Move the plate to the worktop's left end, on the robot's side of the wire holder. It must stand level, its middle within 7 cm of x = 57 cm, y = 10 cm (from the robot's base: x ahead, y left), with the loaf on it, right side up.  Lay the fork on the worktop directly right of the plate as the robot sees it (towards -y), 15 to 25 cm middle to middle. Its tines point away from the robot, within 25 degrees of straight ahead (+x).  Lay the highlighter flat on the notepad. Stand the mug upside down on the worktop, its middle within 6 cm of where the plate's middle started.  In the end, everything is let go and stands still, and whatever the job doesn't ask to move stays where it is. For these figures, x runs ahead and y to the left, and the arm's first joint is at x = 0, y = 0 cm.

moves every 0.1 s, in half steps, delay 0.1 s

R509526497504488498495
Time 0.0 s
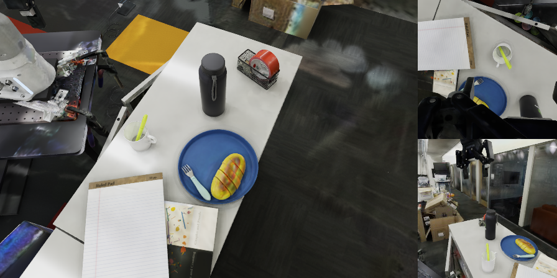C563 R427583355499599486499514599088e313521399

R519550493508478496495
R535592487514458493489
R544622484519444489493
R551642481524436489487
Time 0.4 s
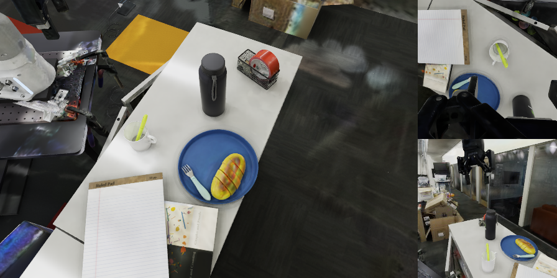C563 R430591354502599490488510599078e314520396

R554650483525434490492
R556648484527432492487
R559646486527432492492
R559640484525436495488
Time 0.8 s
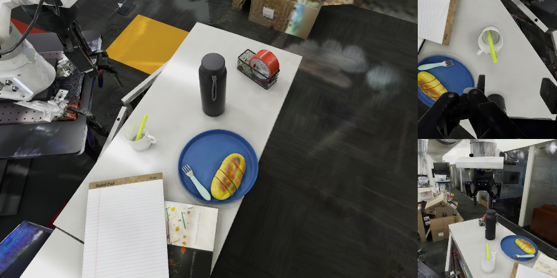C563 R436613352507600505456499590063e322518387

R559634479524440497493
R556620477520446499490
R556606470516450501495
R554592466511456502493
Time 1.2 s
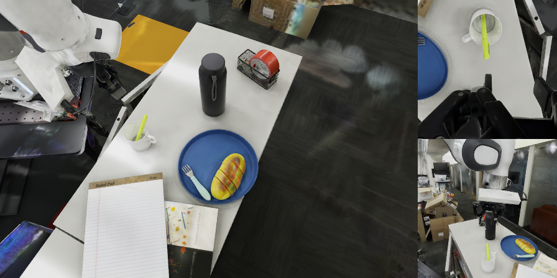C563 R442633352505597522432487572050e341515381

R551582462505460503500
R545570460502466504494
R539562463499470504500
R528548468499474504500
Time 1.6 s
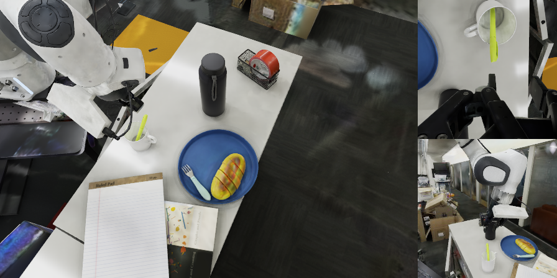C563 R447645350501596529420483558043e365514386

R524536475501478506500
R518520483502486504500
R517506489503490502500
R513498492503494499500
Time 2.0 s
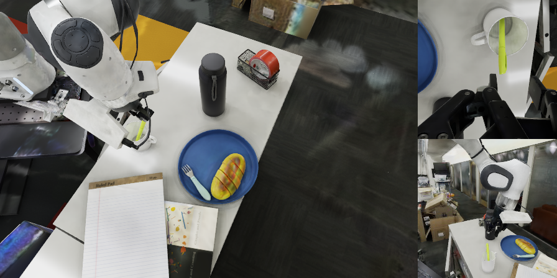C563 R449651348495596528416481550042e380517393

R511494495504496498500
R511492498505498496500
R510492499505498496500
R508494498
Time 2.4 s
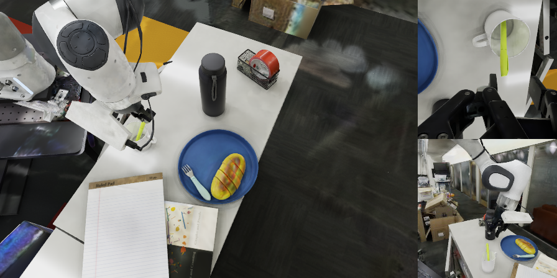C563 R450652347494596528415481549042e382518394

R506496499
hold
hold
hold
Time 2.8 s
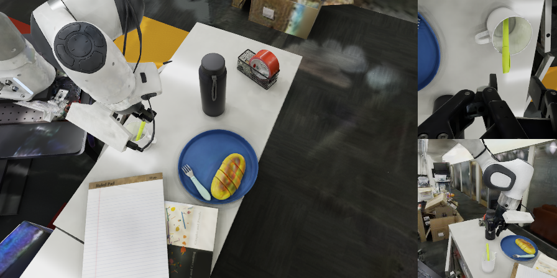C563 R451651347495595530414481548042e382518394

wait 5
R500518507
R498538513
R496564521
R492588523
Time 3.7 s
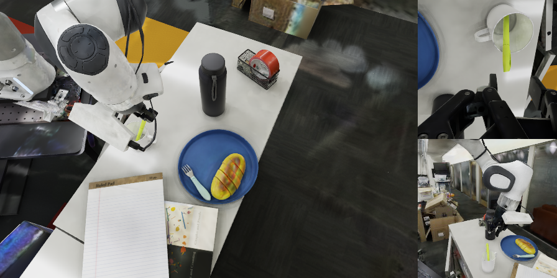C563 R451652348496595531415481548042e383518394

R490582515496498502500
R488582511494498501500
R491578511493498500500
R493564507494498498500
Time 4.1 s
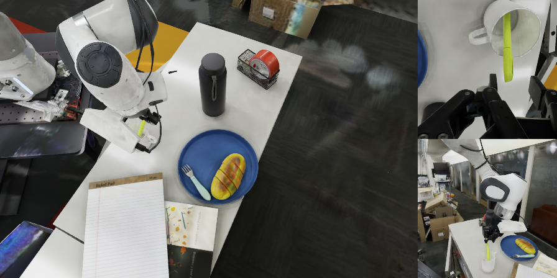C563 R451664353494595532414479547042e392523397

R492550504
R494534498
R496522495
R497512493
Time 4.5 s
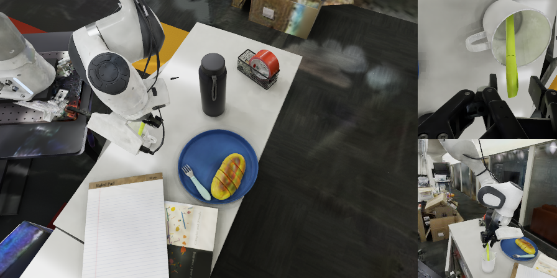C563 R450671354493595531414478546042e397526398

R497506493
R500502493
R499502494
R499502494
R499502494
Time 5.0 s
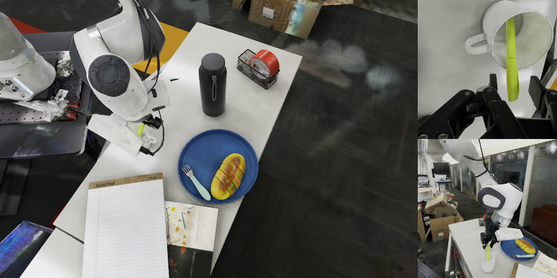C563 R450672354493595531414479546042e398526398

R498502496498502496460
R496500499499502497460
R496498502499500497462
R498496503501500498471
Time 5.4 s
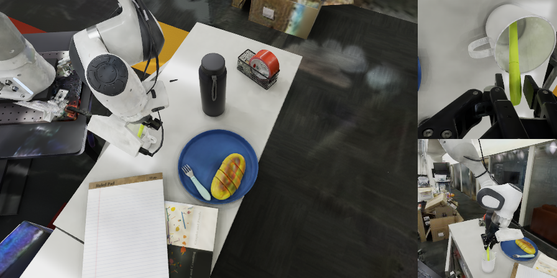C563 R450673353494595529414480547029e398526398

R501494506501500498481
R501492506501500498486
R502494504501500498487
R501494503500500500487
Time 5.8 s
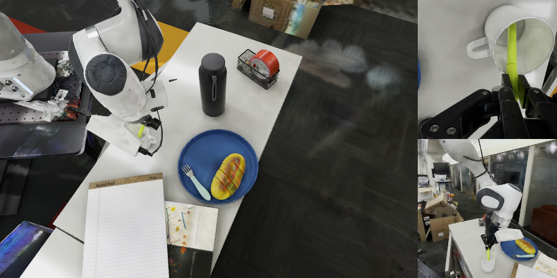C563 R449673353494595529414481547014e398526398

hold
hold
hold
hold
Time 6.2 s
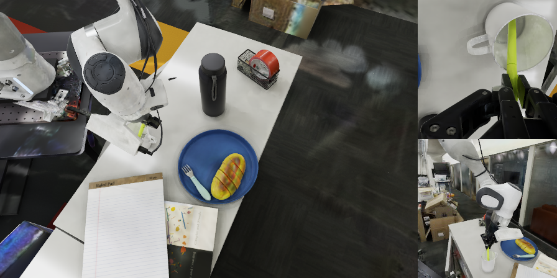C563 R450672354495595530414481547014e396525398

R500482500
R502460501
R506426506
R508396510
R506388516
R500392522506504502490
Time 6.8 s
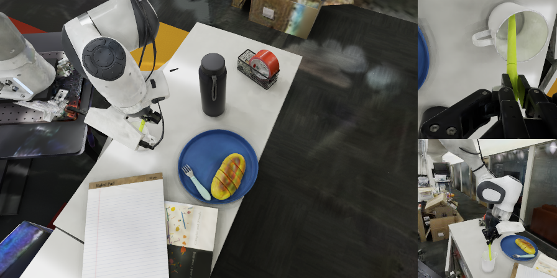C563 R452664353495596527413482546014e390522397

R494414520506504502490
R489434517505504503490
R487460513504504505490
R485478512504504508490
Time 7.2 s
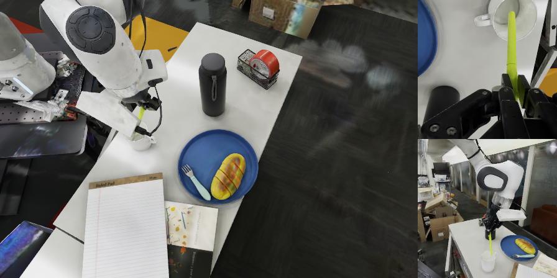C563 R454651354497596528413484546014e378516393

R485490509503504509490
R485496505502502508490
R487498501502502508490
R487498501500502507490
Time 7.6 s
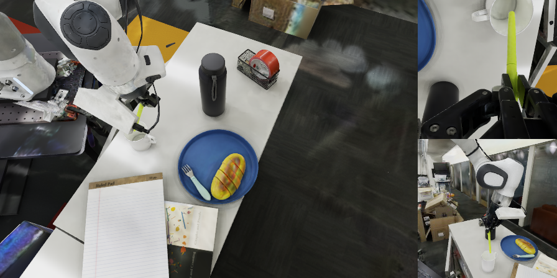C563 R453650356498596529413483547014e376516392

R490496501500502507490
R496496499
hold
R504496498
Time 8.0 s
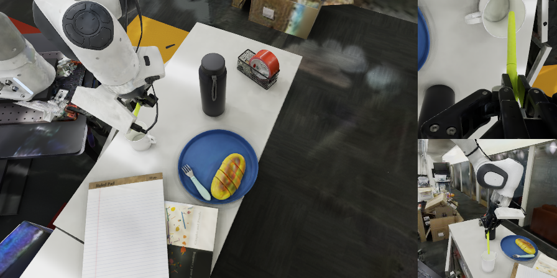C563 R451650356495595530414481547013e375516392

R505496496
R505498496
R502500497
hold
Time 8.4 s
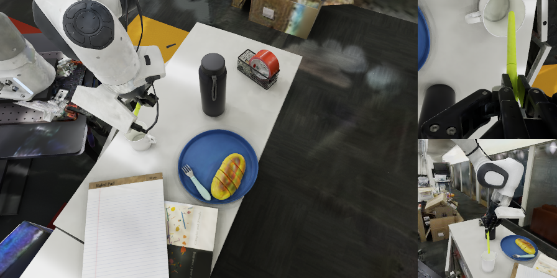C563 R452649356495595530414481547013e375516392

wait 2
R498512477488500504490
R498520456475500510490
R498534422454500515490
R503548397439500520490
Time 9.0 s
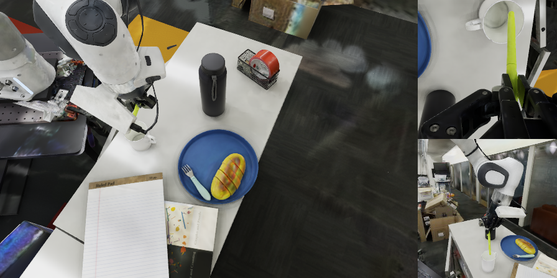C563 R450649353492597524415481548013e377516393

R507558385430502523490
R505564379426502525490
R506564375425502527490
R506562370425502530490
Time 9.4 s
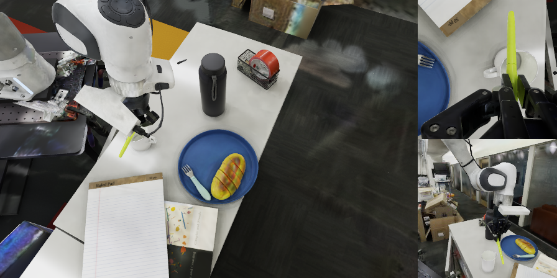C563 R449655338481598494417487555013e386520398

R507562366425504530490
R509562362426504533490
R508572361432504530490
R510582361438504529490
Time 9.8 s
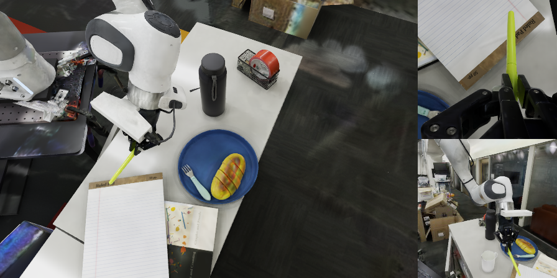C563 R448663322465587465421493561013e403532409

R510598372456500519490
R510614382473498511490
R509606413487498506490
R508590441
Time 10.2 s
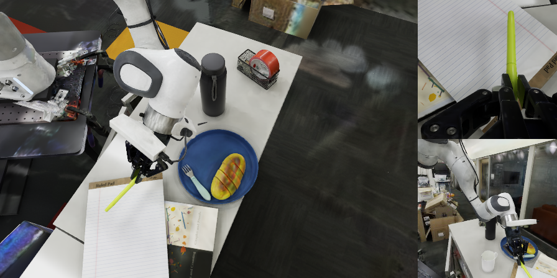C563 R448673306456573448422498563013e419551414

R513566470
R514550490
R514536500502498494490
R511530502502498494490
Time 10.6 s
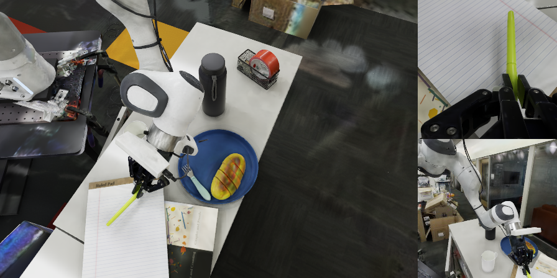C563 R448680300454570446422498563013e424559410

R508528503502500494490
R504526501503500495490
R504526501503500495490
R503526502
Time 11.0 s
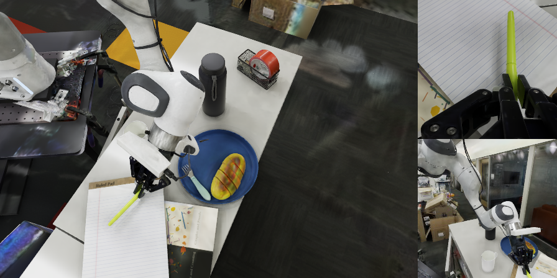C563 R449681300455571445422499563013e425560410

R502524501
R500518500
R501510498
R503504499
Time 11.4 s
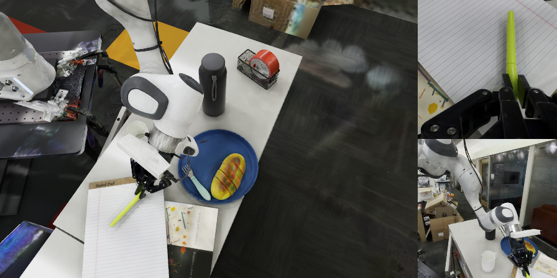C563 R449684300456572446422500563013e425561409

hold
hold
hold
hold
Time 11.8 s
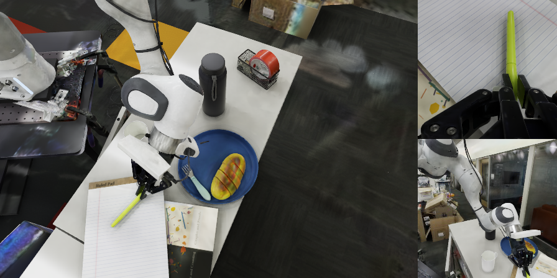C563 R450684300457572446422500563013e425561409

hold
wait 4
R499498502502498501521
R499498502502498501521
R499498502500498500520
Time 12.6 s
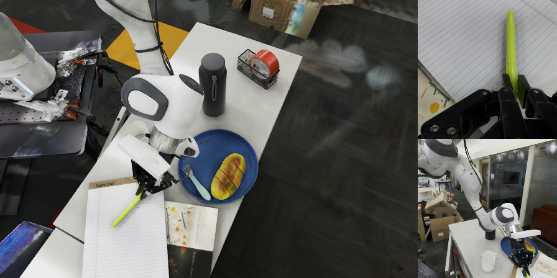C563 R450684300457572446422500563018e425561409

R499498502500500500512
R499498502
R499498502
R499498502
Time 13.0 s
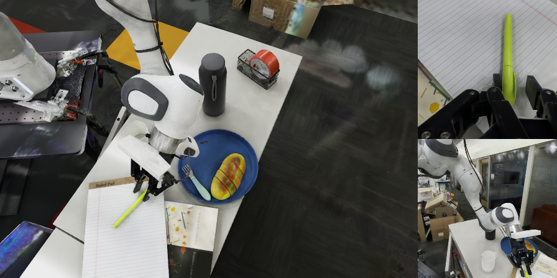C563 R450684300457572446422500563034e425561409

R499498502
R499498502
R499498502
R499498502
R497498501
R501478506
R507458512
R520428535504500493500
R531406559510502488500
R545416599523504472500
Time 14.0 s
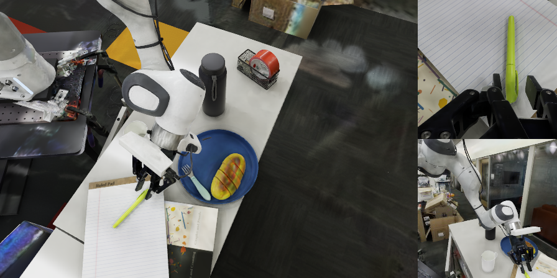C563 R453680301459573445422502562034e423558410

R556438630532504459500
R560462649541504448500
R566478658544502440500
R566488658543500438495
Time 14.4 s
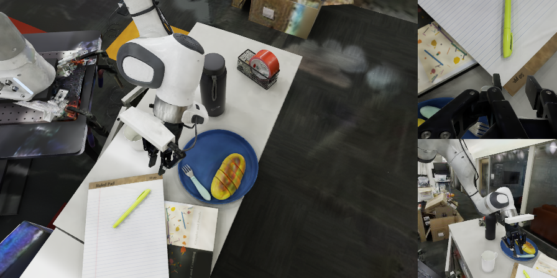C563 R462672314471583453423508563034e415545412

R566488654543498438495
R558488634539498444500
R549484614533496450500
R536482584525496462500
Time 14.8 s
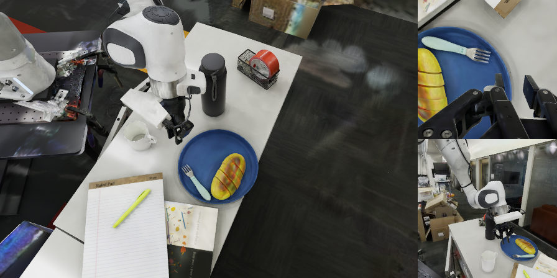C563 R474672337498596472427518566029e405532406

R524484561517496471500
R511488534511498483500
R503492517507498490500
R498494506503498495500
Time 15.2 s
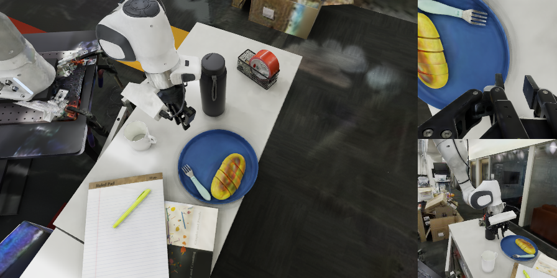C563 R479670349515597482430523567029e399527401

R496496502
R496498502
hold
hold
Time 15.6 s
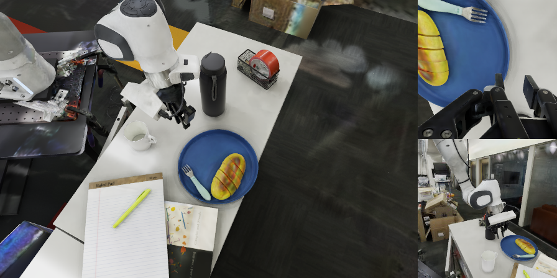C563 R479670349516597483430524567029e399527400

hold
hold
hold
hold
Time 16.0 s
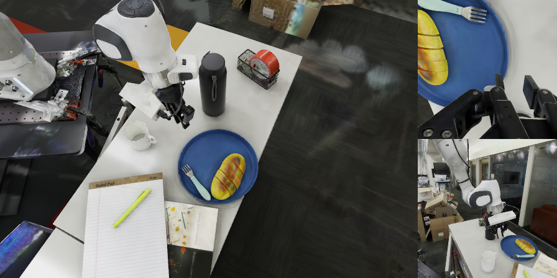C563 R479670349517597483429524567029e398526399

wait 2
R505520496
R507542493
R510570488
R513594480
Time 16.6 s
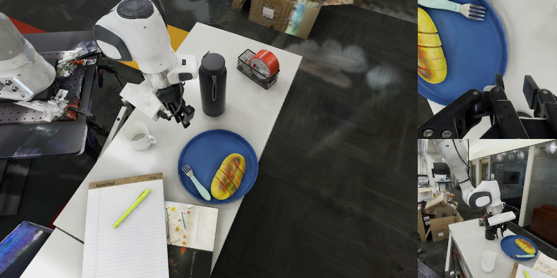C563 R479670350518597484429524567029e398527398

R517592478
R525596476
R531596475
R530582479
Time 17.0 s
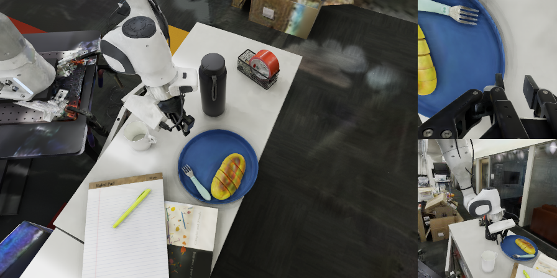C563 R479681349518597484430524567029e405533395

R528570480
R524554485
R522542488
R518530490
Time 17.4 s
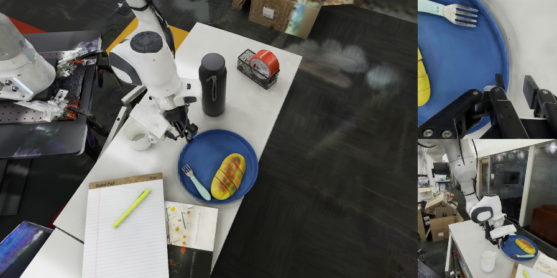C563 R480689347518597484430524567029e411538392

R515524491
R513522492
R512520493
R512520493
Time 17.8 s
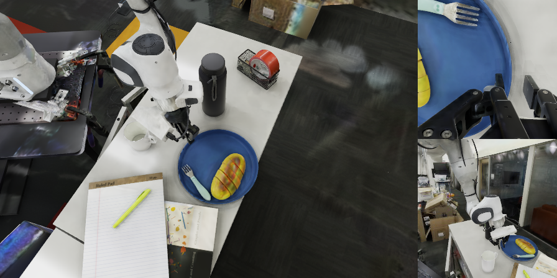C563 R481690347518597484430524567029e412540392

R511520495
R508516496500500500471
R504510498500500500471
R501502498500500500475
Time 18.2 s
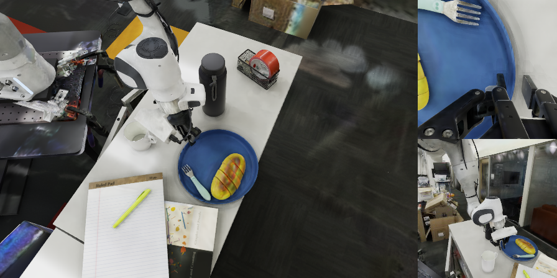C563 R482693346517597484429524567021e414542391

R500496500500500500484
R500494500500500500493
R499494502500500500494
R499494502500500500494
R499494502
R497494501
R497494501
R497494501
R499488502494500494494
R499482502487500487494
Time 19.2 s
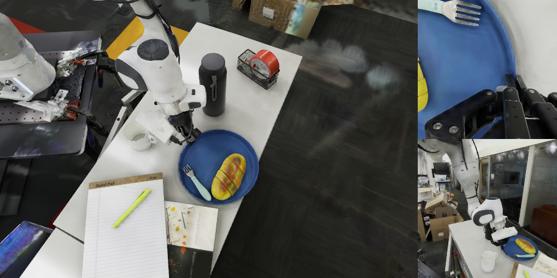C563 R483693346518597483430524567006e414542391

R494468501478500478494
R488458504473500472495
R472432506478502478495
R463410505485502486496
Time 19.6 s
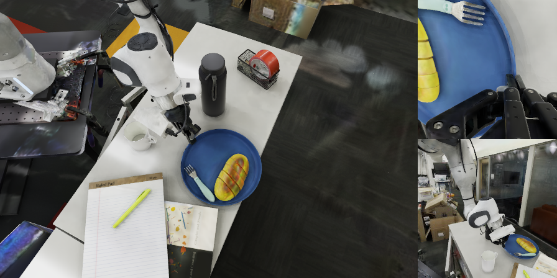C563 R485690344527593475432537563004e414542393

R458386501494504491496
R460368500498504492496
R457376503501504496496
R456394509
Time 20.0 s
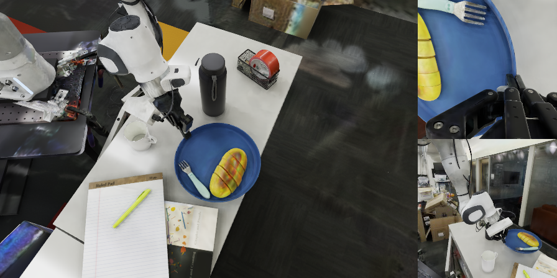C563 R481676343533588467435547560004e408535400

R461422515
R469442518506500502496
R476466515
R482480510
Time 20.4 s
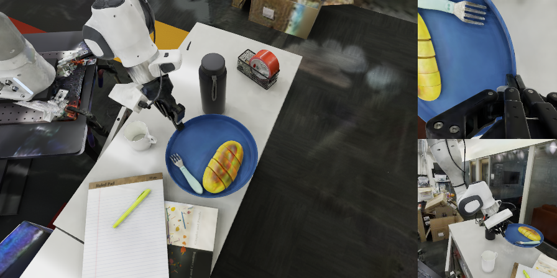C563 R478664343533588467436547561004e398527404

R486488507
R489492505
R494490506
R497490505
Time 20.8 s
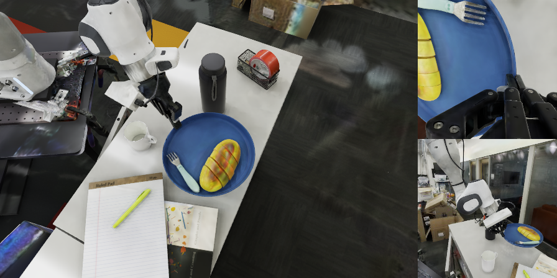C563 R476663344533589468435546561004e396526405

R499492504
R501494503
hold
hold
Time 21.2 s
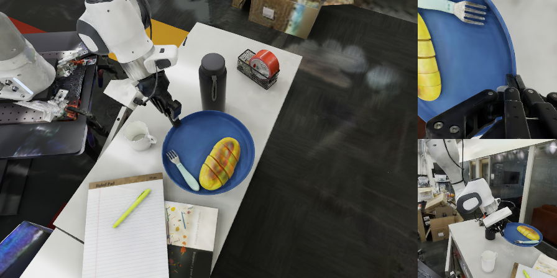C563 R476662344533589469435545561004e395524404

hold
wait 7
R493502507500506500496
R484502513500510500496
R472504527500518500496
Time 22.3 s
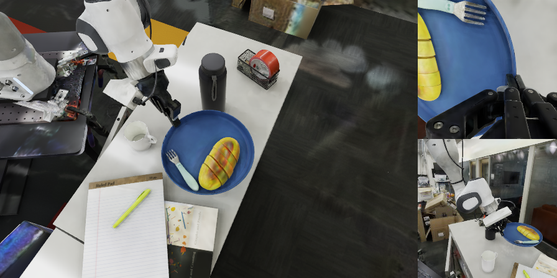C563 R475662345533589469436545562004e394524405

R463504538498526499496
R458506546498532499496
R455506547497534498496
R453504546496536499496
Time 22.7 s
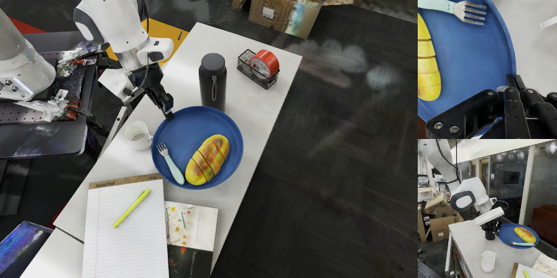C563 R470662351529590467442543569004e391524415

R454502541494538498496
R454498544491542499496
R455494547489542498496
R453490553488544497496
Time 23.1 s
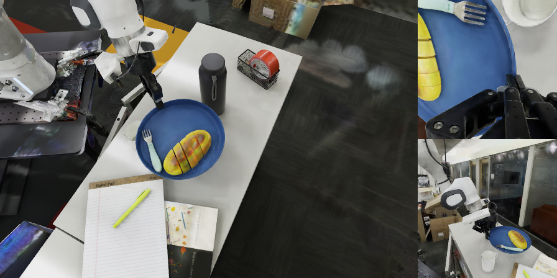C563 R462663360523591466452541578004e386525428

R454488558486544496496
R454486570485544497496
R454482580483544496496
R459478595482542495496
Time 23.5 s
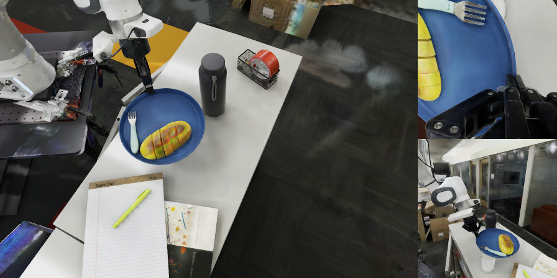C563 R453665377512593464469538587004e372532448

R465476608481542492496
R475476618481536492496
R487476625482530491496
R507476631482524491496
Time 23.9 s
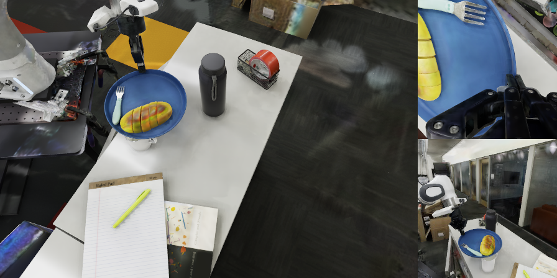C563 R444665398504592462484539591004e353539460

R519476635484520492496
R535478633484516495496
R547482632484516495496
R565490627484514495496
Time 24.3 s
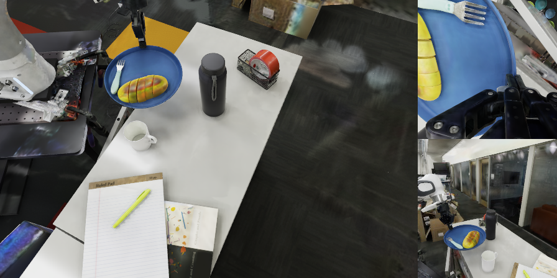C563 R444664424502592461490539592004e341545464

R577496623484514495496
R599502611483512496496
R615506602483512496496
R632512587483510496496
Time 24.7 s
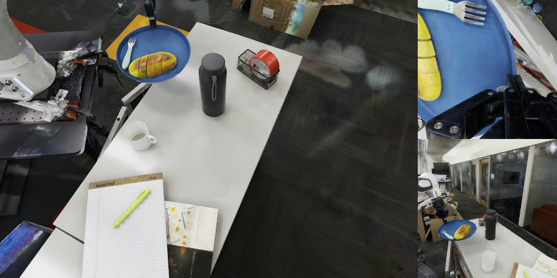C563 R452663447502592461493539592004e344549468

R642516579483510496496
R648520574482508498496
R648522574482508498496
R634546562482508498496
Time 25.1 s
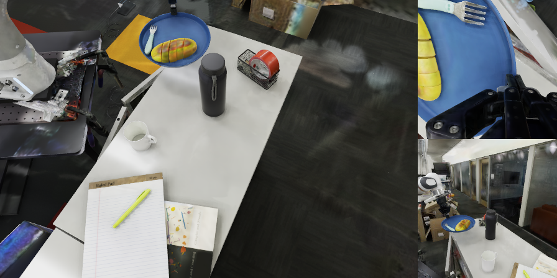C563 R469664463502592462494539592004e359556471

R617570551482508498496
R582598525482508498496
R553616504481506497496
R531624489482506498496
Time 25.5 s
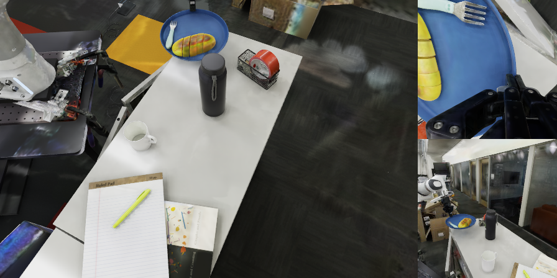C563 R484672473501592461494539592004e374566473

R520622484483506496496
R520600484489506495496
R520578484492506494496
R522554485494506494496
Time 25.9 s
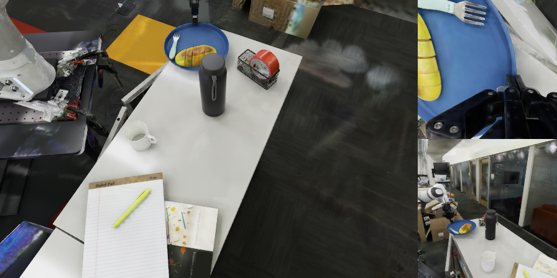C563 R484685473500591458494542590004e379575474

R518540488497508493496
R517530489497508493496
R513526487496508495496
R513524487496508495496
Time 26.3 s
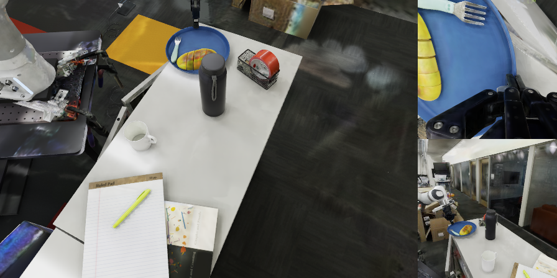C563 R485689473501590457494543590004e380578474

R512524486496508495496
R512526486496508495496
R512526486495506497496
R512522486495506497496
R510514488495502497496
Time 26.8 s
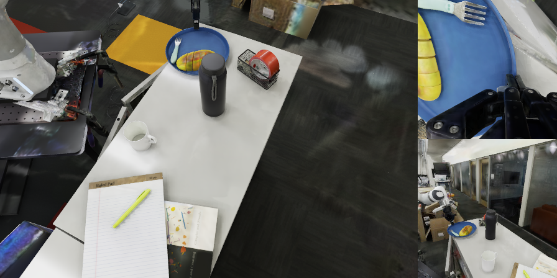C563 R486691473500591458496542590004e381578474

R508506491
R502502497
hold
hold
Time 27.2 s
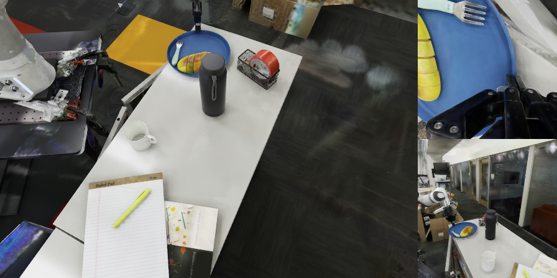C563 R487693471501590456498544590004e382580473

R498496499
R498496499
R498496499
R498496499
R497496501
R497496501
R496496499
R496496499500500500514
R496496499500500500513
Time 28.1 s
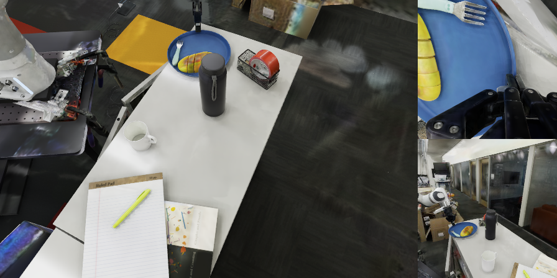C563 R487693471502590456497545590005e382580473

R496496499500500500511
R496498499
R496498499
R496500499
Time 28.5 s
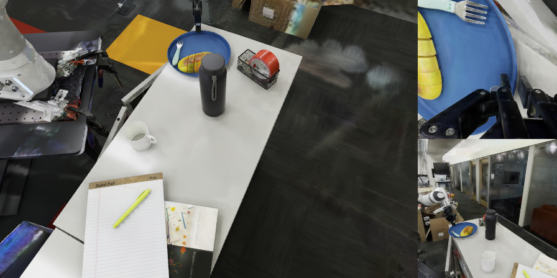C563 R487692471502589455497545589017e382580473

R496500499
R497500498
R497500498
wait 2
R500480512500502500505
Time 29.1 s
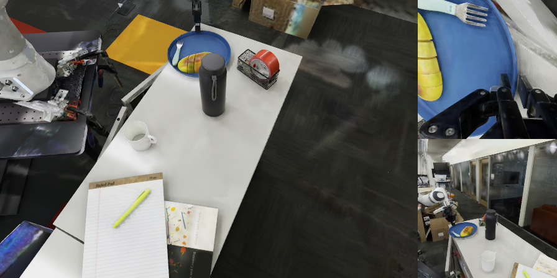C563 R487692471502589455497545589017e382579473

R500458522500500500505
R493428524504488498513
R487404523507476497508
R476416496513458494507
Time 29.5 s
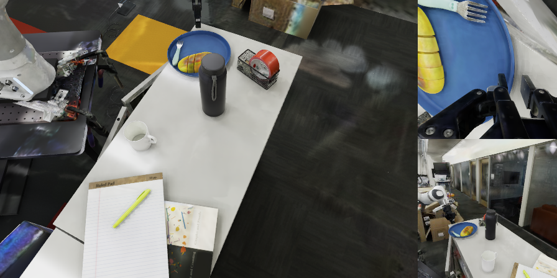C563 R487687474504590456496544590026e380576473

R467438471519444493500
R456464443522436493500
R449478428523432494500
R446484429526430498500
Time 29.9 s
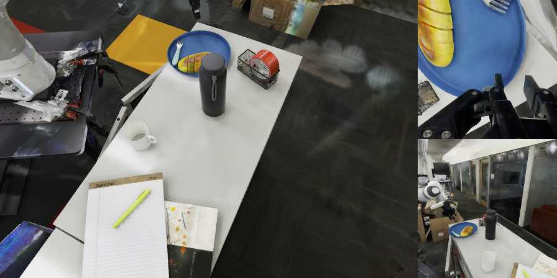C563 R487678473519592464478539589030e371564473

R446484436529430500500
R453478445532436502500
R461472453531442504500
R474466459531448504500
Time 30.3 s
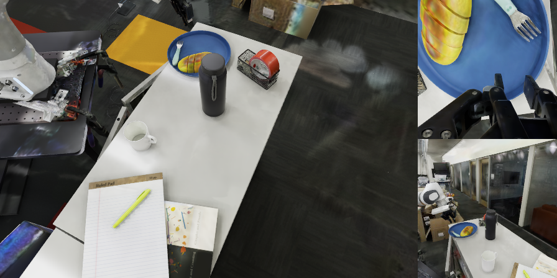C563 R479679462531594484446531578030e372546461

R485460464529454503500
R491462466525460502500
R494464462522462500500
R493472460519464500500
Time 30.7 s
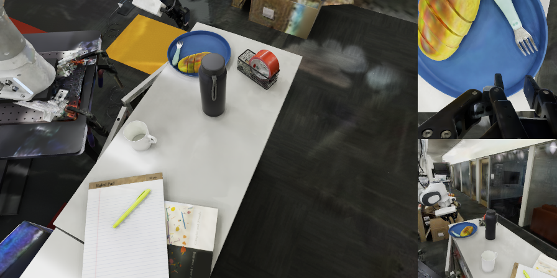C563 R475676457530595504428520566030e384532442

R491480456516466501500
R490486450515464503500
R486490448517462504500
R480492444520456506500
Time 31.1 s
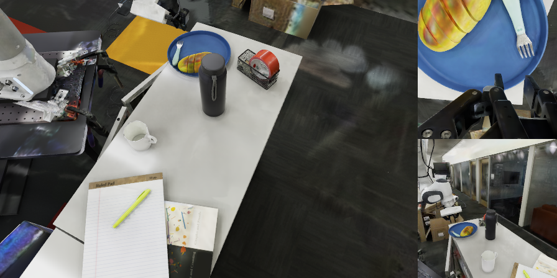C563 R473673453528595517416515552030e389526425

R475494443524450511500
R474492445526448512500
R472490448527450513500
R476490460523458513500
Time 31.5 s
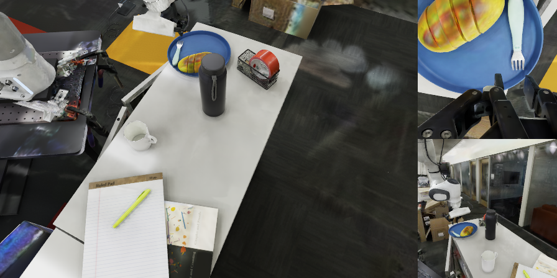C563 R470671445517593531405507531030e390523414

R479492467518466509500
R485498478512478508500
R492502487508488506500
R496504492507494504500
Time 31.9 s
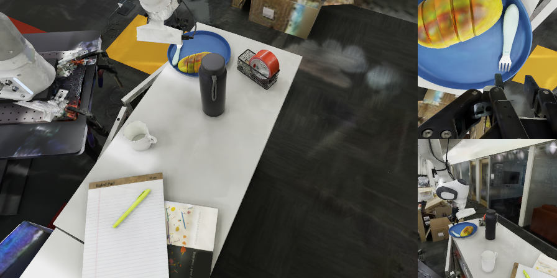C563 R467670441508592539401502515030e389522409

R498504492505496503500
R499504490505498503500
R501504491505498503500
R502504489
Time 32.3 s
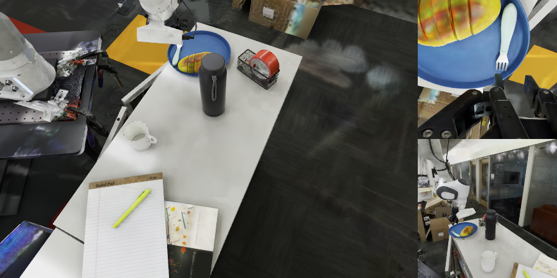C563 R466670441507591540401501513030e389522409

R506502492
R507502497
R506502502
R507502504
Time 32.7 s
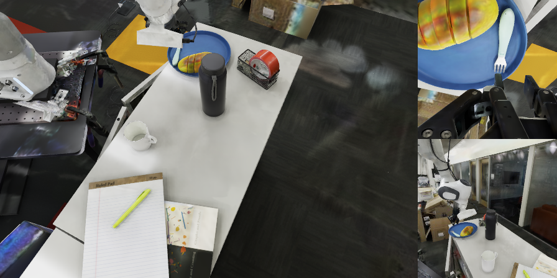C563 R466670439505591542401500513030e389522408

R507502504
R505504503
R503504502
R501506503
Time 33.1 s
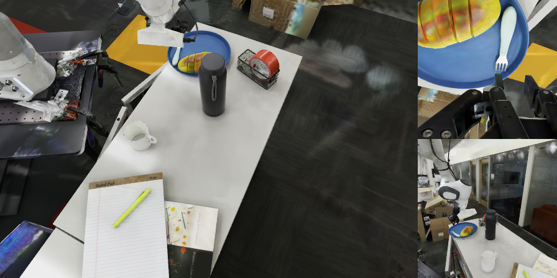C563 R466670439506591542401500513030e389522408

R501506503
R501506503
R502504501
hold
hold
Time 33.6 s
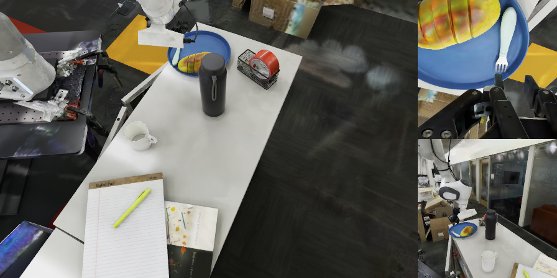C563 R466670439505591542401500513030e390522408

hold
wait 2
R502520508
R503540514500504500500
R506568520
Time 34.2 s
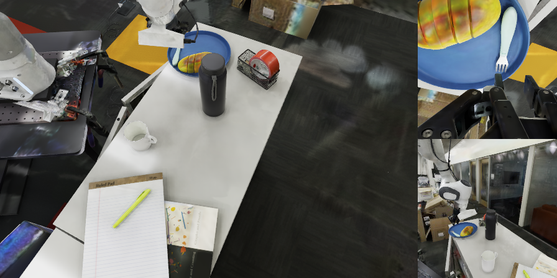C563 R466671440505590542401500513030e391523408

R511590524498506499500
R513588520
R512590518
R515590514
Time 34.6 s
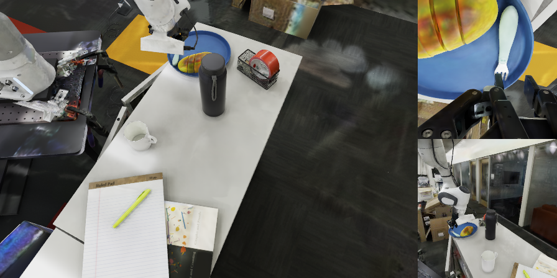C563 R466681444505590543401499515030e399528411

R516574508
R516560501
R515540495
R513526494
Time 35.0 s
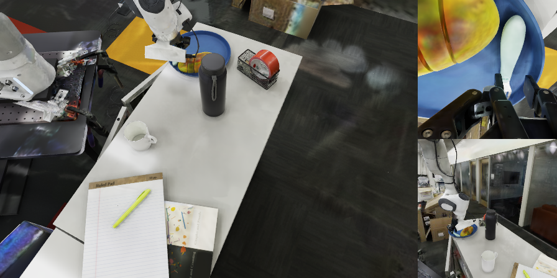C563 R466692446505590543401498515030e406535412

R512512493
R509506494
R506504494
R504504493
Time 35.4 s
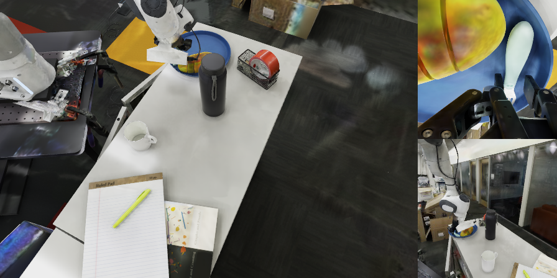C563 R467694446505590543401499515030e408537412

R504504493
R503504492
R502504494497502498470
R501504496498502499470
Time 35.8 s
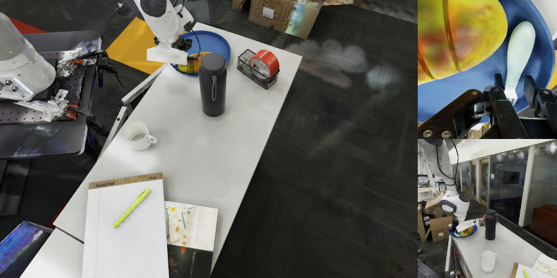C563 R468694446506590543401500515028e409537412

R498504496497500501474
R498502499499500502483
R498502499499500502484
R498502499499500502484
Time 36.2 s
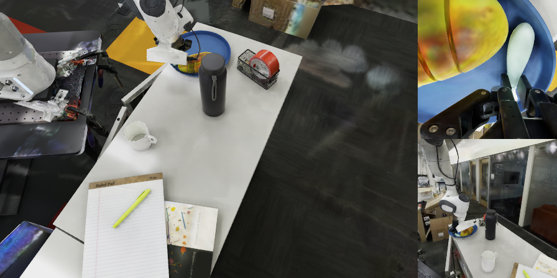C563 R468694446507590542401500516016e409537412

R498502499499500502484
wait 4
R498478499
R498454499
R498426499
R497400498
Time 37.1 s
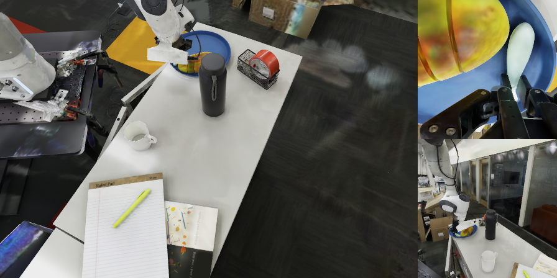C563 R468694446506591541401499515016e409537412

R490394501
R482398505
R476422503
R474444502
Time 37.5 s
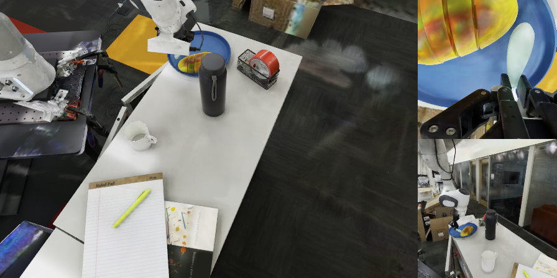C563 R471684445508591540401501516016e403531412

R474462502
R476472503
R479474503
R481472504
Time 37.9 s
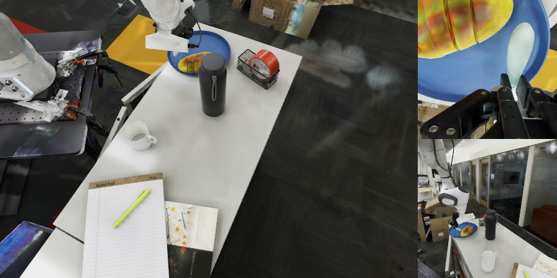C563 R470681445507591540401501516016e400529411

R485472505
R491478503
R493486503
R497496501
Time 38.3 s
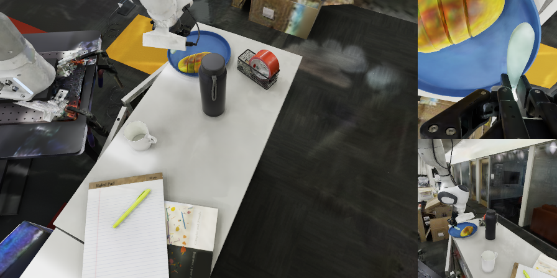C563 R468678445506591542401500516016e397527411

hold
R501506498
R503506499
R504506501
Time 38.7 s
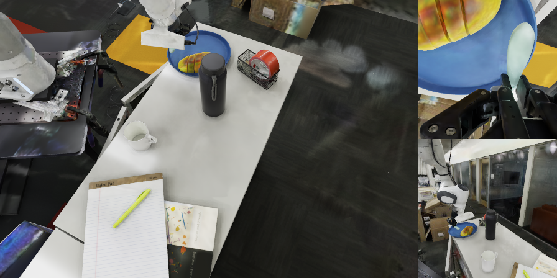C563 R467677445506591542401500516016e396526411

R504506501
R504506501
R504506501
R504506501
R504506501
R513506484500514500490
R521504468501526498490
R533502443499548497490
R542500422499564497490
R544502412499574497490
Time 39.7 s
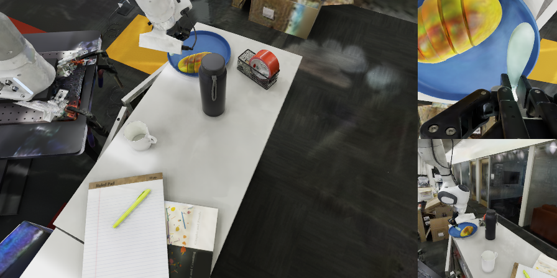C563 R470678441511591541404499529016e397526410

R542502408498578499490
R540504407498580499490
R542504408498580499490
R544504407498582499490
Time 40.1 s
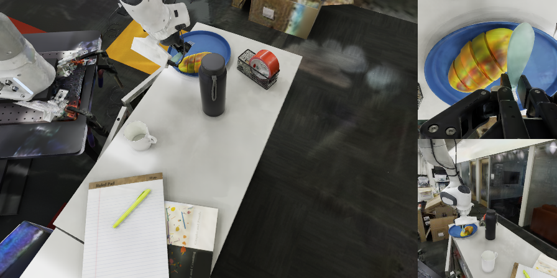C563 R475678427526590534422499562016e398527408

R546506405498582499490
R546508405497582501490
R544512404497580501490
R544520404497580501490
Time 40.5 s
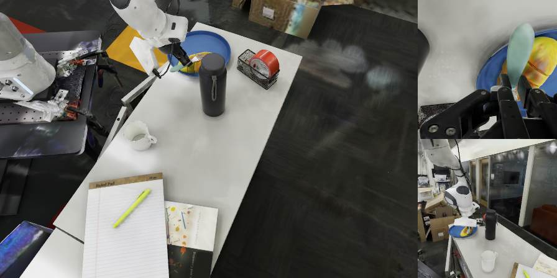C563 R481677414538590521452499588016e400529407

R541528405496580502490
R530562429495560504490
R520592456495542504490
R507596478495524504490
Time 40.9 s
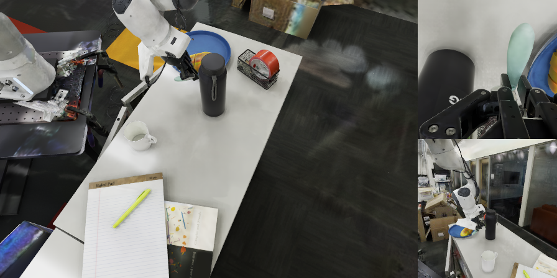C563 R487681401543590508487498599016e406534409

R504588493495510504490
R504562498493504503490
R505540496
R505520496
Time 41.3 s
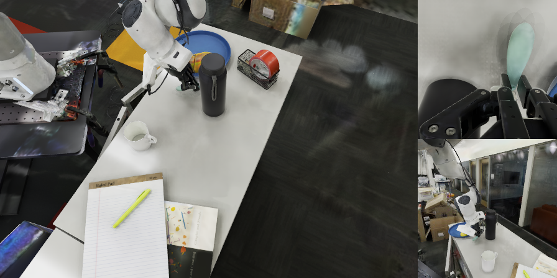C563 R487693400541591504493499600016e412542415

R504508498
R501504498
hold
hold
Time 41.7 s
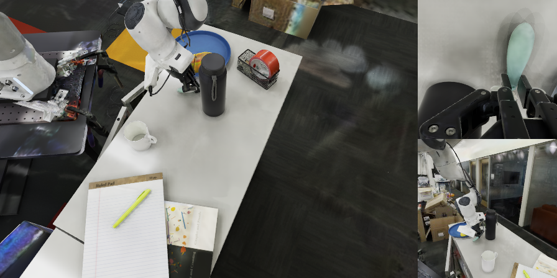C563 R488694399542591503494499600016e413544417

R497504498
R498504499
hold
hold
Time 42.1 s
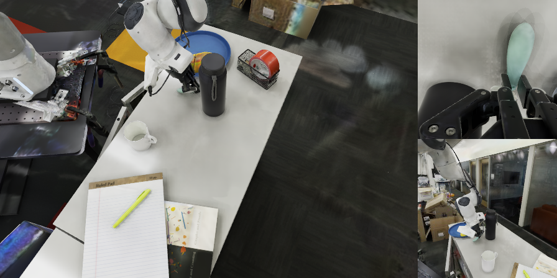C563 R488694399542591503494500600016e413544417

hold
hold
hold
hold
R498498499500500500514
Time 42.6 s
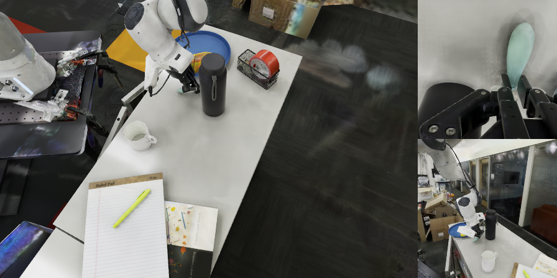C563 R488695399542591503494500600016e414544417

R498498499500500500512
R498498499500500500512
R497498501500500500505
hold
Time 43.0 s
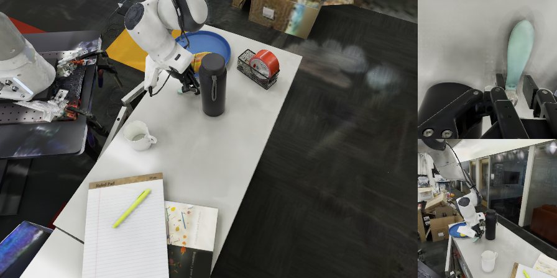C563 R488695399542591502494500600028e414544417

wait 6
R491478499
R484456499
R471422497
R458390499503502499500
R433394482510516507506
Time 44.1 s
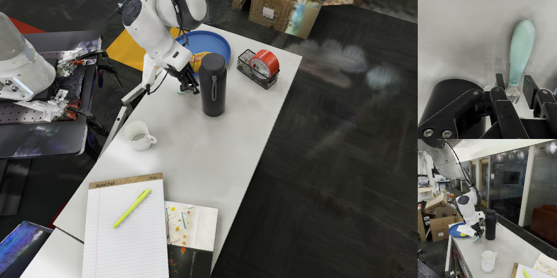C563 R487691398542591500495502600028e411541415

R409410467521534512506
R409440449521550512518
R416464435518562512514
R434476437511568509528
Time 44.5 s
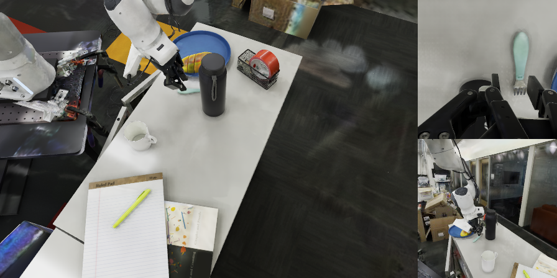C563 R476680392537593499512497599042e404531407

R451482446503570509519
R465482455497572505532
R470482461493574503525
R476482460488574497524
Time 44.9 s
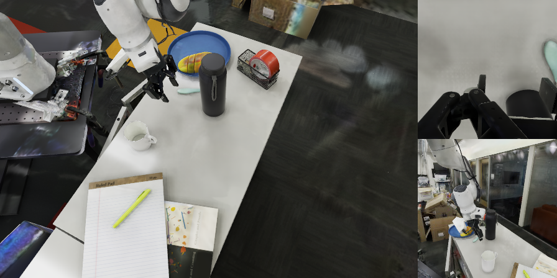C563 R468678382530595489542497591064e402529403

R475482457484572495515
R472486455479568491507
R465492455478566490500
R453496452476560486500
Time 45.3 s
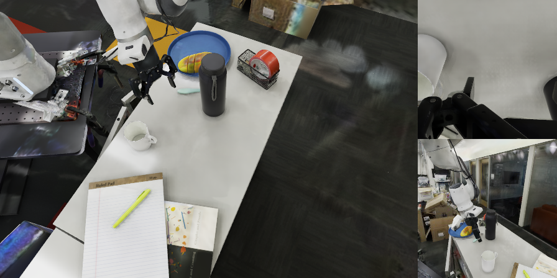C563 R462674375524593471573502568088e401531415

R442496450472556484500
R431494448467552481500
R424494448465550480500
R426494449463546480500
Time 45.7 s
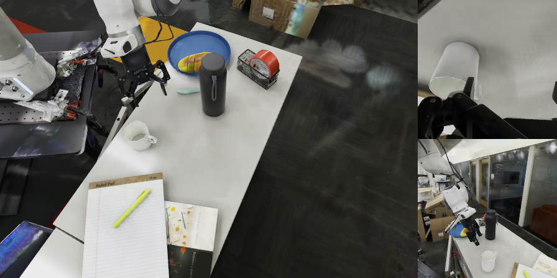C563 R453672369520586453589504545088e399536432

R430496447463542480500
R445494449466534482500
R459494454471528486500
R478494464481518490500
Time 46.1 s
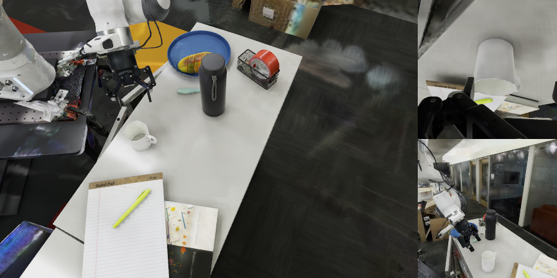C563 R441672364515576437596502526088e395545448

R492496476488512492500
R502496482494508494500
R507494490496506495500
R509494494499504494500
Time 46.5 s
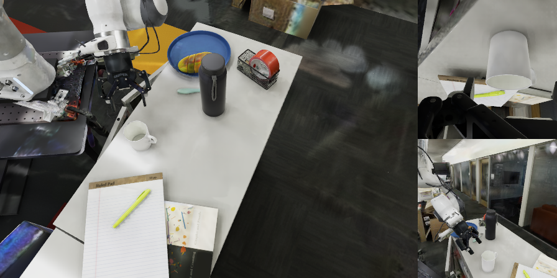C563 R438671360514571431598502522088e395551454

R509496497499504494500
R508498498
R507500500
R507500500
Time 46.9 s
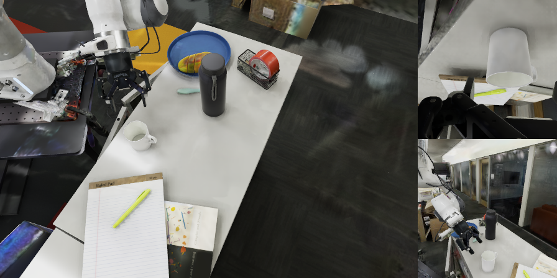C563 R439671360514571431598500520088e395551454

R506500499
hold
hold
hold
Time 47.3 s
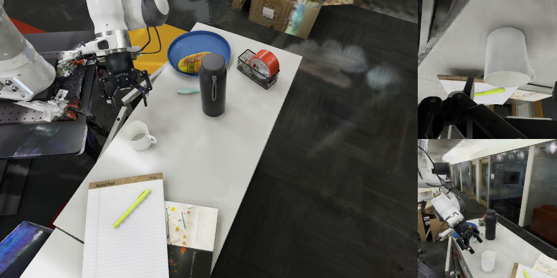C563 R440671360514571431598499519088e395551454

hold
hold
hold
hold
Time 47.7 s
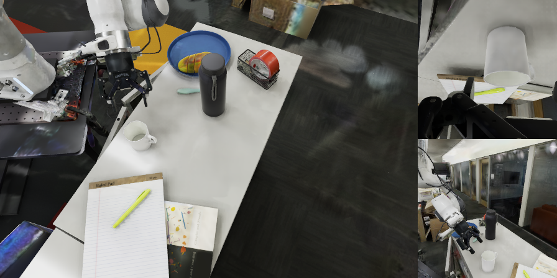C563 R440671360514570430598500520088e395552454

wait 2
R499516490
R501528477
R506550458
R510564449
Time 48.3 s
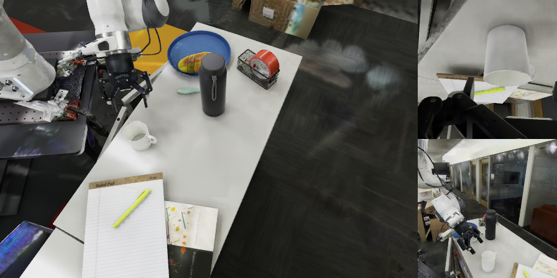C563 R440672359514570430598500520088e396553454

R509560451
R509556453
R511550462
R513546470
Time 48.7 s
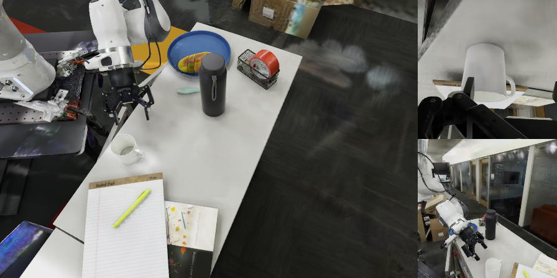C563 R440678352514570430598500519088e400561456

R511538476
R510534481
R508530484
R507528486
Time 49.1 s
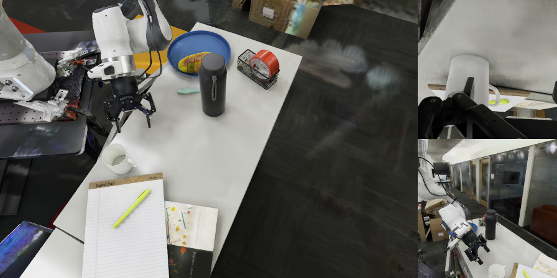C563 R441682348514569429598500519088e402568457

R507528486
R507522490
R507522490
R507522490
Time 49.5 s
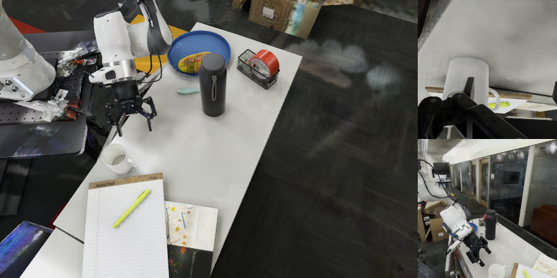C563 R442684346514569429598500520088e403571458

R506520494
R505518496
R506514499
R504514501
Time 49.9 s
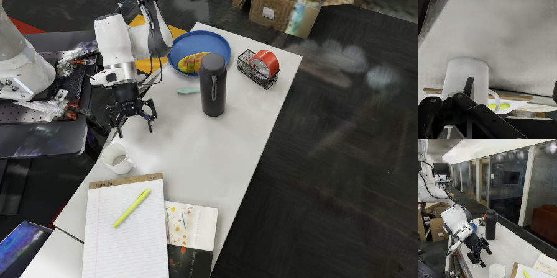C563 R442685345514569429598500520088e404573458

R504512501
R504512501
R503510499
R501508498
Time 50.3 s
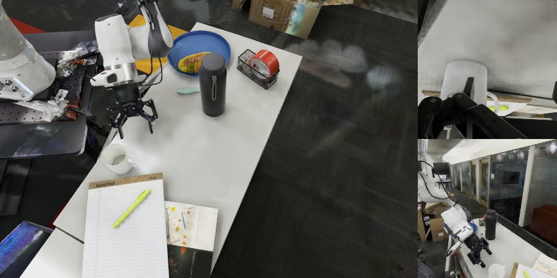C563 R442686345514570430598500520088e404573458

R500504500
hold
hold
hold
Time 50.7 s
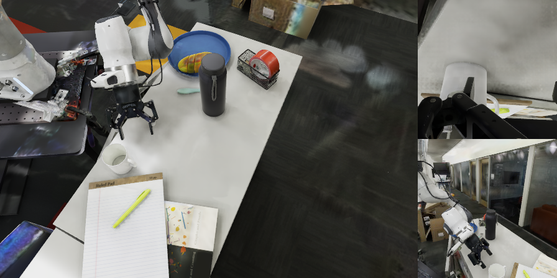C563 R442687345514571431598500520088e404573458

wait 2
R485498497
R470496495
R443492489
R421488486499502502500
R415482473
R420480464
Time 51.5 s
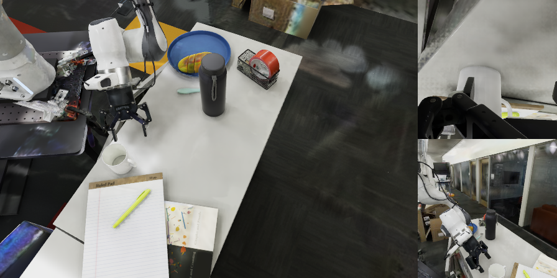C563 R437688344512572431598502520088e403574459

R450482448496502495500
R476484439497502493500
R496486447497500493500
R507486449497500493500
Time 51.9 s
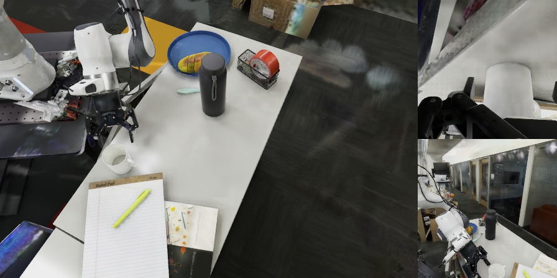C563 R427688338511572431598503519088e399580464

R510488456497500493500
R510490459497500493500
R511492462499500494500
R513492466
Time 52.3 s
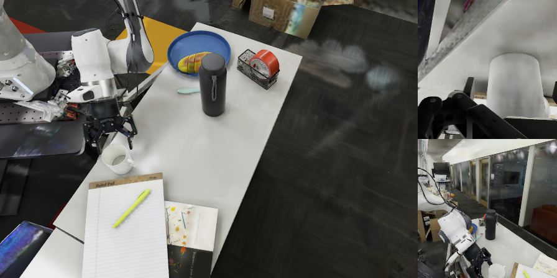C563 R427688333511571431598503519088e400584464

R515492469
R516492472
R517490475
R515490477
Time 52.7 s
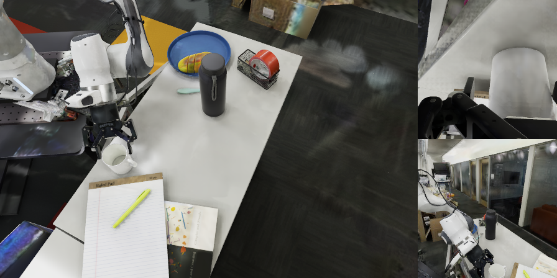C563 R427688329511572431598502518088e402587463

R515490477
R515490481
R514490485
R514490490
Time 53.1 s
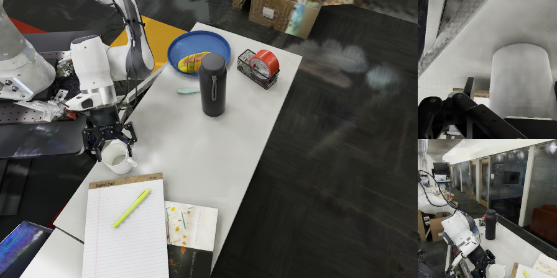C563 R427688327511571431598502518088e403588462

R514488493
R512490493
R508492496
R504496498
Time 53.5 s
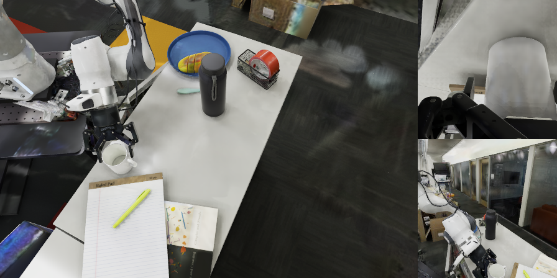C563 R429687326512571431598501519088e403589462

R500500500
hold
hold
hold
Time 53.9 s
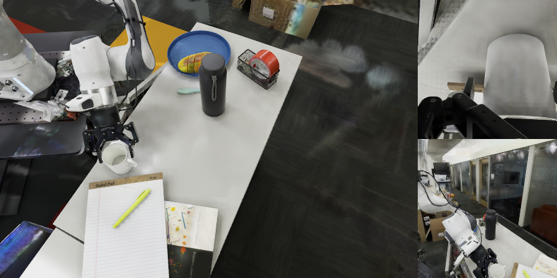C563 R429687325513571431598500519088e403589462

R499502502500502500460
R499502502500502500460
R499502502500502500460
R497500501500502500460
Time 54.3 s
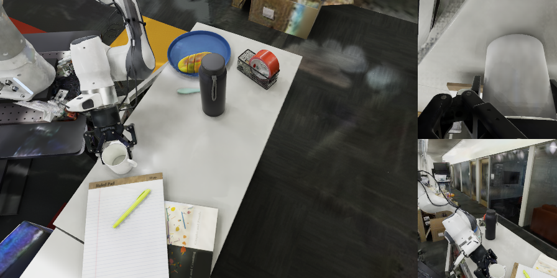C563 R430687325513571431598500519073e403589462

R496500502500502500460
R496500502500500500460
R496500502500500500460
hold
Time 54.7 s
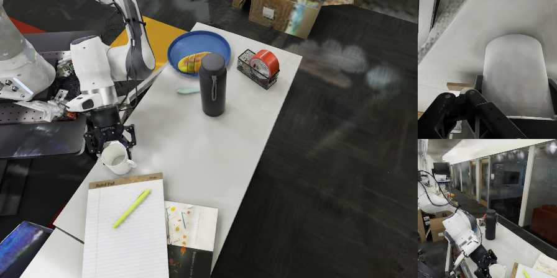C563 R430687325513571431598500519070e404587461

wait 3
R498490503502502501490
R498478503506502502490
R503460507518504502490
R507442512529504503490
R514448519547506498490
R516466527562508493490
R517482535575510492490
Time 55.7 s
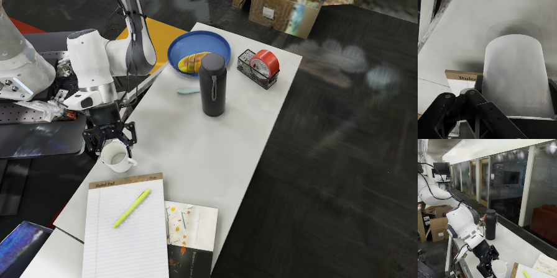C563 R432681325511577437598501519070e406575455

R520492542580510491490
R530494549583510490490
R536492555582510492490
R541490558582514496490
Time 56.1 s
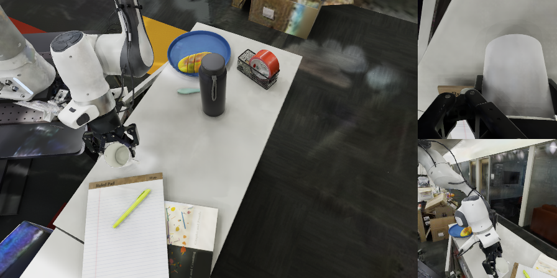C563 R434681327510594467599494514070e410550434

R545490559579514500490
R545490551576516505490
R541492544573516510490
R532492535573516512490
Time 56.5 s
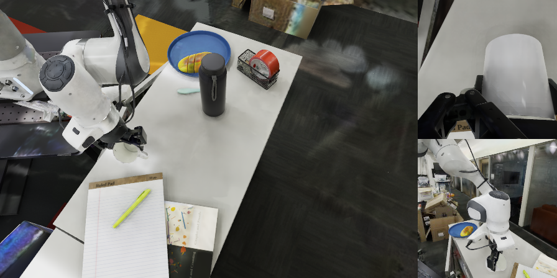C563 R440680334511599501599489507070e409539417

R526496529574516515490
R520500528573516517490
R516504523572516518490
R508528520563512520490
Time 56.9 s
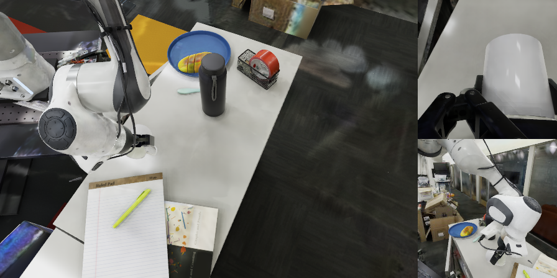C563 R446678338512591541599489495070e413540399

R502552518556508520490
R493566517539504521490
R488572518526502522490
R488564518518500519490
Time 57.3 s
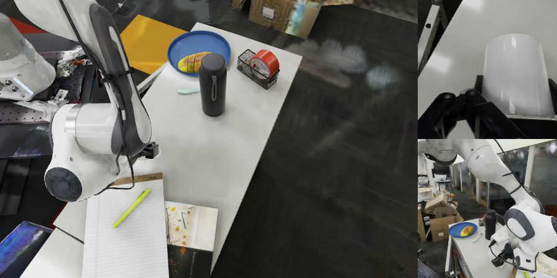C563 R448680339514579560599491488070e416547385

R494552520515500517490
R497540519512502515490
R495532516511504512490
R495524516511504512490
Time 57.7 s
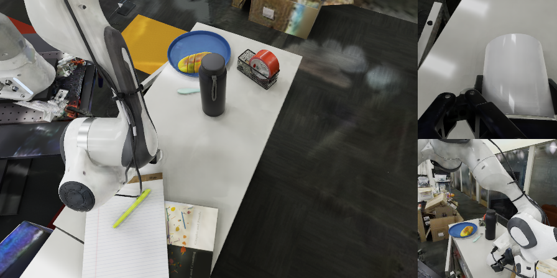C563 R448688339511576564599495489070e420554381

R493518514509504511490
R492514516508504513490
R492512516508504513490
R492512519508504513490
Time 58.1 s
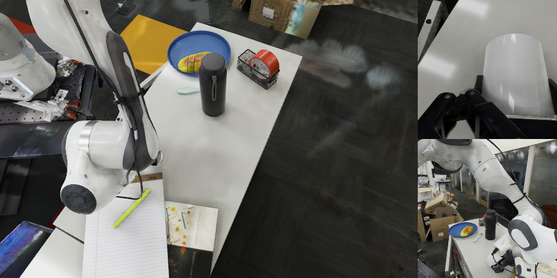C563 R448689339511576564599495489070e420555380

R492512519508504513490
R491512513507502512490
R492510509504500508490
R493504503
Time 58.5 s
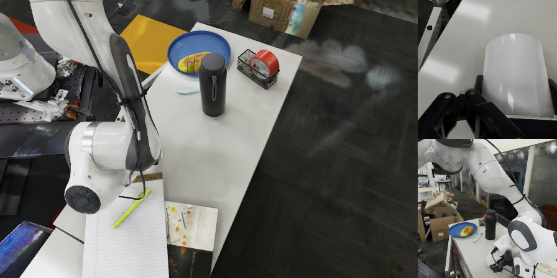C563 R448690341510574566599499487070e421556380

R493504500
R493504500
R493504500
R493504500
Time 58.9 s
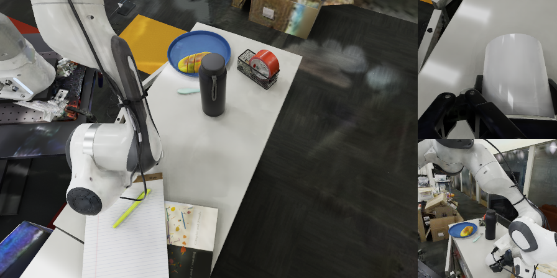C563 R448690341509573567599499487070e421557380

R493504500
R493504500
R493504500
R494504501
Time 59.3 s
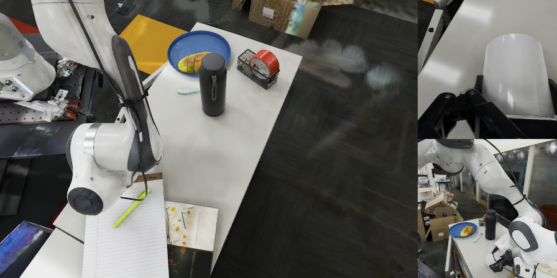C563 R447690341509574567599500487070e421557380

R496504499
R496504499499500502519
R496504499499500502519
R496504499499500502519
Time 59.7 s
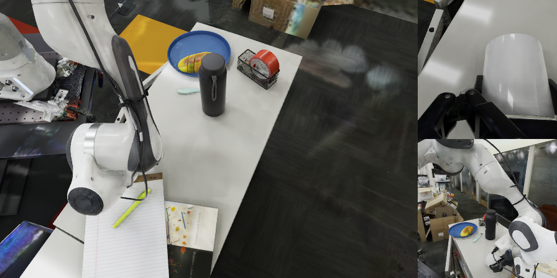C563 R447690341508574567599501488073e421557380

R501502498498502499512
R508494496
R512488496
R513486499
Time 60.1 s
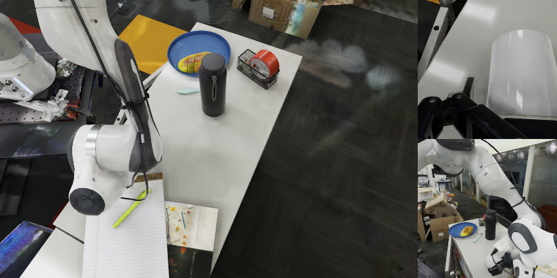C563 R445692341506574567599503488088e422558380

R513486499
R510488499
R507490500
R504494501
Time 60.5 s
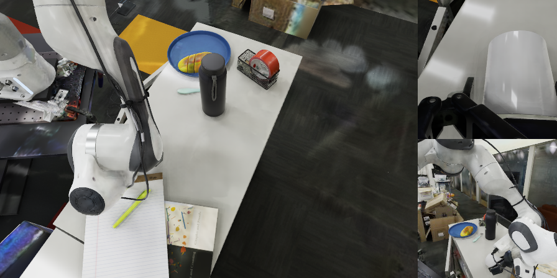C563 R446691341507574567599501488088e422558380

hold
R499500502490502501500
R498500503477500502500
R497498505458500506500
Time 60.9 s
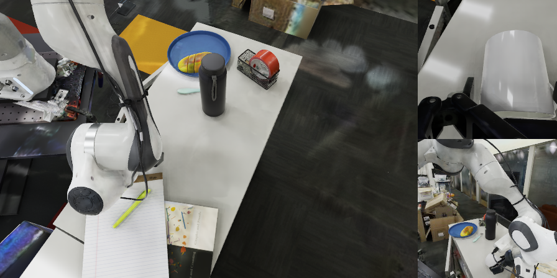C563 R447691340508576565599500487088e421556381

R498494511444500509500
R498490518437500509500
R496490521434498509500
R491490518432498508500
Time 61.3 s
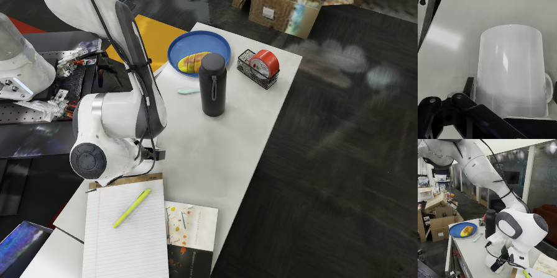C563 R448691338505591542599500487088e419550394

R486490510432498508500
R485490505432498508500
R487490498431498510500
R491490496431498510500
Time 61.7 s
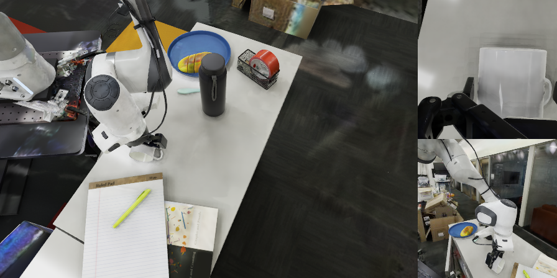C563 R448691340501600508599500486088e415546414

R494492491431498510500
R495496485429496510500
R494500480426496511500
R497504476425496513500
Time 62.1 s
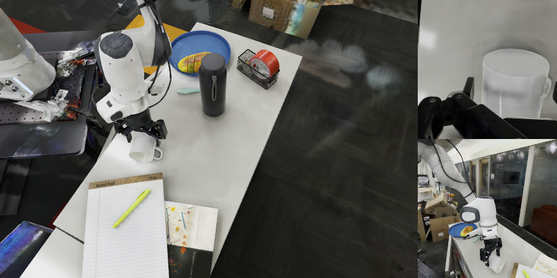C563 R447689342497597476599499485088e411550432

R499504473424494514500
R501502469428492515500
R506498466434492514500
R508492462445492511500
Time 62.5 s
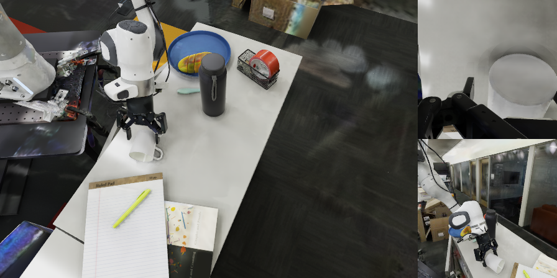C563 R446691343492585448599499484088e405566453

R513490463455492511500
R514490468470494509500
R517492475481496507500
R519494482491496506500
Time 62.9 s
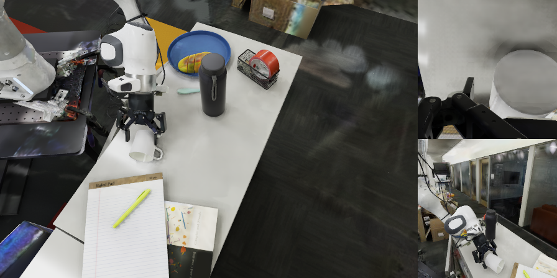C563 R445690341491573432599498486088e398582465

R519494486496496507500
R518496490498496506500
R520496492498496506500
R517496492498498506500
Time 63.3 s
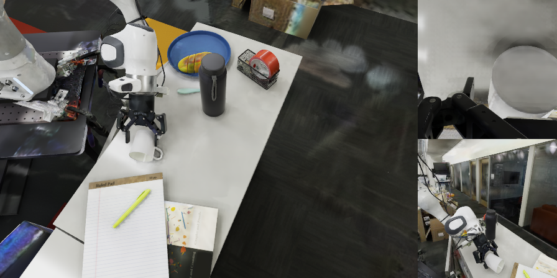C563 R445690340491571431599498486088e398584465

R512498493
R506500494
hold
hold
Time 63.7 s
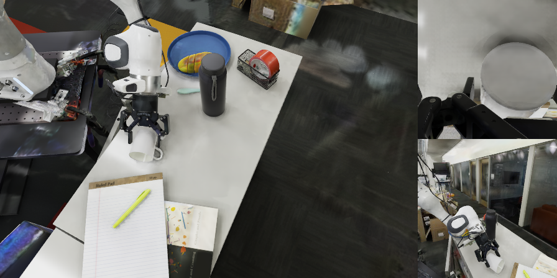C563 R447689339490571430599500487088e398586465

hold
R498500503
R497500505
R497500505
R497500505
R497500505
R497500505
R497500505501500498460
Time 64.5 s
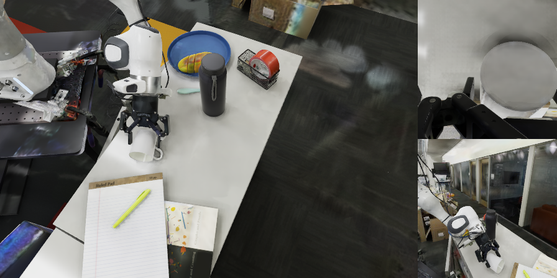C563 R447690338490570430599501487088e398587466

R497500505501500498460
R498500503501500498460
R498500503501500498460
R496500502501500498460
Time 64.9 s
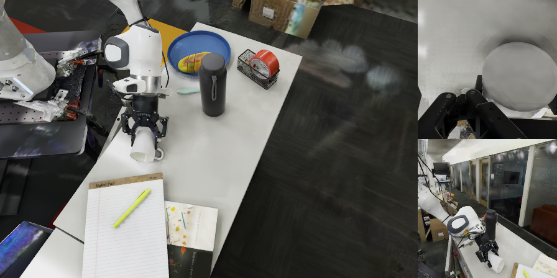C563 R447690338490570430599501487069e398587466

R496500502501500498460
R498500503501500498460
hold
hold
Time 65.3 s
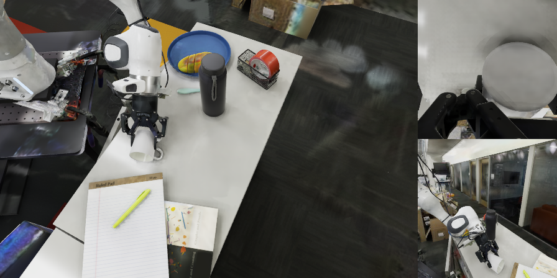C563 R447690338490571430599501487069e398587466

hold
hold
R506486499506500499490
R508470498511502498490
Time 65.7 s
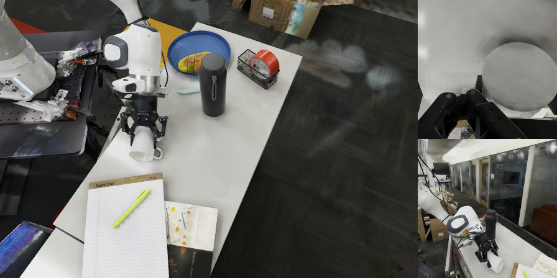C563 R447689339490571430599501487069e398585465

R523450494529508495490
R540434490545512494490
R562448486563516491490
R580468483575520487490
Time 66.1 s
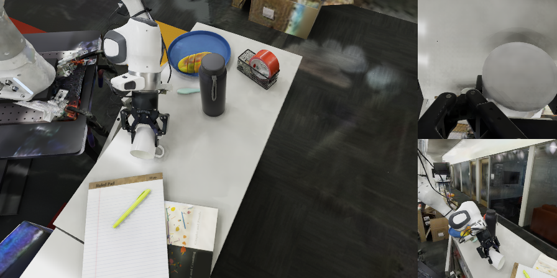C563 R449684338490577437599500484069e401577461

R599486484580520483490
R612492483580518481490
R619494483578516480490
R620494485575514477490
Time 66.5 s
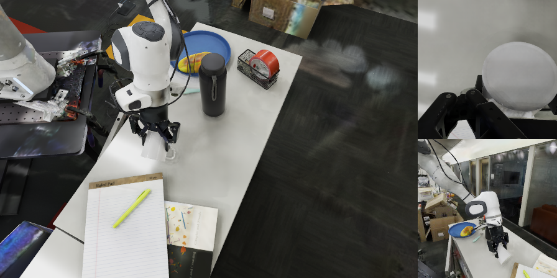C563 R460682335491595469596500472069e413558439

R619498490573514476490
R617502493571514475490
R616504495570514474490
R614506494570514474490
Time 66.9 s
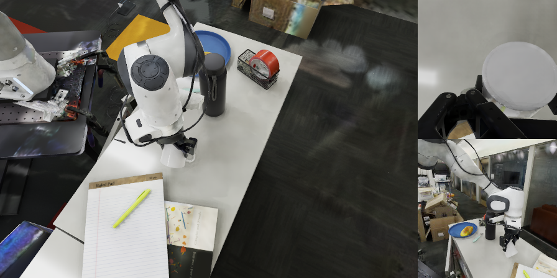C563 R475680332503600504593499463069e419551413

R611510492568512473490
R608512489568512473490
R603518489566512472490
R600530487566512472490
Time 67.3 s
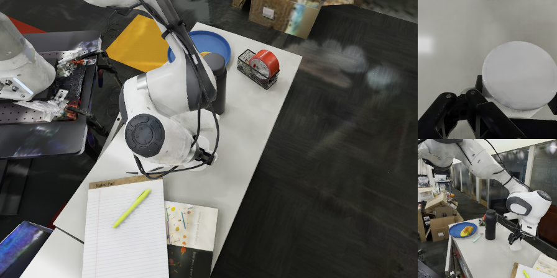C563 R491677329522591535588497453069e421553391

R577558493558508478490
R556584499550504483490
R531594508535500490490
R513592516527496496490
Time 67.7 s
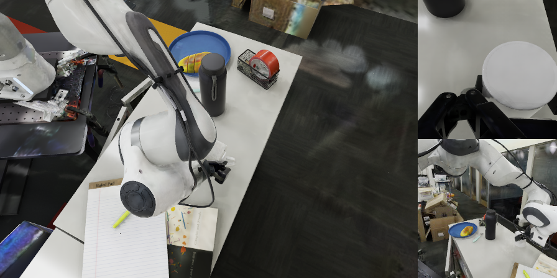C563 R503677325539574554584496445069e421561373

R505578522519494500490
R501562524515494503490
R498550525512494503490
R495542523511494505490
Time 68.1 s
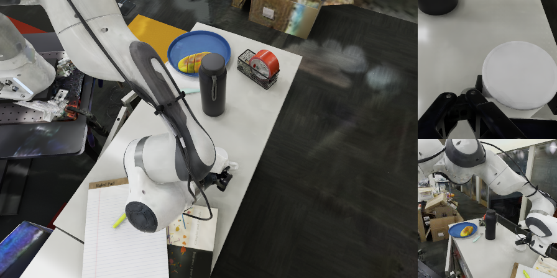C563 R505684325542570558583496445069e422568368

R491540521511494505490
R488540521511494505490
R487540520511496505490
R486542522511496505490
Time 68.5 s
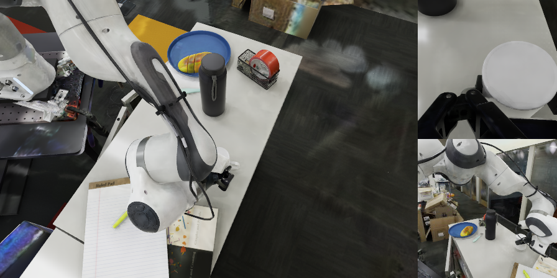C563 R506684325542570559583496445069e422569368

R486540517508496506490
R491532511507498504490
R497520505
R497512501
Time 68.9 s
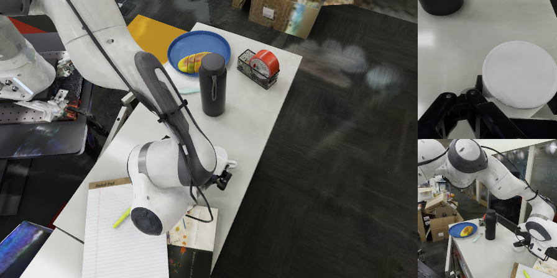C563 R504687328540567562585499447069e423572367

R497512501
R497512501
R497512501
R497512501
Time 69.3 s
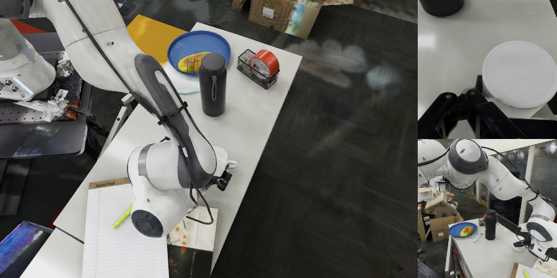C563 R504687328540567563585500447069e423573366

R497510501
R497510501
R497510501
R497510501
R497510501
R497510501496500502520
R497510501496500502520
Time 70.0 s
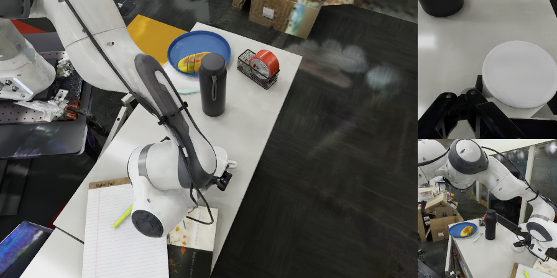C563 R504687328540567563584500446069e423573366

R497510501496500502520
R497504501497500501513
R504492498
R505482496
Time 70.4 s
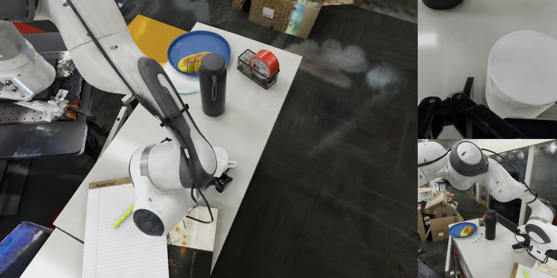C563 R503691328539568563584502446088e423575367

R505482496
R501484498
R498486499
R496488499
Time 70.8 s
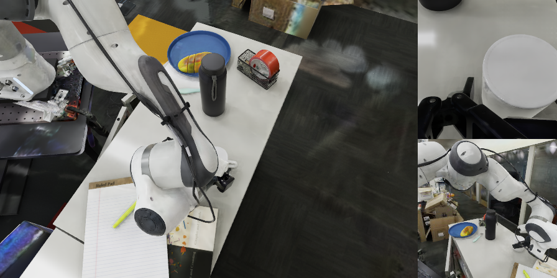C563 R504690328539568562585500447088e423574367

R493492500
R493496500
R486480493
R481460485
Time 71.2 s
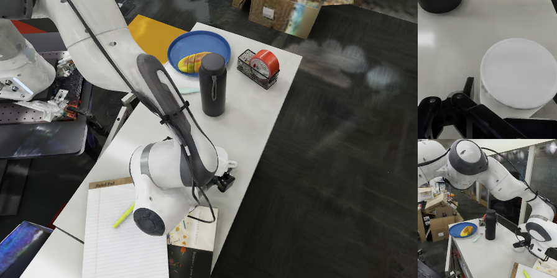C563 R505689327540568562584500446088e423573367

R474426474
R468398465
R467368471
R469348477505498503500
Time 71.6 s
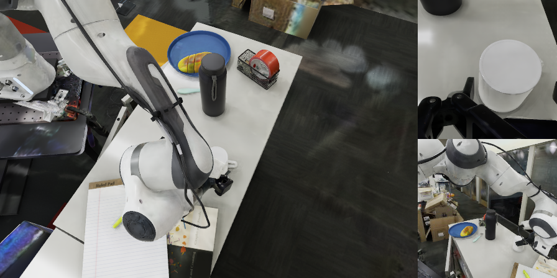C563 R503680322541569560584498446088e421568366

R475348491505498503500
R480356501507498504500
R483388511506498506500
R484416513506498506500
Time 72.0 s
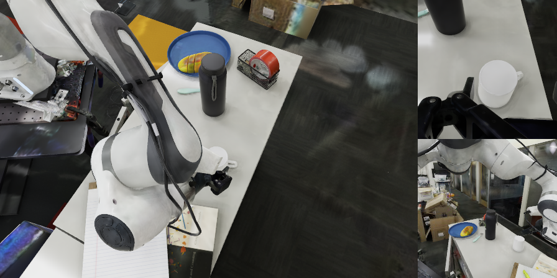C563 R501660318541568560584497446088e416557366

R486454515506498506500
R487482516504498508500
R488498514504498508500
R490504512503498507500
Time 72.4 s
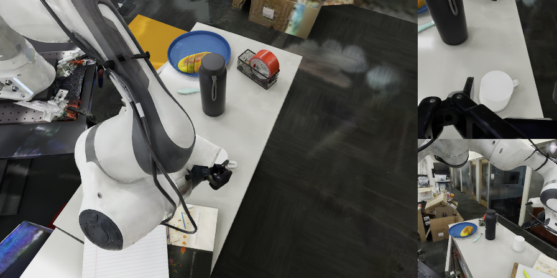C563 R500649318541568561584497446088e413551367

R491502513503498507500
R494500513503498507500
R496498509501498506500
R497498505
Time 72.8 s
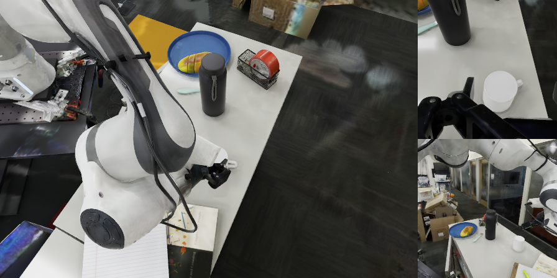C563 R499650319540568562585499447088e413551367

hold
hold
hold
hold
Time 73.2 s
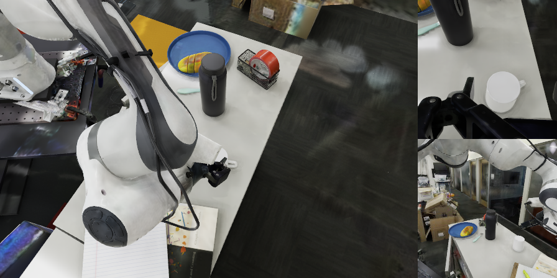C563 R499650319539568562585500447088e413551368

hold
hold
hold
hold
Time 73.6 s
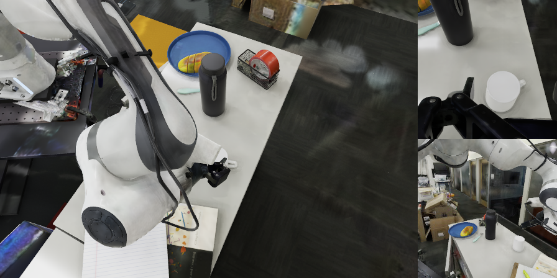C563 R498649319539568562585500447088e413551368

hold
hold
hold
hold
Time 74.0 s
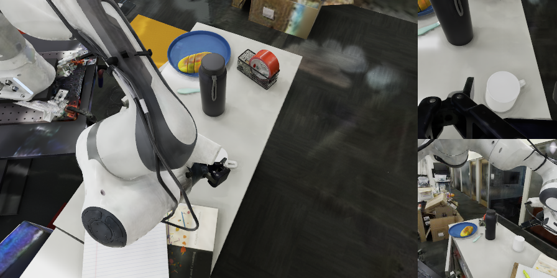C563 R498649319539568562585500447088e413551368

hold
hold
hold
hold
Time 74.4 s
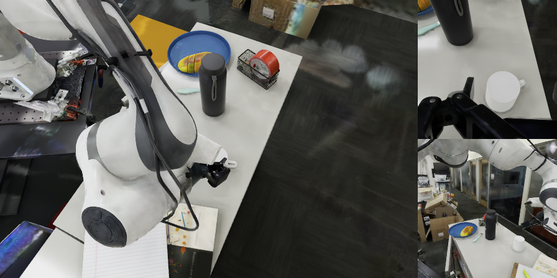C563 R498649319539568562585500447088e413551368

done
